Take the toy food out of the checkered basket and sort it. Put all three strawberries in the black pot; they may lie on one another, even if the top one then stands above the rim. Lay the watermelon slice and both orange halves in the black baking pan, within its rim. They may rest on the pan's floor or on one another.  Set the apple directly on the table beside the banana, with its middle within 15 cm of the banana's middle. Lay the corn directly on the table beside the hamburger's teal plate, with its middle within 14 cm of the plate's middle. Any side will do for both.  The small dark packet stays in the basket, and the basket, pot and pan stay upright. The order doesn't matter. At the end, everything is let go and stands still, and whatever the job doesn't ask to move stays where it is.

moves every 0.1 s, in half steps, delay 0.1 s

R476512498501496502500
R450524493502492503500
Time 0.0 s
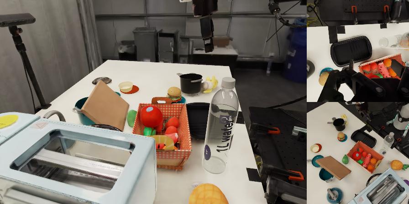C530 R547550416518596478469485406087e630446371

R404550485507476508500
R365570477511464512500
R338586469515452515500
R326594467517444518500
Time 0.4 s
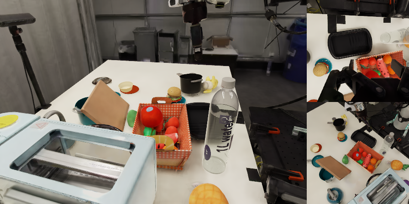C530 R535557413515598485481488403087e623447372

R323596471517440518500
R324594477519440517500
R344584484517450514500
R359576485513458511500
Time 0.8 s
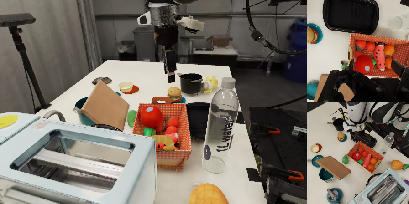C530 R510571406508600496510496401087e606451373

R404550497508472507500
R441526506506484503500
R468506513504492503500
R482494513504494503500
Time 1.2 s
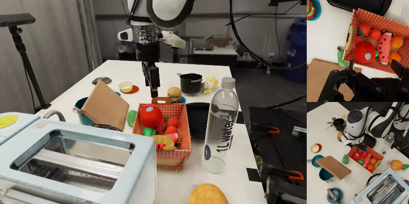C530 R497580404506600501522499403087e594457374

R487490510504496503500
R491492509
R495496507
R498498505
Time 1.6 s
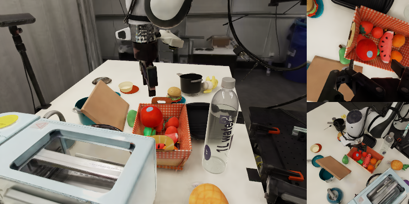C530 R495579405505600502524501403087e594457374

R499500503
hold
hold
R498522501501488502500
R498544501503478505500
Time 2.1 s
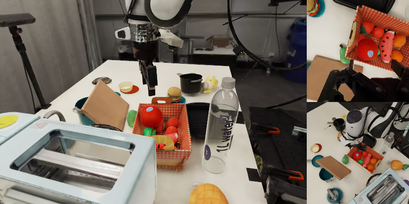C530 R495579405504600503525501403087e593457374

R502574499504464507500
R510596494504456507500
R512604493501468506500
R510602494499482503500
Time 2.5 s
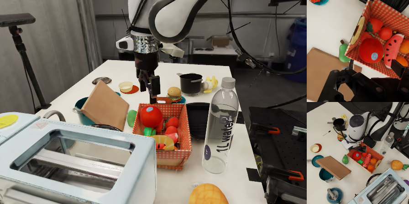C530 R494589406500600505541505409087e590459375

R507588496498492501500
R503576498
R501558497
R501544497
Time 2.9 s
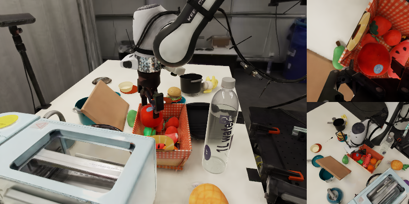C530 R495602406499600506546506412087e584464376

R500528496
R498520497
R500510496
R502506495
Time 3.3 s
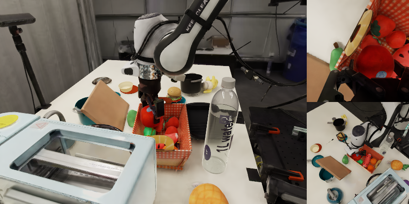C530 R496607406499600506547506412087e582466376

R503498494497502502460
R502494492497502502460
R503494494497502502460
R505494493497502502460
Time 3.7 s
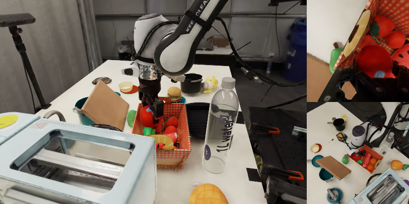C530 R496607406499600506547506412073e582466376

R505494493497502502460
R505494493498502501460
R505494493498502501460
R505494493
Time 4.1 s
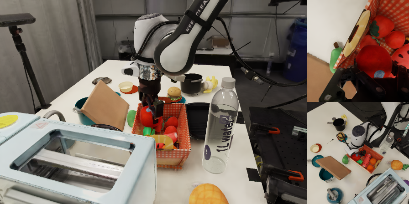C530 R496607406499600506547506412071e582466376

R505494493
R505494493
R505496493
R506498494
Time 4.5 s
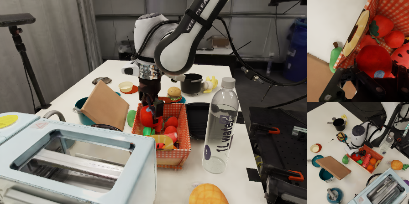C530 R496606406499600506547505412071e582466377

R505498497
R504500500
hold
hold
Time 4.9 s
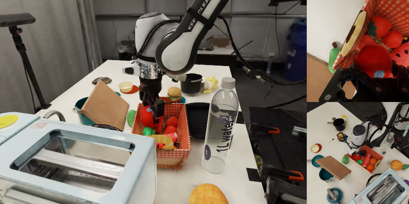C530 R496606405499600505546505411071e583465377

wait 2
R502484499
R506468499
R506446499
R508430498
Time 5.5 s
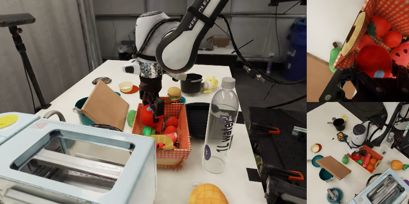C530 R496604405498600505546506411071e584464376

R511400499
R512374500
R532362516498504497490
R552360535500508496490
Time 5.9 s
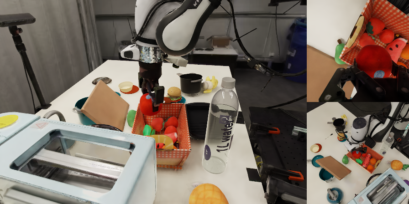C530 R496591405497600505545506411071e592459375

R591402568501516497490
R624444591501520497490
R640496607500520496490
R641526611500520496490
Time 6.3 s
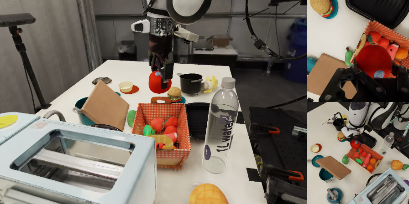C530 R507576416498600505537506407071e604452375

R633542611499518498490
R631550610500518500490
R630550608500518500490
R630548608501520502490
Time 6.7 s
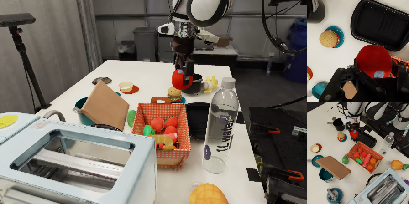C530 R529583433500600505524504403071e611450378

R630544608501520502490
R628544609501520502490
R628546609501518502490
R624552611499516503490
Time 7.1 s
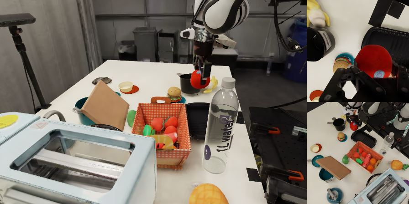C530 R550590450501600505512505401071e613450382

R622562615501514502490
R621572618500514500490
R605588609502514499490
R591600600501512497490
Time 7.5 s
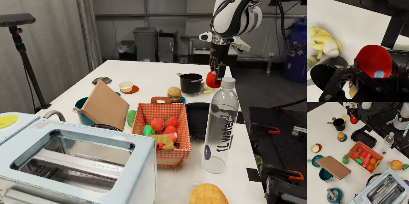C530 R571598465500600505501505400071e612452389

R552596576501508497490
R521590557
R495576540
R485566531
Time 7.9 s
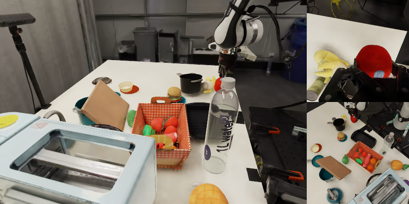C530 R582610473501600504494504400071e607458398

R488544523
R492528518
R495514519501496502516
R493508520501496502516
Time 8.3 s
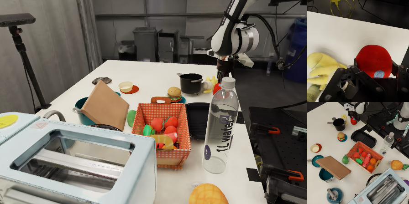C530 R581616473502600504494504400071e603462402

R493506520501496502516
R493506520501496502510
R492506518
R494506517
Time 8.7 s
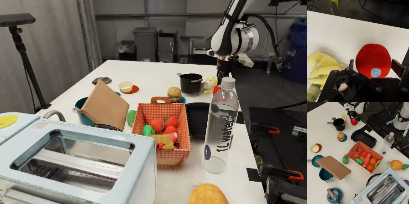C530 R581616474501600504495505400087e603462403

R495508512
R499506507
R499504503
hold
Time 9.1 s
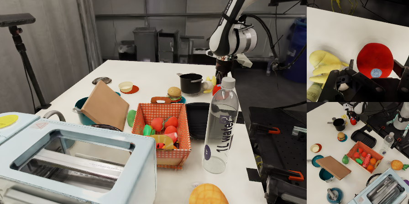C530 R580617475501600505496505400087e602463404

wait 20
R503500496
R503500496
hold
hold
hold
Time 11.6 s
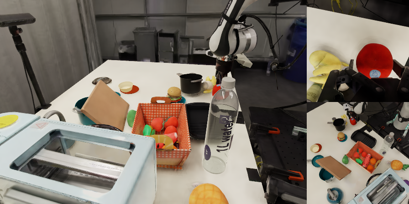C530 R580617475501600505496505400087e602463403

hold
R502480495
R502460492
R495434482
R488416475
R453416437501502497500
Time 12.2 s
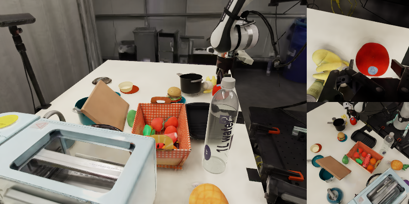C530 R580612475500600504496504400087e605460400

R426424404
R400442375500502496483
R390458362500502496483
R389470363500502496486
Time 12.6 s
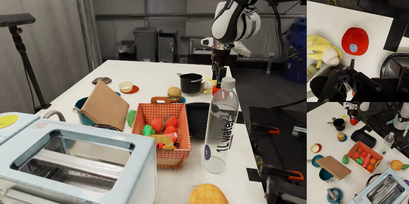C530 R569601462501600503496503400079e609454390

R392476368
R392478373
R390480374501502497500
R388480375500504496500
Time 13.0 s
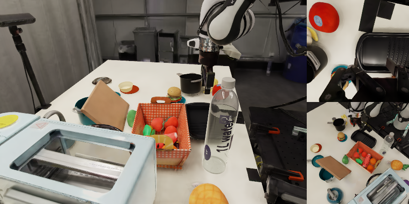C530 R551597440502600502495502400070e611451382

R387480376
R381480379500502496500
R378480380
R376482381500502496500
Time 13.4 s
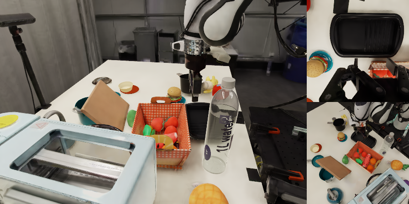C530 R535594420503600500495500400070e609450376

R373486381500504496500
R369492381500504496500
R365498378500504496500
R370506387500504496500
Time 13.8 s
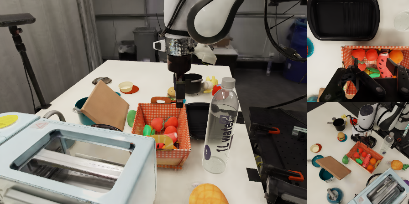C530 R518588400504600499495500400070e606451372

R376510398502504495500
R411516435502504495500
R440520467502504495500
R466522492500504496500
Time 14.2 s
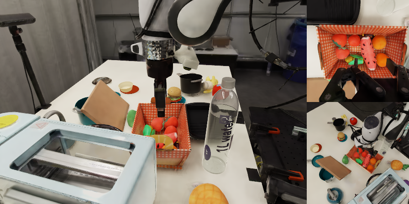C530 R504587385505600499495500400070e599454369

R478520501
R482518501
R484516500
R487514501
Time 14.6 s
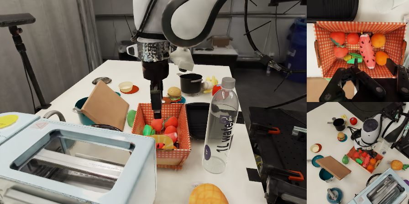C530 R502588385506600499494499400070e596455369

R488512500
R493506499
hold
hold
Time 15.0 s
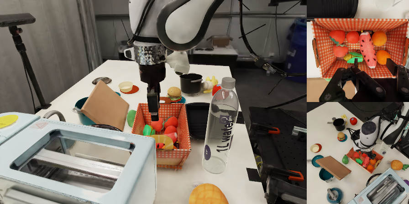C530 R501590385506600499493499400070e593457369

R503496496
R504496495
R505498497
R504498500
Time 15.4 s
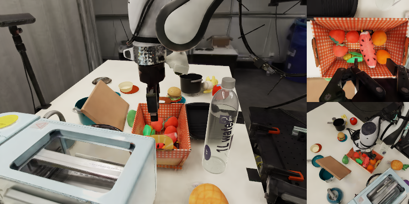C530 R500590385506600499493500400070e593457369

R504498500
R504498500
R504498500
R504498500
R504498500
R504498500
R504498500
R504498500
hold
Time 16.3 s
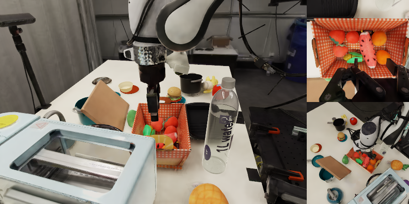C530 R501589385507600499493500400070e593457369

hold
hold
hold
hold
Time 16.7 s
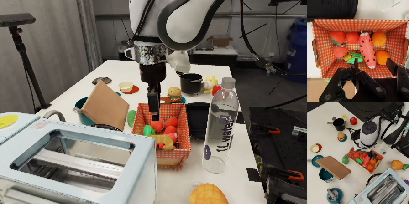C530 R501589385507600499493500400070e594457369

hold
R495522503493498504500
R491542505487494505500
R492572507477490508500
R492598514471486509500
R491612509479488507500
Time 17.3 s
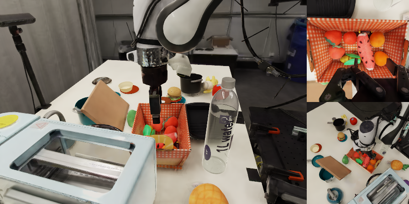C530 R502593384504600491495491401070e592458370

R489616501489492504500
R486602492495494503500
R483588482
R481568486
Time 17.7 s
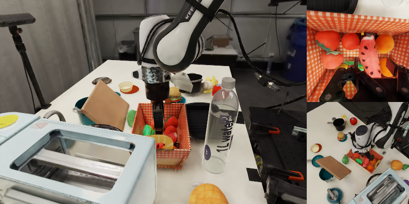C530 R503608385504599485498485401070e585463373

R480554493
R478540498
R479530500
R482522501
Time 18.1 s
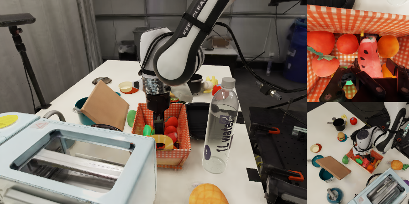C530 R503615383504599485498485401070e581466373

R484518500
R485508502497498504460
R485502502497498504460
R487502501497498504460
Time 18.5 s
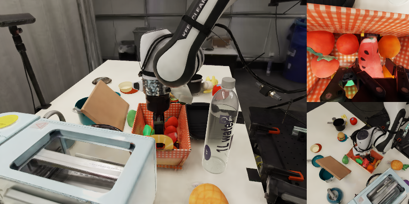C530 R503615383504599485498485401062e580467373

R487502501497498504460
R486502499497498504460
R487502498497498504460
R487502498497498504460
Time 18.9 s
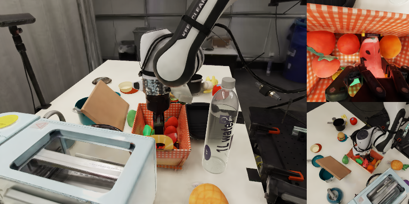C530 R503615384504599485498485401044e581467374

R488502500499498503460
R489504501
R491504500
R496506500
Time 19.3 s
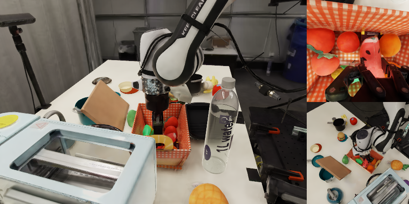C530 R502615383502599484499484401043e581467374

R497506502500500500460
R499508503499500498460
R499506503499500498460
R501506502500500500460
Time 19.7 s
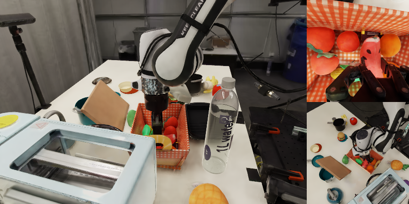C530 R502615383502599484499484401041e580467375

hold
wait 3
R505484502
R508466502
R507444505
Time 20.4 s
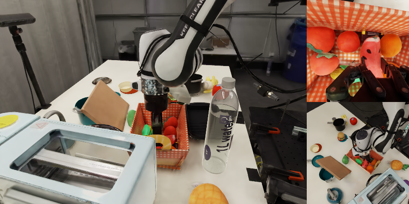C530 R501615383502599484499484401040e580467375

R508422509
R511380515
R514346522
R534334540503526494490
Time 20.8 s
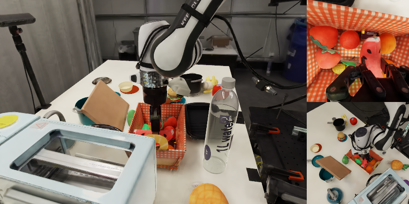C530 R500607385501599483499483401040e584464375

R554336555507554492490
R582370569509576488490
R603404573511588487490
R623438576510594485490
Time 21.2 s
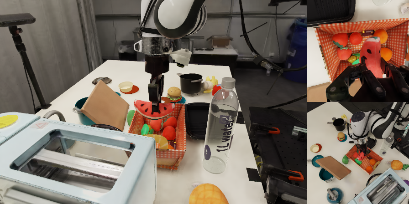C530 R503587395499599486474486404039e597455374

R631460578508596486490
R632476580509596488490
R627484583510594490490
R622492583511596491490
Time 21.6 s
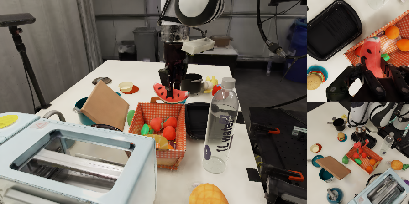C530 R518583409500600490432493427039e608451374

R618500583509596492490
R613514579509596492490
R607528573509596492490
R595558559509592492490
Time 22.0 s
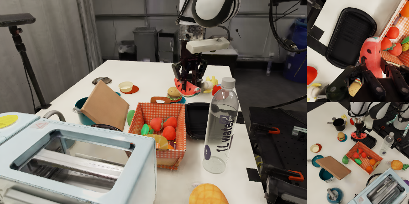C530 R534585423501600495405499468039e613449376

R584582547509586492490
R560610528508560493490
R540632514506534494490
R522622502503518496490
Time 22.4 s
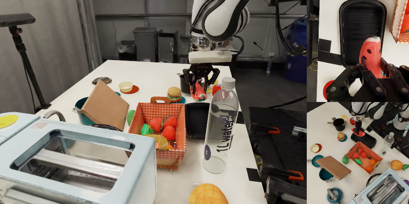C530 R545597431502600498400502505039e610451380

R510604497501510497490
R504576495501504497469
R499554498500502500478
R499530498500500500484
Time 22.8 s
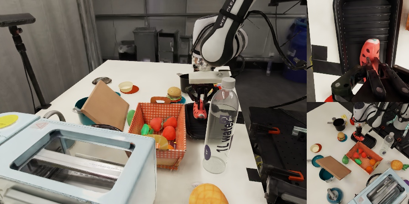C530 R548613431503600499401503511011e598457384

R507516496500500500493
R509518492499500498540
R509518492499500498540
R512518493499500498540
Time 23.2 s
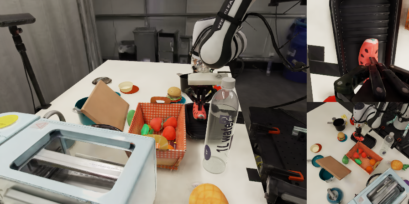C530 R546613432502600500401502511007e597457384

R517518493498500497540
R520518491497500495540
R522518490497500495532
R520516491497500495523
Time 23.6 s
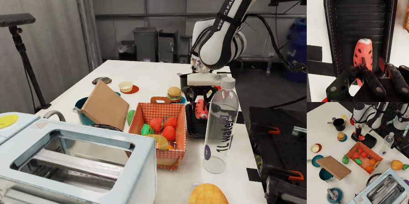C530 R546614432501600501401501511042e596458384

R518514492497500495515
R512506493498500497506
R503496496
R496488497
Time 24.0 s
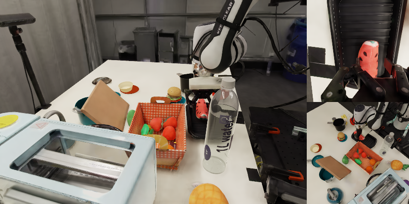C530 R549617431504600499401504511061e594459385

R495488498
R495488498
R496488497
R496490497
R500492496
R503496496
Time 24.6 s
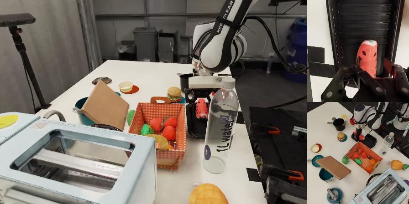C530 R548616431503600500401503511061e595459385

R504498495
R504500495
R503502498
hold
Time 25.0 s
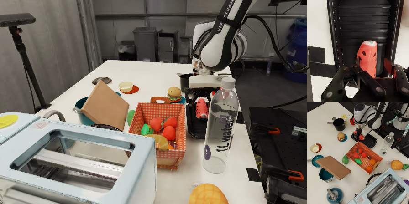C530 R548616431503600499401503511061e595458385

hold
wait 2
R502478499
R505454497
R499424494497488502500
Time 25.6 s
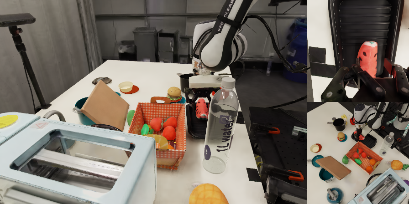C530 R548615430504600499401504510061e597458384

R493402488494478506500
R482402476489452509500
R475412468486430512500
R468432459483416514500
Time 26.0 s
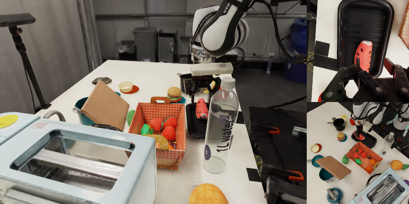C530 R546603428502600496400502495061e605453381

R458450450481412515500
R449466446480410513500
R440476446480408513500
R430484445480408513508
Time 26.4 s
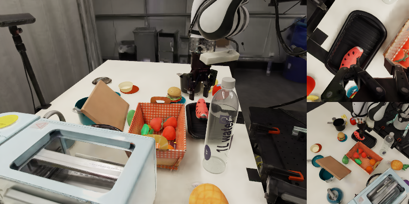C530 R541595419500599486413493451061e611450378

R422490443481408515508
R419500445481408515505
R418508448480408513500
R419514449479408512500
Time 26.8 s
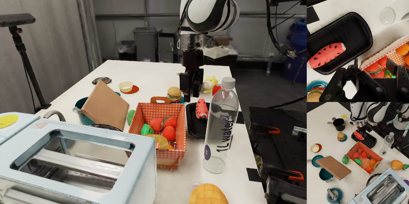C530 R532591408502597477447481417070e609451377

R417518450477408513500
R413518448477408513500
R412520446477408513500
R408520439477408513500
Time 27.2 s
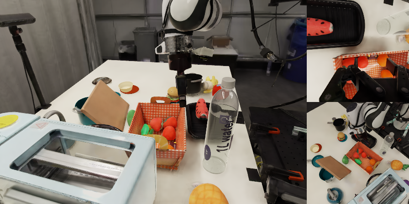C530 R523590398510595469494470405070e601454378

R404520435477408513500
R398520429479414512500
R394520426481420511500
R418522452488446507500
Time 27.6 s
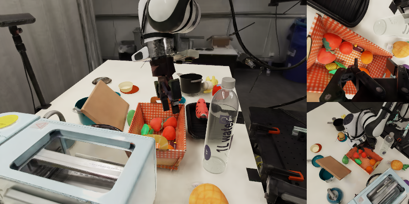C530 R511589386519592465539461417070e593459379

R443522479493468504500
R466522501497486502500
R479520512498494501500
R482516513
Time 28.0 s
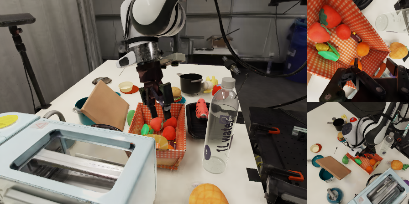C530 R505590380523591465554458426070e587463379

R485516513
R487514510
R491512508
R494506501
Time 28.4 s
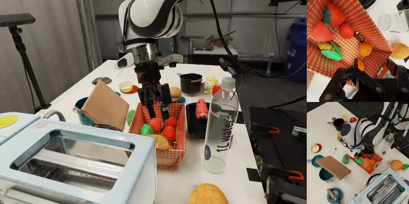C530 R503592382523591465554459427070e585464380

hold
R500498496
R503496496
R503496498
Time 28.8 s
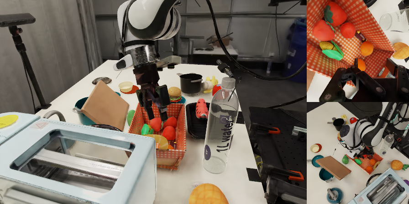C530 R502593382523591465554458427070e584465380

R504496500
R503496501
R503496501
R504496500
R504496500
R504496500
R504498500
R504498500
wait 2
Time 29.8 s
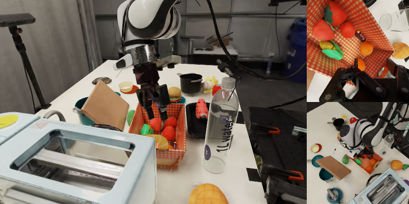C530 R502592382523591465555458427070e584465380

hold
hold
hold
hold
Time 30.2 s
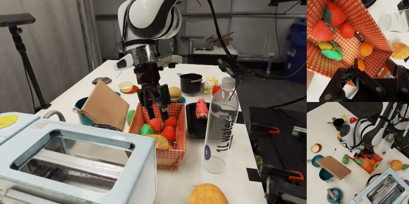C530 R503592381523591465554458427070e585465380

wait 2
R499520494505502502494
R501538486510506501494
R506564474516508500500
R512584461519510501500
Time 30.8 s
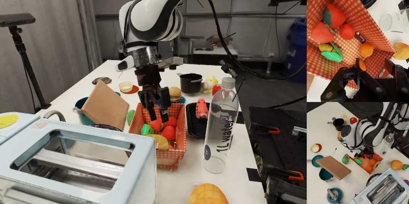C530 R504594381523592467553460425063e584465380

R514594460516506500500
R513600463509504500500
R510594474
R505586481
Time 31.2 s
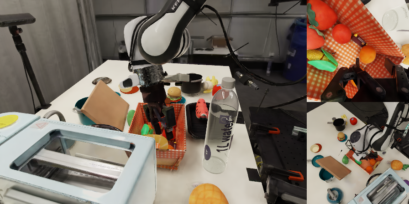C530 R507606375522593472550464421063e582466378

R499568487
R495556487
R491540489
R491532489
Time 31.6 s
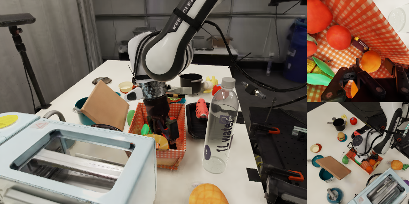C530 R510615374523593473550465421063e579469378

R492524491
R492518491
R492510493499500503460
R490504494499500503460
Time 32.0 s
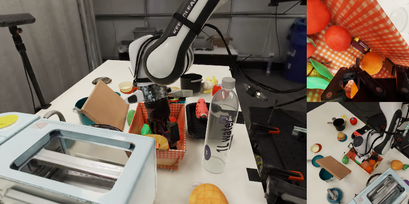C530 R510616374523593473550465421062e578470378

R490504494499500503460
R490504494499500503460
R490504494499500503460
R490504494499500503460
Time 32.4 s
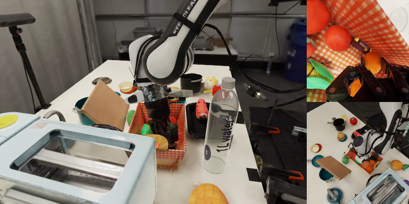C530 R510616374523593473550465421043e578470378

R490504494499500503460
R491504496
R494504497
R496504500
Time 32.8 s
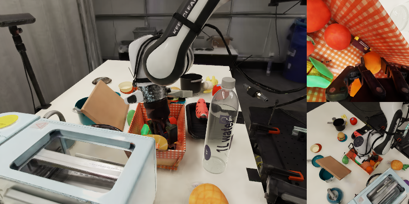C530 R509616373522594473550465421043e578470378

R498504501
R499504503
R499504503
R499504503
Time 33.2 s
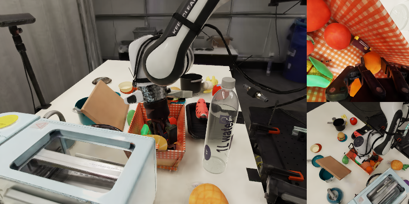C530 R509616373521594472550465421042e578470378

R499504503
R499504503
R498504501
hold
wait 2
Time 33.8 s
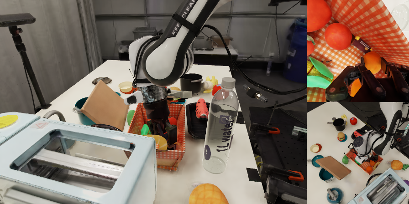C530 R509617373522594472550465421042e578470378

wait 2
R500482504
R501466506
R500444512
R500424516
R504386532502502499490
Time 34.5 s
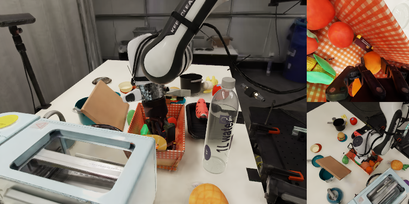C530 R507615374520594473550466421042e579469378

R508358546502504499490
R545350576502510503490
R579356600504516507490
R626390615505518509490
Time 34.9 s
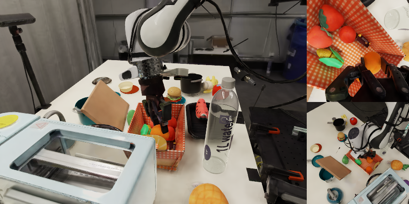C530 R505598382517595473549468419042e587463377

R662420618503518510490
R680458608503520510490
R680486601502522512490
R655534571503520514490
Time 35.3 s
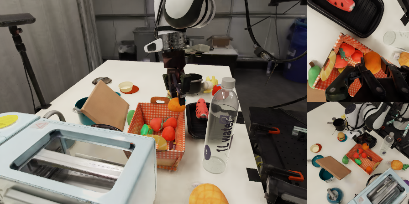C530 R523588402510596473542472414042e602454378

R629570547503520514490
R587604504503512510490
R555624476503506505490
R530614467
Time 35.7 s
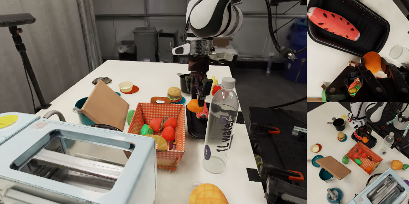C530 R540598411501597474535475410042e608452379

R515600469
R506576474
R503558477
R504532482
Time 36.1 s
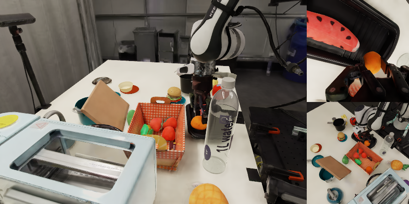C530 R543613407501597475534476409042e599456383

R506514485
R503502489498500501517
R501496490498500501517
R502496492498500501517
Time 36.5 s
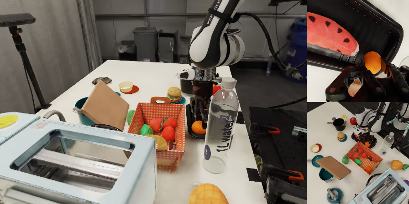C530 R543617406501597475534476409042e596458384

R502496492498500501517
R502496492498500501509
R502496492
R502496492
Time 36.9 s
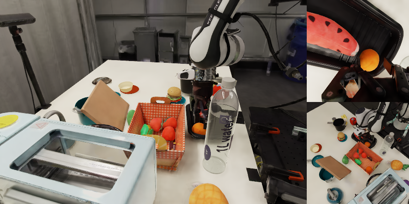C530 R543617406501597475534476409059e596458384

R503496494
R505496497
R506496499
R504496500
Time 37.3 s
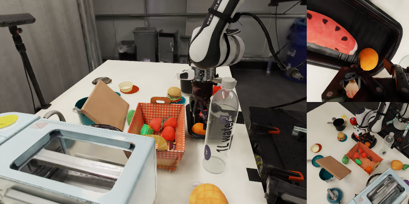C530 R543617405501597474535475409059e596458384

R504496500
R502496499
R502496499
R501496497
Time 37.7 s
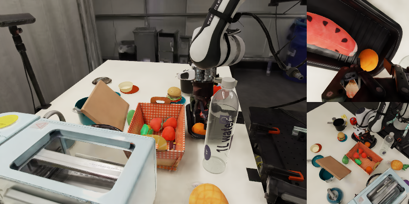C530 R543617405501597474534475409059e596458384

hold
hold
hold
hold
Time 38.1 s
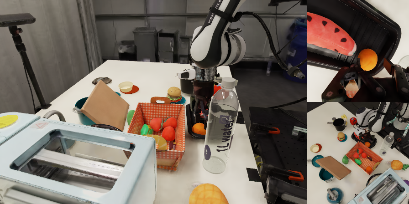C530 R543616405501597474535475409059e597457384

hold
R503482505
R505464509
R503434514499504498500
R503412517498508497500
R487400510492534493500
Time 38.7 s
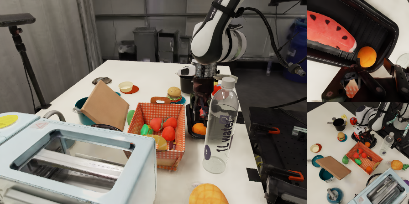C530 R543612406500597474534476409059e600455382

R471396498484556488500
R451412482481572486500
R431428472480580484500
R414450457477582483500
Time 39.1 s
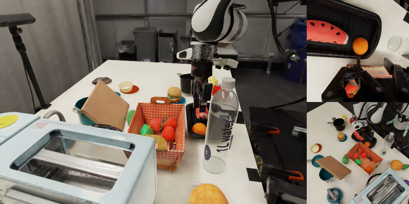C530 R538597405495595468509469405059e609451379

R401464446476584481500
R380476430476582481514
R365484420476580481514
R359496416476580481510
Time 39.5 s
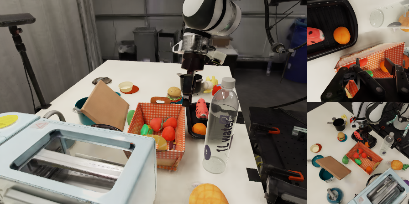C530 R524590397486591462468459415067e609451377

R359508421476582481500
R373526434476584481500
R388542444478584480500
R424542467484560484500
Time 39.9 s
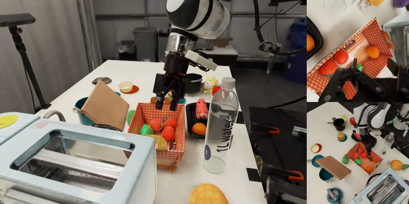C530 R506587384475587458435453441073e603452375

R453536485491534489500
R469526499495518491500
R477518504497510495500
R481514504498508497500
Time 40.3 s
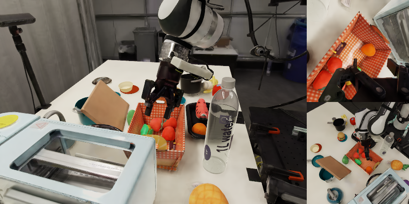C530 R501590381471586459423453456073e598455375

R483514503498506497500
R488514502
R491512500
R496508500
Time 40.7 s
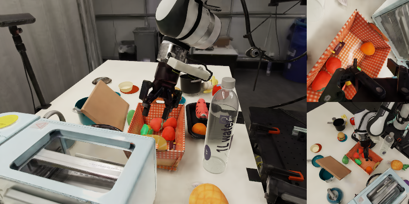C530 R499591381471586459422454458073e597455375

R498504501
hold
hold
R502496499
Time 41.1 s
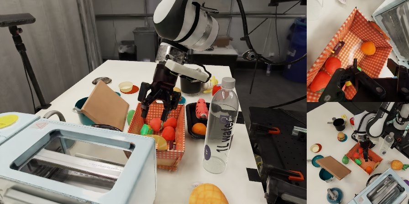C530 R498593382471587459421454459073e595456376

R502496499
R503496498
R503496498
R504496500
R503496501
R503496501
R504496500
R503496498
R503498498
R504498500
R504500500
R504500500
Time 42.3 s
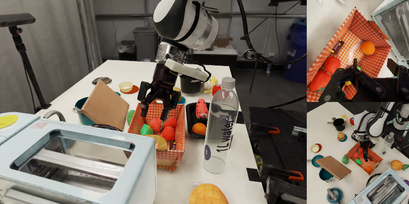C530 R498592382471586459421454458073e596456375

R504500500
R503500498
hold
hold
hold
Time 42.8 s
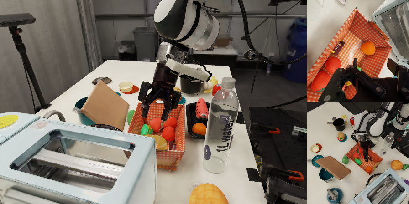C530 R498592381471587459421454458073e596456375

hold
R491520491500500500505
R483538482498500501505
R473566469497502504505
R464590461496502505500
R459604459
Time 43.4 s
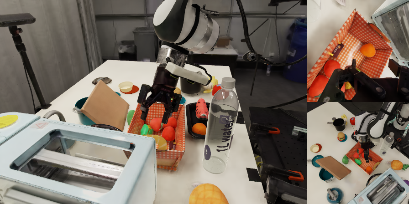C530 R498595379471586458421453460078e594457375

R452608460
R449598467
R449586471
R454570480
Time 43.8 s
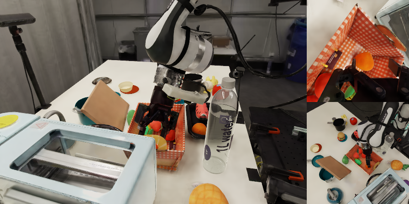C530 R495608372471586457421453460078e585464376

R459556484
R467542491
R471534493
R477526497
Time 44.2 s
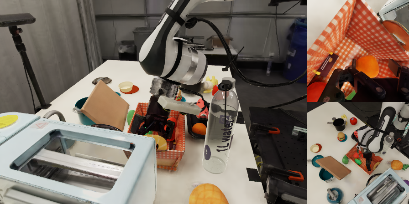C530 R492614370471586457421453460078e579468377

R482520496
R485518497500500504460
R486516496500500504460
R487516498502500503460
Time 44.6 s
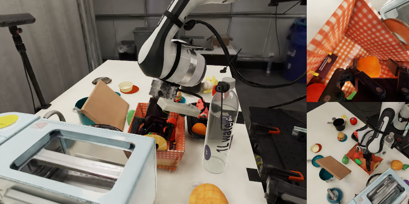C530 R492615370470586457421453460070e579469377

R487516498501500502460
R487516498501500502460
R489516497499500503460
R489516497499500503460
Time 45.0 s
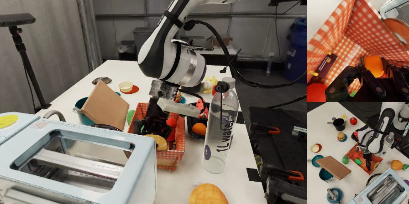C530 R492615370470586458421453460044e578469377

R490514499499500503460
R491510500500500500460
R496510500
R499508503
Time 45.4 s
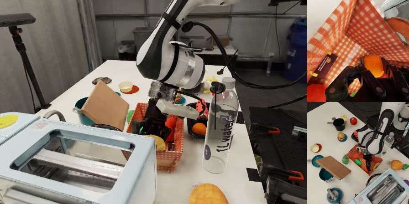C530 R490616369469585458422452460044e578470377

R501508502
R501508502
R501508502
R508494507
R515480510
R522460520
R529442527
R548410544501498497490
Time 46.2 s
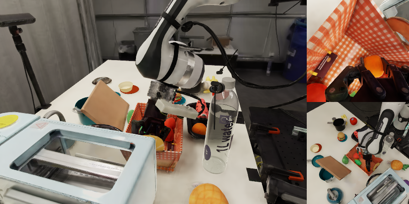C530 R490615370469585458422452460044e578469377

R565384555501496497490
R599368570504482495490
R627362580509470492490
R655378585513462490490
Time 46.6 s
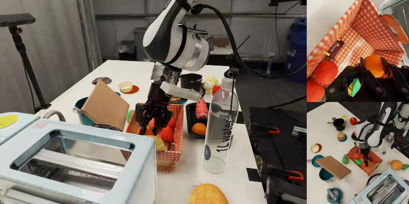C530 R495604379471587460425453453044e587462377

R673396584516458488490
R687420581519454489490
R693438578519450489490
R695452574520448491490
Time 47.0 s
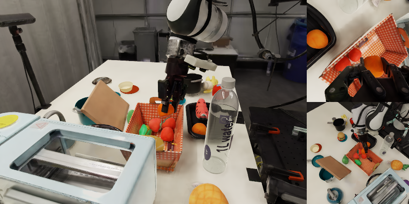C530 R514591395483592465436462433044e603453376

R693460575520446491490
R688480573522444490490
R680498571523442492490
R651538548518450492490
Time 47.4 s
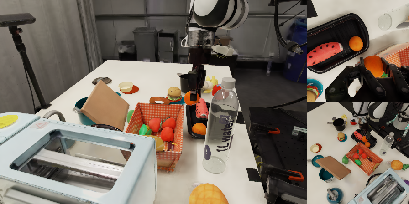C530 R538589409496596474457474414044e615449376

R624572529517456493490
R584602503511472496490
R557620487507484496490
R534608483503492496490
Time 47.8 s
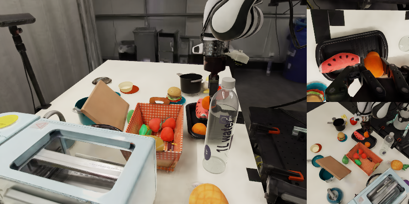C530 R554599414502598482474483405044e616449377

R520592482
R512568484
R507552487
R506528490
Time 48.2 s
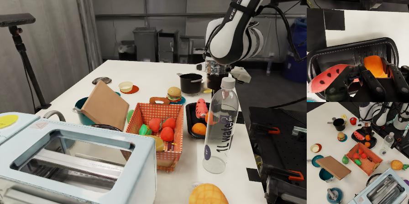C530 R558613412504598482477484404044e605453381

R508512493
R507500496500500500520
R505494497499500503520
R505494497499500503520
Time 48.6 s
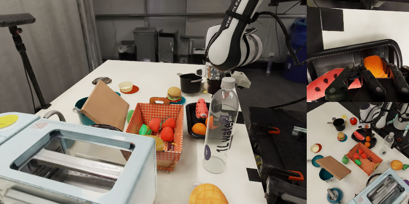C530 R558617411505598483477484404047e602455383

R505494497498500501514
R507494496500502500505
R507494496
R507494496
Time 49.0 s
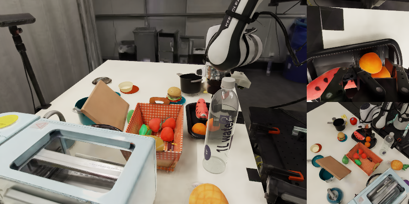C530 R558616411504598483477484404064e602455382

R507494496
R507494496
R505494497
R503492498
R502492499
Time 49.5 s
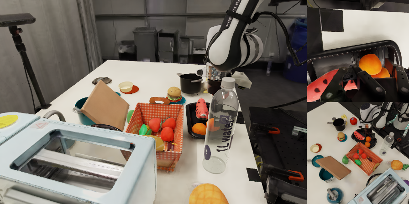C530 R559617411504598482477484404064e602454382

R500494500
hold
hold
hold
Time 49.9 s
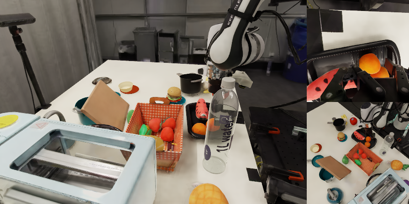C530 R559615410504598483476484404064e603454382

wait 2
R504482503
R505460504
R493432504500488500500
R478412498498476501500
R429406480500458504500
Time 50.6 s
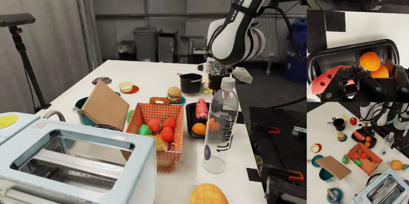C530 R558611412504599483479485404064e607452380

R387408467502444503500
R352424452502436503492
R334442446502434503492
R327458446501432502495
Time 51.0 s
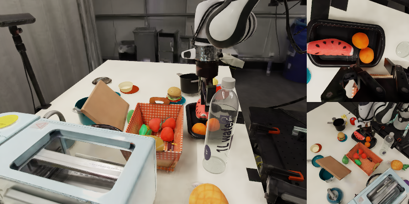C530 R543597407504599486504486401059e612449375

R325472449503428501500
R332484459501438497500
R341494466501448497500
R389508482500466496500
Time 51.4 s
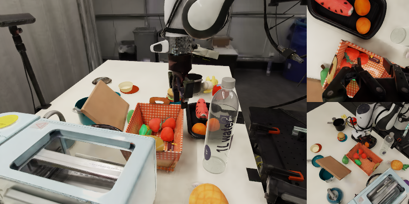C530 R518588398504599490534489407056e606451374

R433516494499478494500
R469520502499486494500
R484518504499490494500
R490514503499492494500
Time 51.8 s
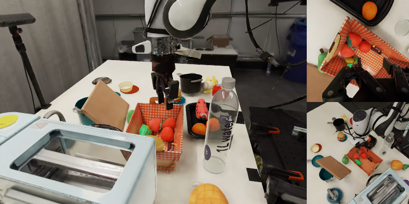C530 R508588397505599491542490410056e599455375

R492512502499492494500
R492510502500494496500
R494510501
R496506500
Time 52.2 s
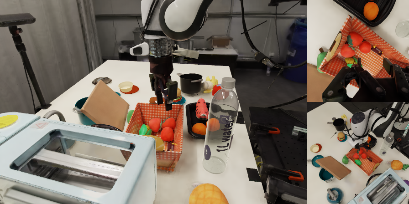C530 R508589397508599491545488411056e597456375

hold
hold
R501496497
R503498498
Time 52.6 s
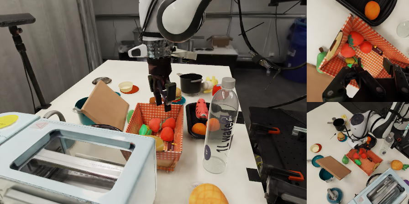C530 R507590397508599491545488412056e595456375

R503498498
R504498500
R504498500
R504498500
R504498500
R504498500
R504498500
R504498500
R504498500
R503498501
R502496499
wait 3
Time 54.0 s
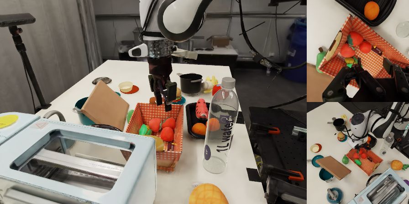C530 R507590397508599491546488412056e596456375

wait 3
R496524500500498500500
R495544498
R495574498499496498500
R494600497497494499500
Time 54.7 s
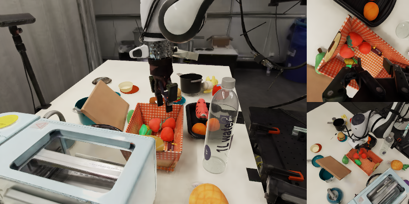C530 R508592396509599491546488412056e595457376

R494614497497494499500
R494618497498494501500
R494606497
R493592495
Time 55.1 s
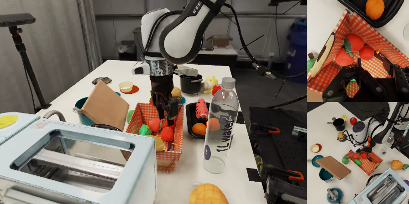C530 R509605395510599491546487412056e588461377

R491570496
R490556499
R488540500
R488530500
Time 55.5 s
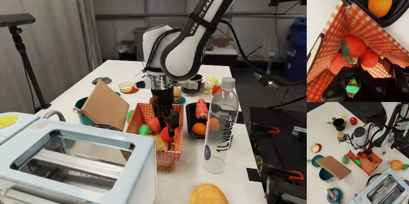C530 R510615395511599491547487413056e583465379

R489522501
R491518500
R491512500497498504460
R492506502497498502460
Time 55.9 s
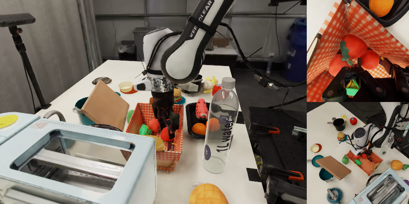C530 R510616394511599491547487413055e582466379

R494506501497498502460
R493506499497498502460
R493506499497498502465
R492506498497496502465
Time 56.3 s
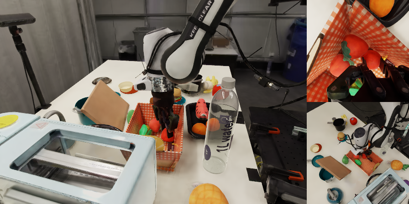C530 R510616395510599491547487412035e582466379

R493506499497498502465
R493506499
R493506499
R493506499
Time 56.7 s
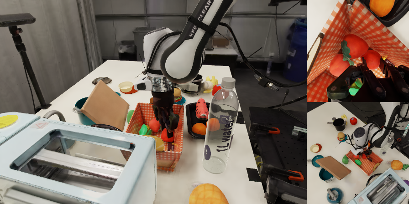C530 R510616395510599490547487413035e582466379

R493506499
R493506499
R494506501
R496506500
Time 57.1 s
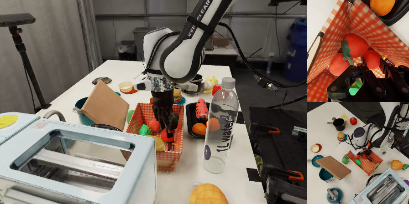C530 R510616394510599490548486413035e582466379

R497504502
hold
hold
hold
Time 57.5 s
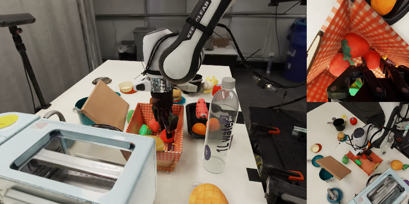C530 R509617395510599490548486413035e582467379

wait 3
R504484500
R508466498
R508442498
R510420497
R515380498
R522346499
R537326530503504496490
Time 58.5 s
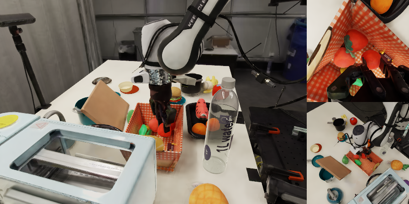C530 R507608395508599490548487413035e586463378

R552318560503510498490
R574348607506514499490
R592382639508516498490
R605426659508516498490
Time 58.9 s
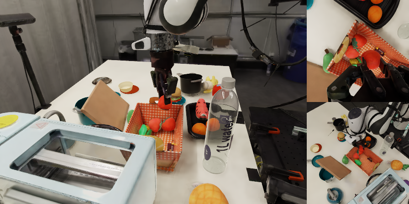C530 R509585405505599490544489411035e599455377

R607456662507516496490
R604470662505516497490
R598476658505516497490
R594474658505516497490
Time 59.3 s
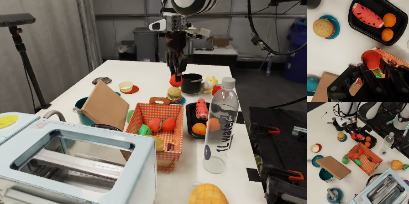C530 R522578432503600493535492407035e606452380

R586470661506516499490
R580470664505516497490
R577474666505516497490
R573486668504514495490
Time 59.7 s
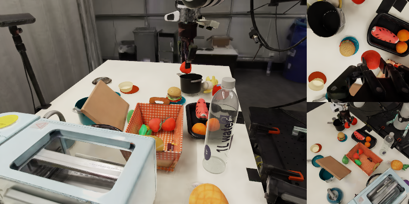C530 R534574458500600496526496403035e609453386

R572494668503514496490
R561524661501514497490
R550552655501516497490
R534592614498512497490
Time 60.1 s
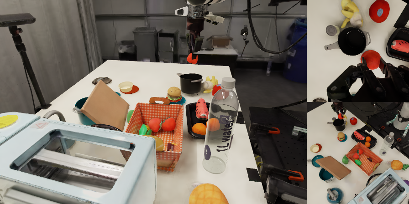C530 R546574484499600500518500402035e606457394

R519622579498508497490
R504642544
R496646521
R491620508
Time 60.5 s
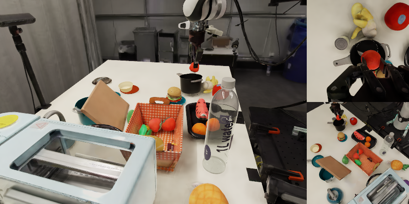C530 R551592496500600499513499401035e598466405

R490592506
R491562505
R492542507
R497520502
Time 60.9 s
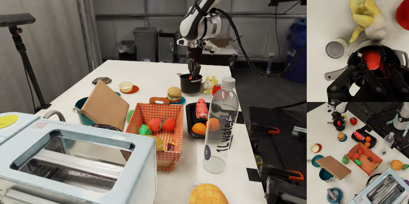C530 R550609496501600499513499401035e593474410

R499506498
R498496497501500502520
R498492497501500502520
R499492494501500502520
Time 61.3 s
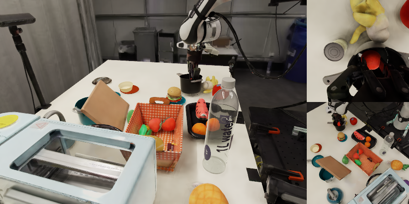C530 R550612497501600500513500401038e592476412

R501492493498500501513
R500492491
R501492493
R502492492
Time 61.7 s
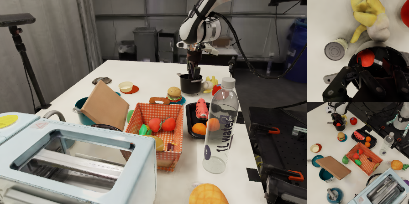C530 R550612497501600500513500401054e592476412

R502492492
R503492494
R503492494
R503494494
R503496494
R502498495
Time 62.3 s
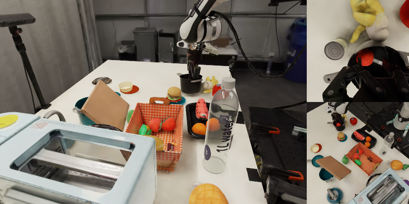C530 R550611497500600499513499401054e592475411

hold
hold
hold
hold
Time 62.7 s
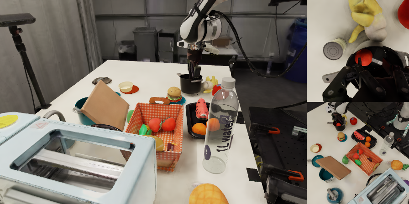C530 R550610496500600499513499401054e593474411

hold
R502480499
R504460495
R502428492502502499500
R502406487503504498500
R488392454510516494500
R473388419516526491500
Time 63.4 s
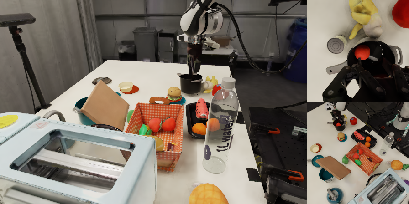C530 R549601495499600499512499401054e595470407

R451412376518532487515
R437436347519536489515
R434464338521538488512
R437480343524540489500
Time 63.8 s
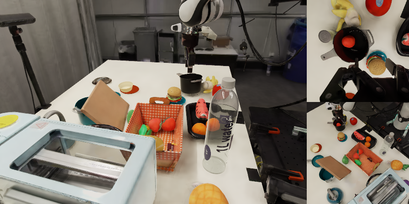C530 R540588478504600505498505400068e598461394

R436488353527544492500
R432490359528546493500
R429490361528546493500
R429488361528546493500
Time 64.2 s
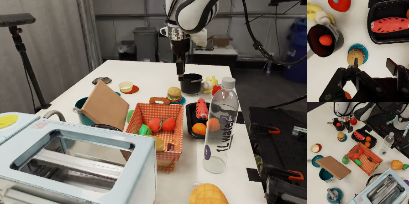C530 R528587452512598514479516404070e598456382

R430486363529546491500
R427486366529548491500
R422484369527544492500
R414488372528540493500
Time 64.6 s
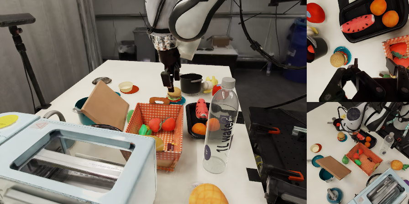C530 R519585427520596520460527413070e596456373

R408502377527538492500
R406518381529538491500
R428546417529538491500
R452570447526536493500
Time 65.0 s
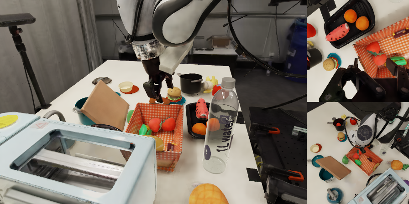C530 R509584405528593525446536424070e590459366

R470562483519526494500
R477542504514518497500
R478518510511512499500
R480504509507508501500
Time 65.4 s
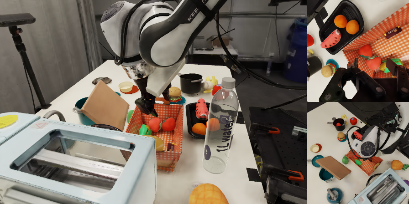C530 R506592399534590528440543433070e582465362

R482500508507506501500
R482502508507506501500
R485504506507504501500
R489506504
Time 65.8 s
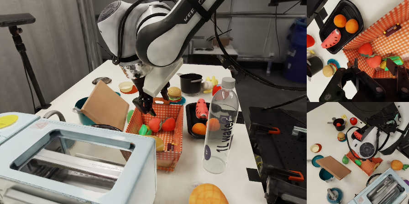C530 R505591400534590528438544435070e581466362

R494506501
hold
hold
hold
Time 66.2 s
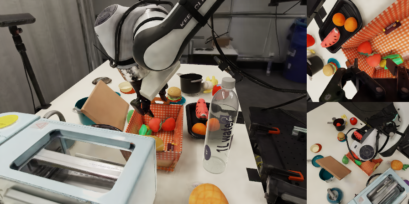C530 R504593400535589530438545436070e579467361

R503496501
R503496501
R503498501
R503498501
R504498500
R504498500
R504498500
R504498500
R504498500
R504498500
R504498500
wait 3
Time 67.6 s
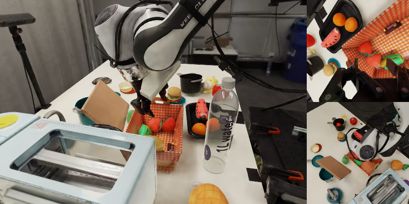C530 R504592400535589530438546437070e579467361

hold
hold
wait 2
R501520506500500500506
R507540512501502502506
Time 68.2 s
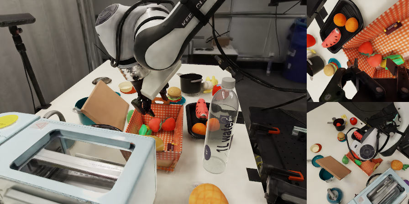C530 R504592400535589530438546436071e580467361

R516566521
R523588528504504503500
R526600538505504502500
R527604540505504502500
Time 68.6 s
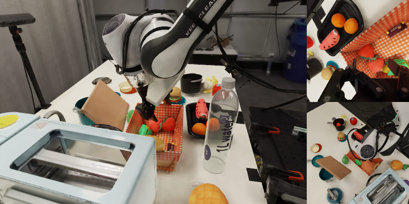C530 R508599402535589530438546436076e579468361

R522594538
R515582535
R508562530
R503550526
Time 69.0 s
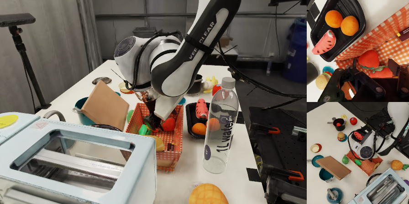C530 R513612406535588531438547437076e575472362

R500536521
R498528517
R498520513
R497516511
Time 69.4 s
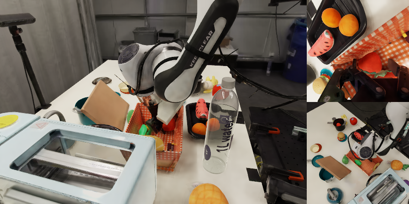C530 R514616407535588531438547437076e573474362

R502514512501504502460
R505512513501504502460
R505512513502504503460
R502510512502502503460
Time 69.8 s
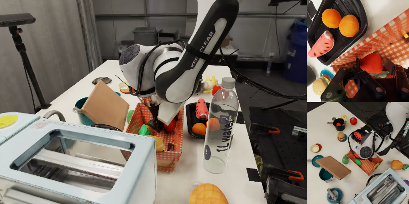C530 R515616407535588531438547437058e573474362

R500510512502502503460
R499508510501502502460
R498506508501504502460
R498506508501504502460
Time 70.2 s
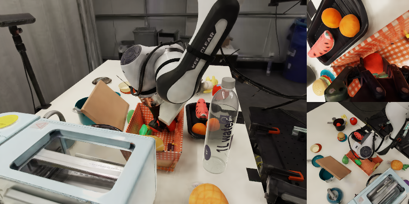C530 R516617408535588531438547437046e573474362

R498506508
R498506508
R498506505
R499506503
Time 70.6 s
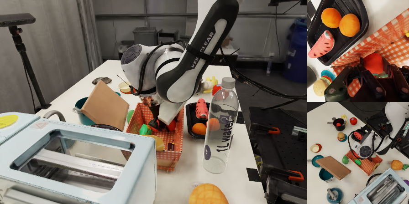C530 R516617409535589531436546438046e573474363

R498506501
R497506499
R499506498
R499504498
R499504498
R499504498
R499504498
R499504498
R499488494
R499472489
R490450483
R482430476
R467388461
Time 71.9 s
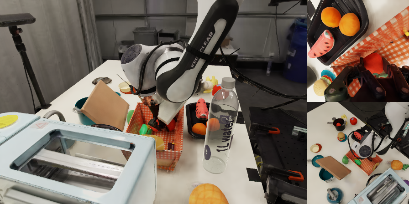C530 R515616409534589531436546438046e573473363

R458354450
R458326455497498502490
R463312463493496504490
R499330519488492507490
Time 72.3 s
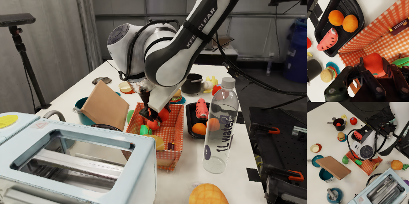C530 R507600404533589531436546438046e578468362

R532354569484488509490
R569394619482486508490
R595428649480486509490
R603452655477484513490
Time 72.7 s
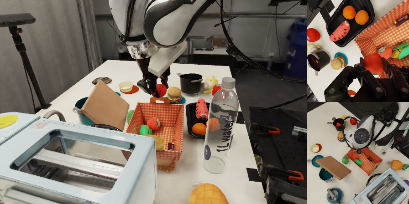C530 R508581415528592528436540434046e589460367

R604464653477480515490
R602468645478480517490
R595468637476480518490
R591468633474480519490
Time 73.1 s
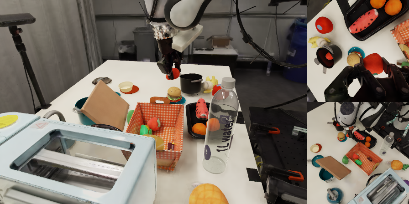C530 R523578443521595521439530427046e597455376

R585468636475480521490
R583470639477480520490
R580470643479482519490
R569484652481482520490
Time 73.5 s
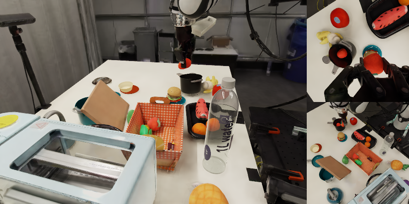C530 R538576467513599512442517420046e602455383

R561502661481482520490
R545546642484482516490
R533582619484482512490
R506616572488486507490
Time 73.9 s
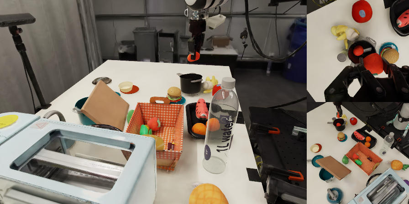C530 R551577490503600504446505416046e601459393

R488634539491488505490
R474616519496492505490
R471592509498492505490
R475558509500494504490
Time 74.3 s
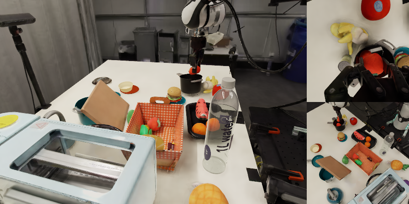C530 R553598496503600499448501415046e592469403

R478536510501494506490
R483512507499496507490
R485496502499496507490
R488486502499496507514
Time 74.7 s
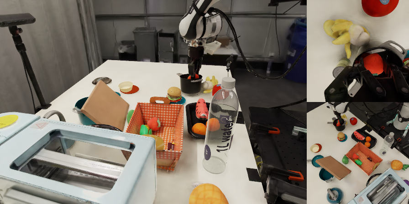C530 R553607496504600500449502414046e589474406

R488482502500496509513
R488482502500496509513
R488482502499496507508
R488482500499496507500
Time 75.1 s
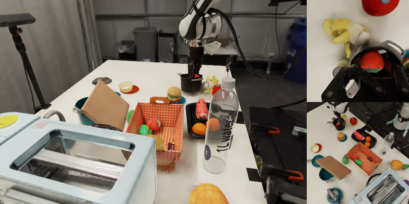C530 R553607496503600500448502414059e589474406

R488482500499496507500
R488484500499496507500
R492484498498496505500
R495486498
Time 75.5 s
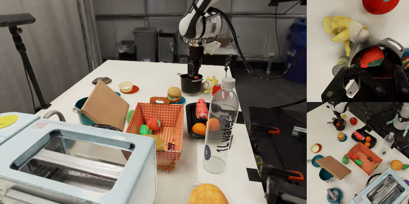C530 R552606496501600500450501414059e589474406

R498492497
R499496494
R501502493
R502504492
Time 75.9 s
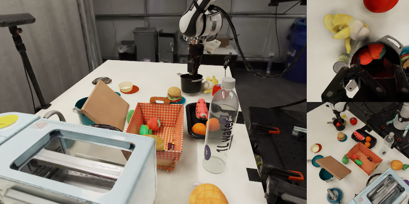C530 R551605497499600500451500413059e590473406

R503502494
R504502495
R503502496
hold
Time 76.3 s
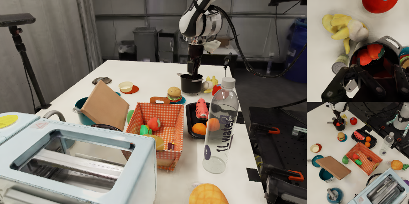C530 R551605496500600500451499413059e590473406

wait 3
R503480498
R506460494
R501436486500508500500
R500418479500514500500
R477418439501528502500
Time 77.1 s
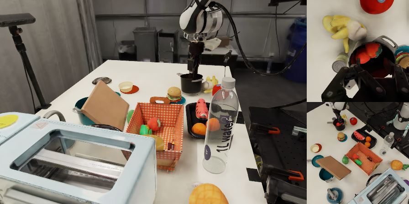C530 R550600495498600498449498414059e591470404

R458428400501540502500
R441450363501546502506
R432466343501546502506
R431478341504552503500
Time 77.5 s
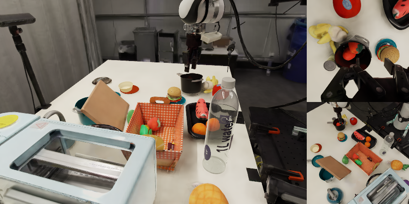C530 R542591482495600497435494424064e595463396

R433486347505558504500
R436488353506564506500
R435488355504568507500
R436486357505570509500
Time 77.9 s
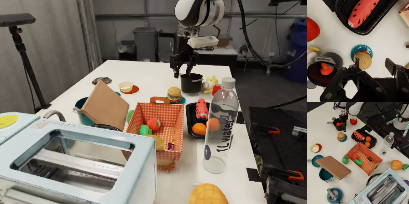C530 R529589457492600498416492446066e598457385

R434484358505570509500
R432486359505564509500
R430486358505558509500
R427492362505552509500
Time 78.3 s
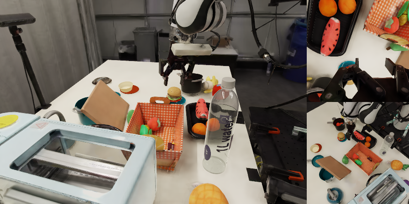C530 R518588434488599501403489476066e601454376

R422498365505550509500
R432512391503548510500
R442526418503548510500
R464526461506534506500
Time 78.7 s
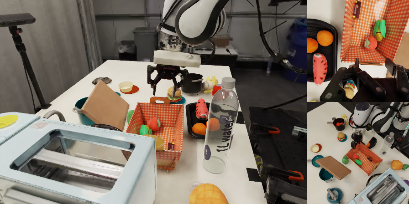C530 R507588412485599504401485501066e600453370

R477522492506522503500
R484514509505512502500
R487506514505506502500
R487502514505504502500
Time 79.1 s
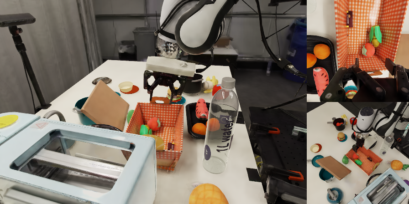C530 R505590407484599505402484511066e598454368

R487502514505504502500
R488504511505504502500
R489504509
R493504504
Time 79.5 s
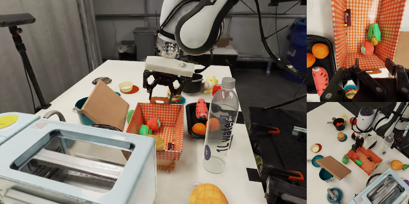C530 R504590408483598507402483513066e598454368

R496502500
hold
hold
hold
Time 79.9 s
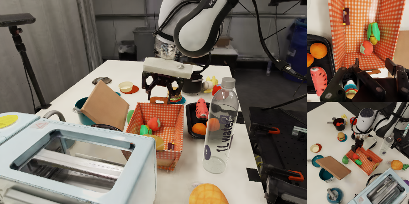C530 R503591409484598508402483513066e596455368

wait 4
R494520501
R489540504497498499500
R482570505
R477594508495498498500
R476608511
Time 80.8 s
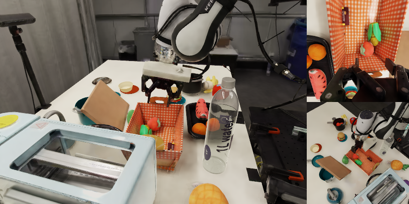C530 R502595409484598507402483513066e593457367

R475612512
R475600512
R475588509
R478566506
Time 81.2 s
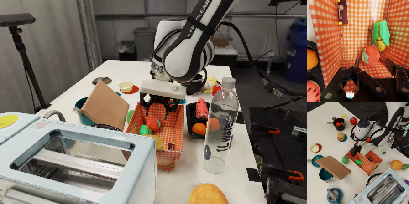C530 R501610410485599507402484513066e582465368

R481552504
R485534502
R489524501495498503500
R493516499495498503500
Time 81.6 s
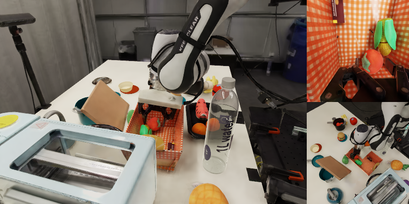C530 R499617411486599507402485513066e577470369

R497510499
R503500496497498502460
R506494494497498502460
R506494494497498502460
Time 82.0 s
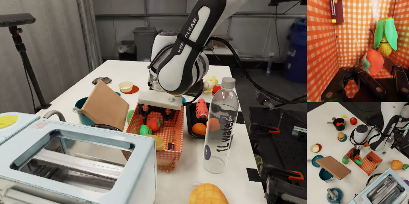C530 R499618411485599507402485513057e576471370

R506494494497498502460
R506494494497498502460
R506494494497498502460
R506494494497498502460
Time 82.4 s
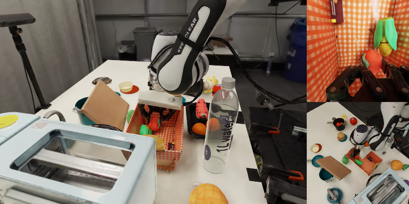C530 R499618411485599507402484512039e576471370

R506494494497498502460
R507496496
R505496497
hold
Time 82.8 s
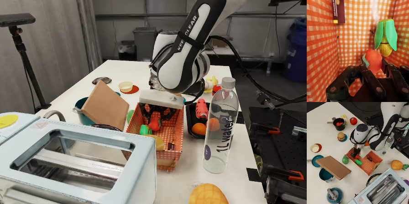C530 R499617410484599506402484512039e577470371

hold
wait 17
R504486500
R508470498
R512446498
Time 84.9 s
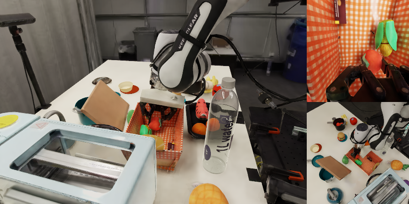C530 R499617410484599505402483512039e578469371

R518426495
R527392487
R537364479
R543332474
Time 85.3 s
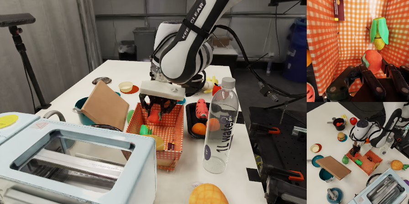C530 R499608412483598507402482511039e583464369

R551312469495502496490
R563310485495498496490
R573314500494492494490
R589354549493482492490
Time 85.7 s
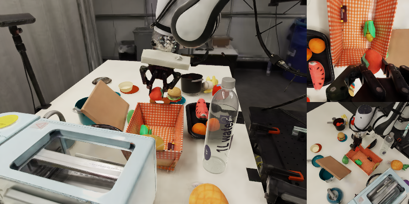C530 R502582411483598507402483509039e601453369

R597392590495474491490
R599444628497468490490
R596482650499464487490
R585508663501462486490
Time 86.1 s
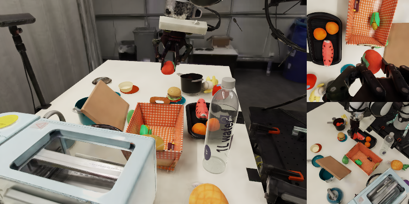C530 R514566426485599503401485498039e617448375

R566518667499460487490
R557522672501460486490
R556526677503458485490
R556528677502460483490
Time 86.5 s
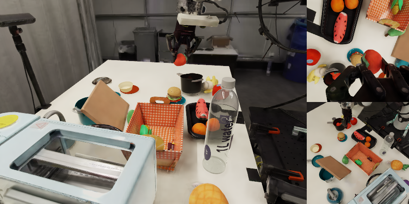C530 R527567451488599501403488479039e613450378

R559530678502460483490
R559536678502460483490
R556544677500462484490
R548570659498464485490
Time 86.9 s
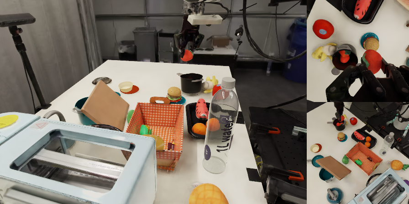C530 R538571477493600501408494460039e601456385

R539592643499464487490
R522618605498472488490
R509634573499478489490
R496618541499486494490
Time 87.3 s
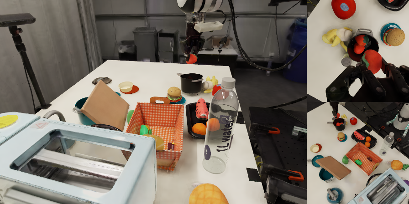C530 R546584496498600500415498447039e591466396

R487598526500492496490
R485570518
R485550515
R491528512
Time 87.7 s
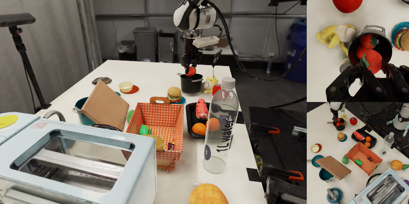C530 R546599498501600499417500444039e584475402

R495512507
R495502507501498502515
R494498506501498502515
R494498506501498502515
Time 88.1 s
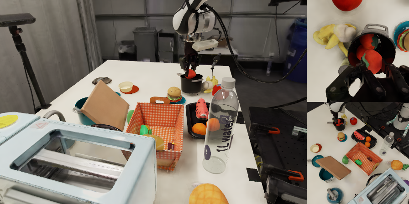C530 R546602499501600499417500444042e583477403

R494498506501498502509
R494498506
R494498506
R495498503
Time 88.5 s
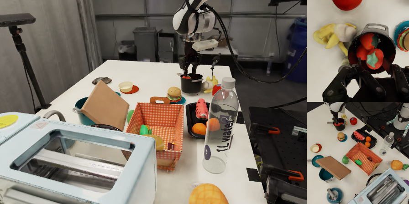C530 R546602499501600499417500444055e583477403

R495498503
hold
hold
hold
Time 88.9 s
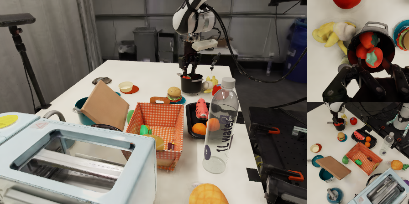C530 R546602499500600500418500443055e583477403

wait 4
R503480496
R506460494
R502436483500494500500
R500416472500490500500
R481418426501480497500
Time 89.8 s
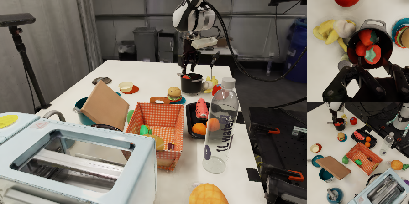C530 R544598500498600501418499442055e584475402

R465428380501472497500
R450452338501468497533
R444470318501468497533
R444484318503466498529
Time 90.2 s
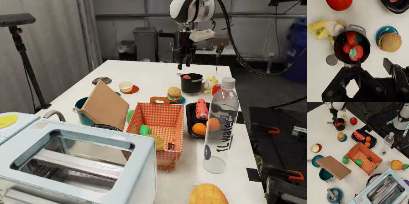C530 R535589487498600501427499431062e588467395

R444492323504464500520
R444496327505460502512
R445496329507458501500
R445494329507456501500
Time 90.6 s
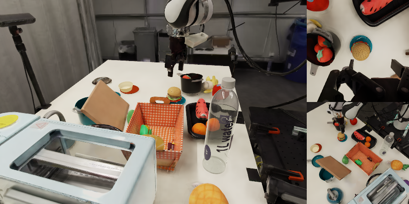C530 R522589462497600502444500417087e591461384

R445492329507456501500
R446492331505458502500
R445494333505458502500
R446496338505462502500
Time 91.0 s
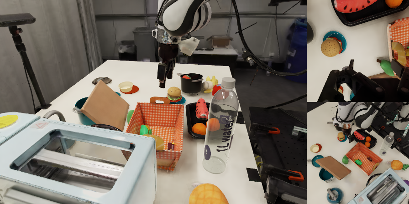C530 R510589436495600504466502406087e593458376

R445498341505466502500
R442502344505470502500
R441508345507472501500
R453522375507472501500
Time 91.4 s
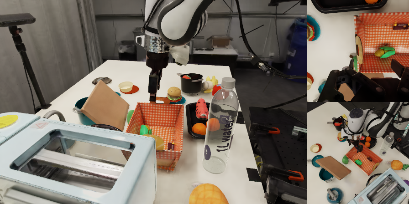C530 R498589411493600504485503401087e592457371

R462536404507474501500
R480534452507484501500
R492526486506492499500
R498516505506496499500
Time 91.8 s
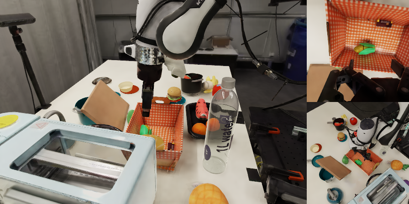C530 R493592395491599504497504400087e590458367

R500506509505498497500
R500504509
R502504508
R504504507
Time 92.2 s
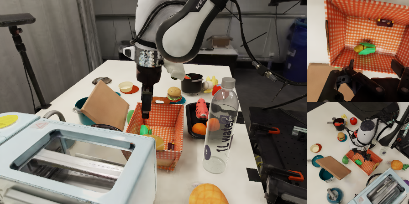C530 R492593395491599505499505400087e589459366

R505504504
hold
hold
hold
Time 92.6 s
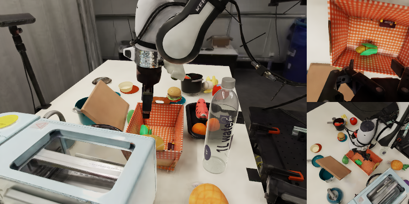C530 R492594396492599507499507400087e589459366

hold
hold
hold
hold
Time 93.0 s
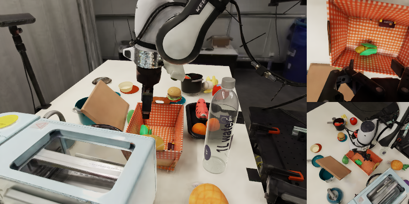C530 R492594396492599507499507400087e589460366

R495520503500498500500
R490542506
R486570508500494500500
R483594510499494503500
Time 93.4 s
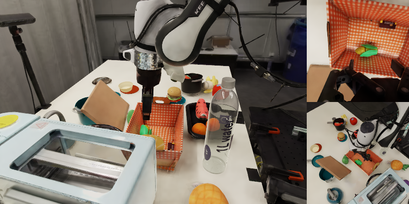C530 R493596396493600507499507400087e587461366

R480606509497494504500
R478610510497496504500
R477596508498496505500
R476582507497496506500
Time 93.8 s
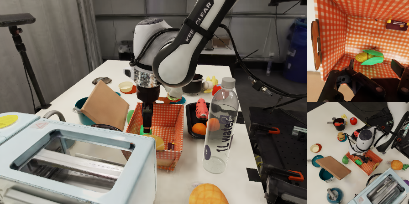C530 R492610398494599508500508400087e579468366

R479562503497496506500
R481548504494498506500
R483532503494498506500
R485520502495498507500
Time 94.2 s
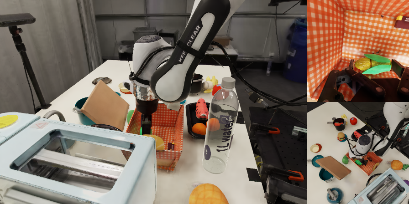C530 R491620398495599509501509400087e573474366

R488512500497498506500
R494506497497498506500
R497500495497498506460
R497496495495498507460
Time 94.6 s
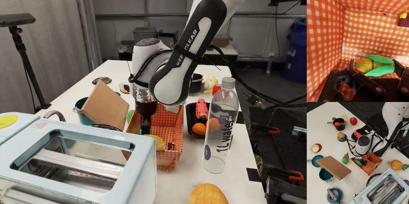C530 R491621399494599509501509400085e572475367

R499496494496498505460
R502498495496498505460
R502498495496498505460
R502498495496498505460
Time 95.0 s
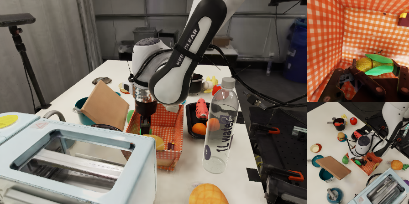C530 R490621399494599509501509400076e572475367

R502498495496498505490
R502498495496498505490
R502498495496498505490
R503498496
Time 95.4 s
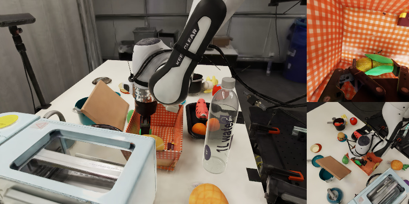C530 R490621399493599508501508400076e572475367

R505498497
R505498497
R505498497
R505498497
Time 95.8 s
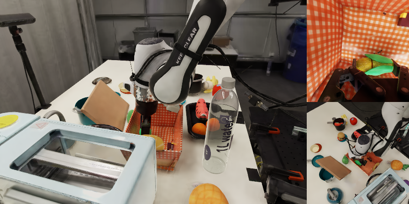C530 R490621398492599507501507400076e572475368

hold
hold
hold
hold
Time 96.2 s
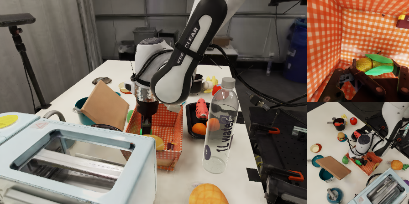C530 R490621398492599507501507400076e573474368

hold
R503482501
R504464500
R506444499
R507428501
R510396501
R511370503
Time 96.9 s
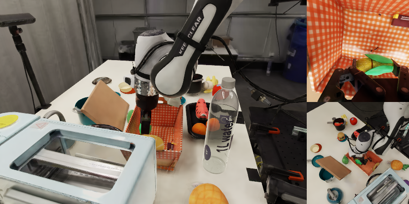C530 R490614398490599506501506400076e577470368

R515344515503496496490
R521328525503496496490
R535356570503492496490
R547390611503486496490
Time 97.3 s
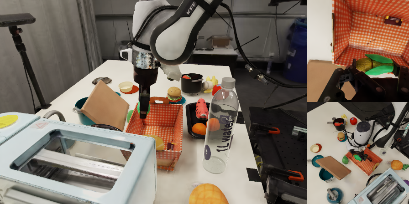C530 R490592400490599505504505400076e587461369

R556448650504482495490
R558490674504480495490
R550524683504480495490
R536540682503480496490
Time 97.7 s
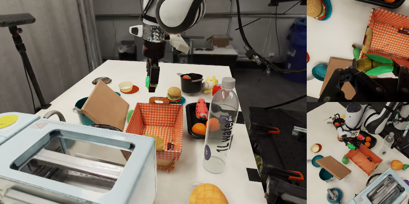C530 R497582422489599505512506401076e595456374

R523564675503480496490
R510584669503480496490
R495612638503482498490
R482634611502484499490
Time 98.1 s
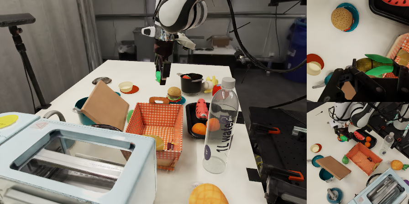C530 R506588447490599504522506403076e591461383

R470650574502490499490
R460656548502494499490
R458636531
R460612523
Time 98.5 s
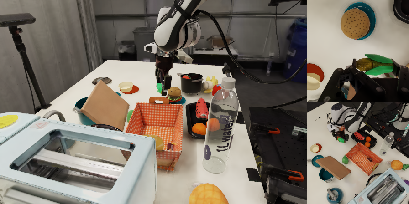C530 R507608456491600503527505404076e582471391

R464584522
R469564522
R477542520
R483528514
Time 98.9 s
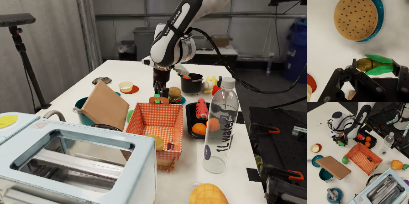C530 R504620457491600503527505404076e576479395

R486518512504500503514
R485514511504500503511
R485514511503500501511
R487514510503500501505
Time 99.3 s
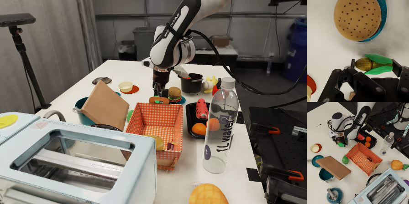C530 R504621457491600503527506404085e575480395

R490514510
R490514510
R491512508
R493508504
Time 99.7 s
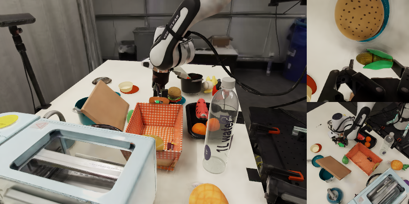C530 R503622458490599504527507404087e574481396

R495502503
hold
hold
R502496499
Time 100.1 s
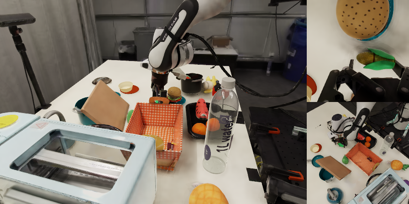C530 R502623459490599505527507404087e574483396

R503498498
R503498498
R503498498
R503498498
R503498498
R503498498
R503498498
R503498498
R503498498
R503498498
R503498498
R503498498
R503498498
R503498498
R502498499
R502496499
R502496499
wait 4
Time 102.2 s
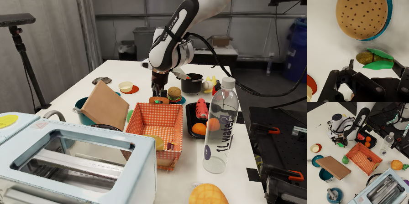C530 R503622459490599504527507404087e574482396

hold
R505478497
R510456494
R514420492
R517392490
R520360470499502494500
R522338449499506489500
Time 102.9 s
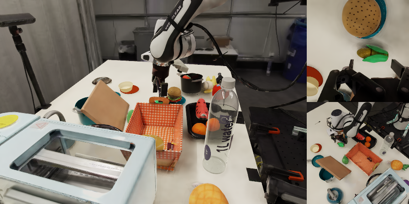C530 R503612459490599504526507404087e578476393

R516354402499514478500
R510376363498522469500
R504422331500526463500
R496458321502528462500
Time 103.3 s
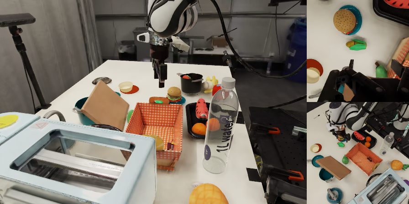C530 R505590444501600502519502402087e586464383

R492484323504528461500
R488496332504530461500
R483510342504530461500
R476522346505530460500
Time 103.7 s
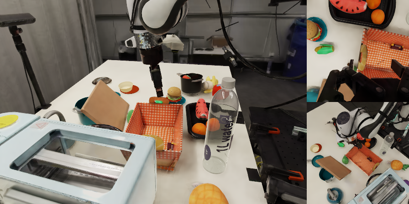C530 R505586413520598498504497400087e587462373

R485560371504528463500
R496592390504526466500
R512624431503518477500
R526640465504510486500
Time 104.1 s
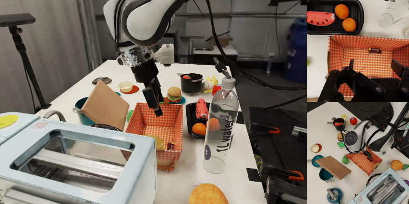C530 R507592391537593494490498401087e581466367

R525628488503506494500
R521610497
R512582498
R505564497
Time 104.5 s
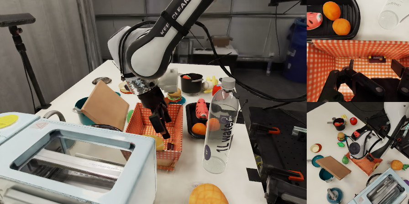C530 R513610388542591494487499401087e574472366

R505542497500498504500
R508528498500496504500
R515518498500494504500
R521512497500490504500
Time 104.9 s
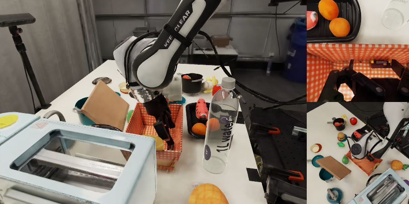C530 R516615388542590494487500401087e573474366

R524506498500488504500
R524502498500486504500
R519500501500488504500
R513500502502490503500
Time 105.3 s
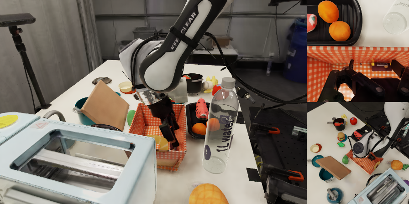C530 R520616388542591495489499401087e574472366

R504500503502490503500
R499500503502492503500
R495502503502492503500
R495502503502492503500
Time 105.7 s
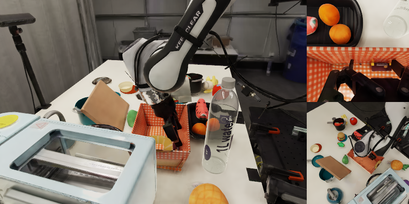C530 R522616387542591495490499400087e575471365

R493502504502492503500
R495502503501494502500
R496502500
hold
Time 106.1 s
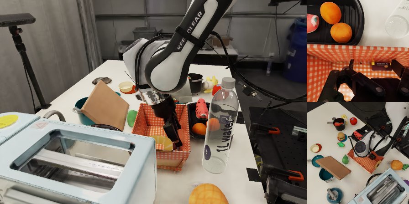C530 R521616388541591497493500400087e576471365

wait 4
R497490502
R496478500
R491466500
R487458501
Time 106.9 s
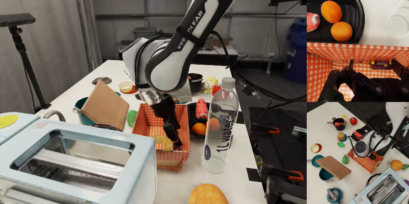C530 R521615388540591498494500400087e576470365

R480434502
R471414502
R459390505
R451374507
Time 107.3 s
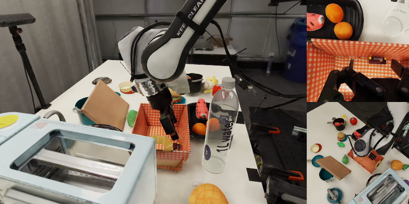C530 R517607387540592497495499400087e579468366

R448366509
R446366510503506496500
R446370510503506496500
R448376509503506496500
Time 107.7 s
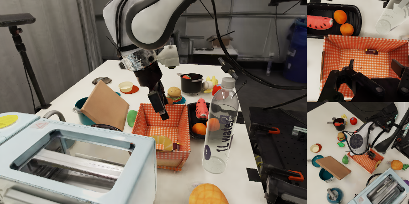C530 R509587388539592497496499400087e583464366

R454400508502506495500
R459424509502504495500
R473458508503504494500
R484482509503504494500
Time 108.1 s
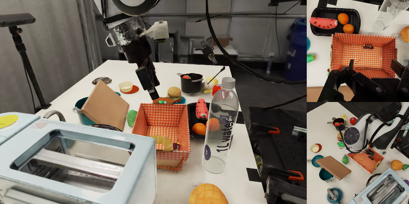C530 R502572388538592497496498400087e585463366

R492500507503504494500
R495506507502506492500
R496506505502506492500
R494506506502506495500
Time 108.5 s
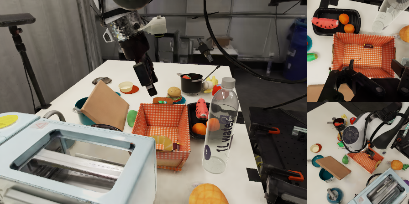C530 R501570389539592497496499400087e584463366

R493504504
R495504503
hold
hold
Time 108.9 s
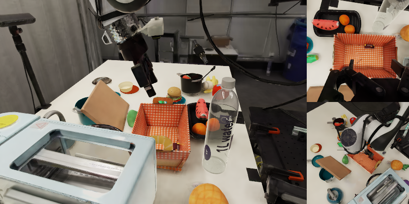C530 R501571389541591497494500400087e582465367

hold
R501498497
R503498496
R503498496
R503498496
R503498496
R503498496
R503498498
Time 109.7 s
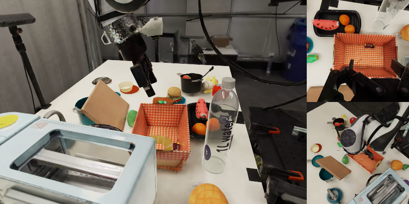C530 R500571389541591497493500400087e582465367

hold
hold
hold
hold
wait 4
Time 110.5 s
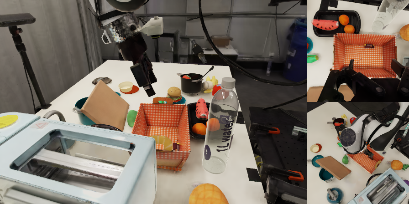C530 R500570389541591497493500400087e582465367

hold
hold
hold
hold
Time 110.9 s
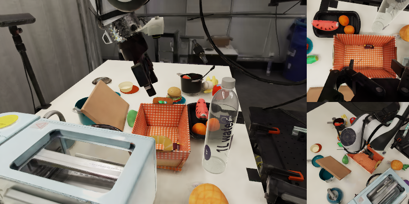C530 R501570389541591497493500400087e582464367

hold
hold
hold
hold
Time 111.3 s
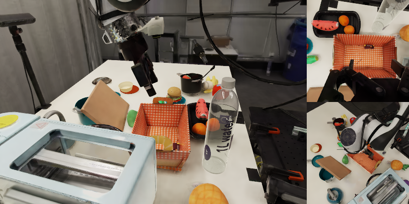C530 R501570389541591497493500400087e582464367

hold
hold
hold
hold
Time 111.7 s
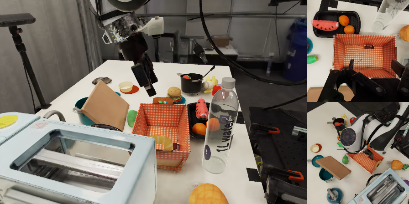C530 R501570389541591497493500400087e582464367

hold
hold
hold
hold
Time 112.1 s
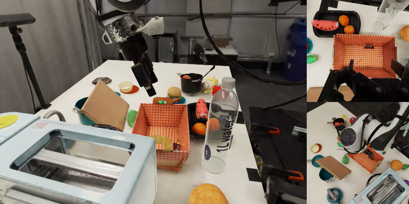C530 R501570389541591497493499400087e582464367

done
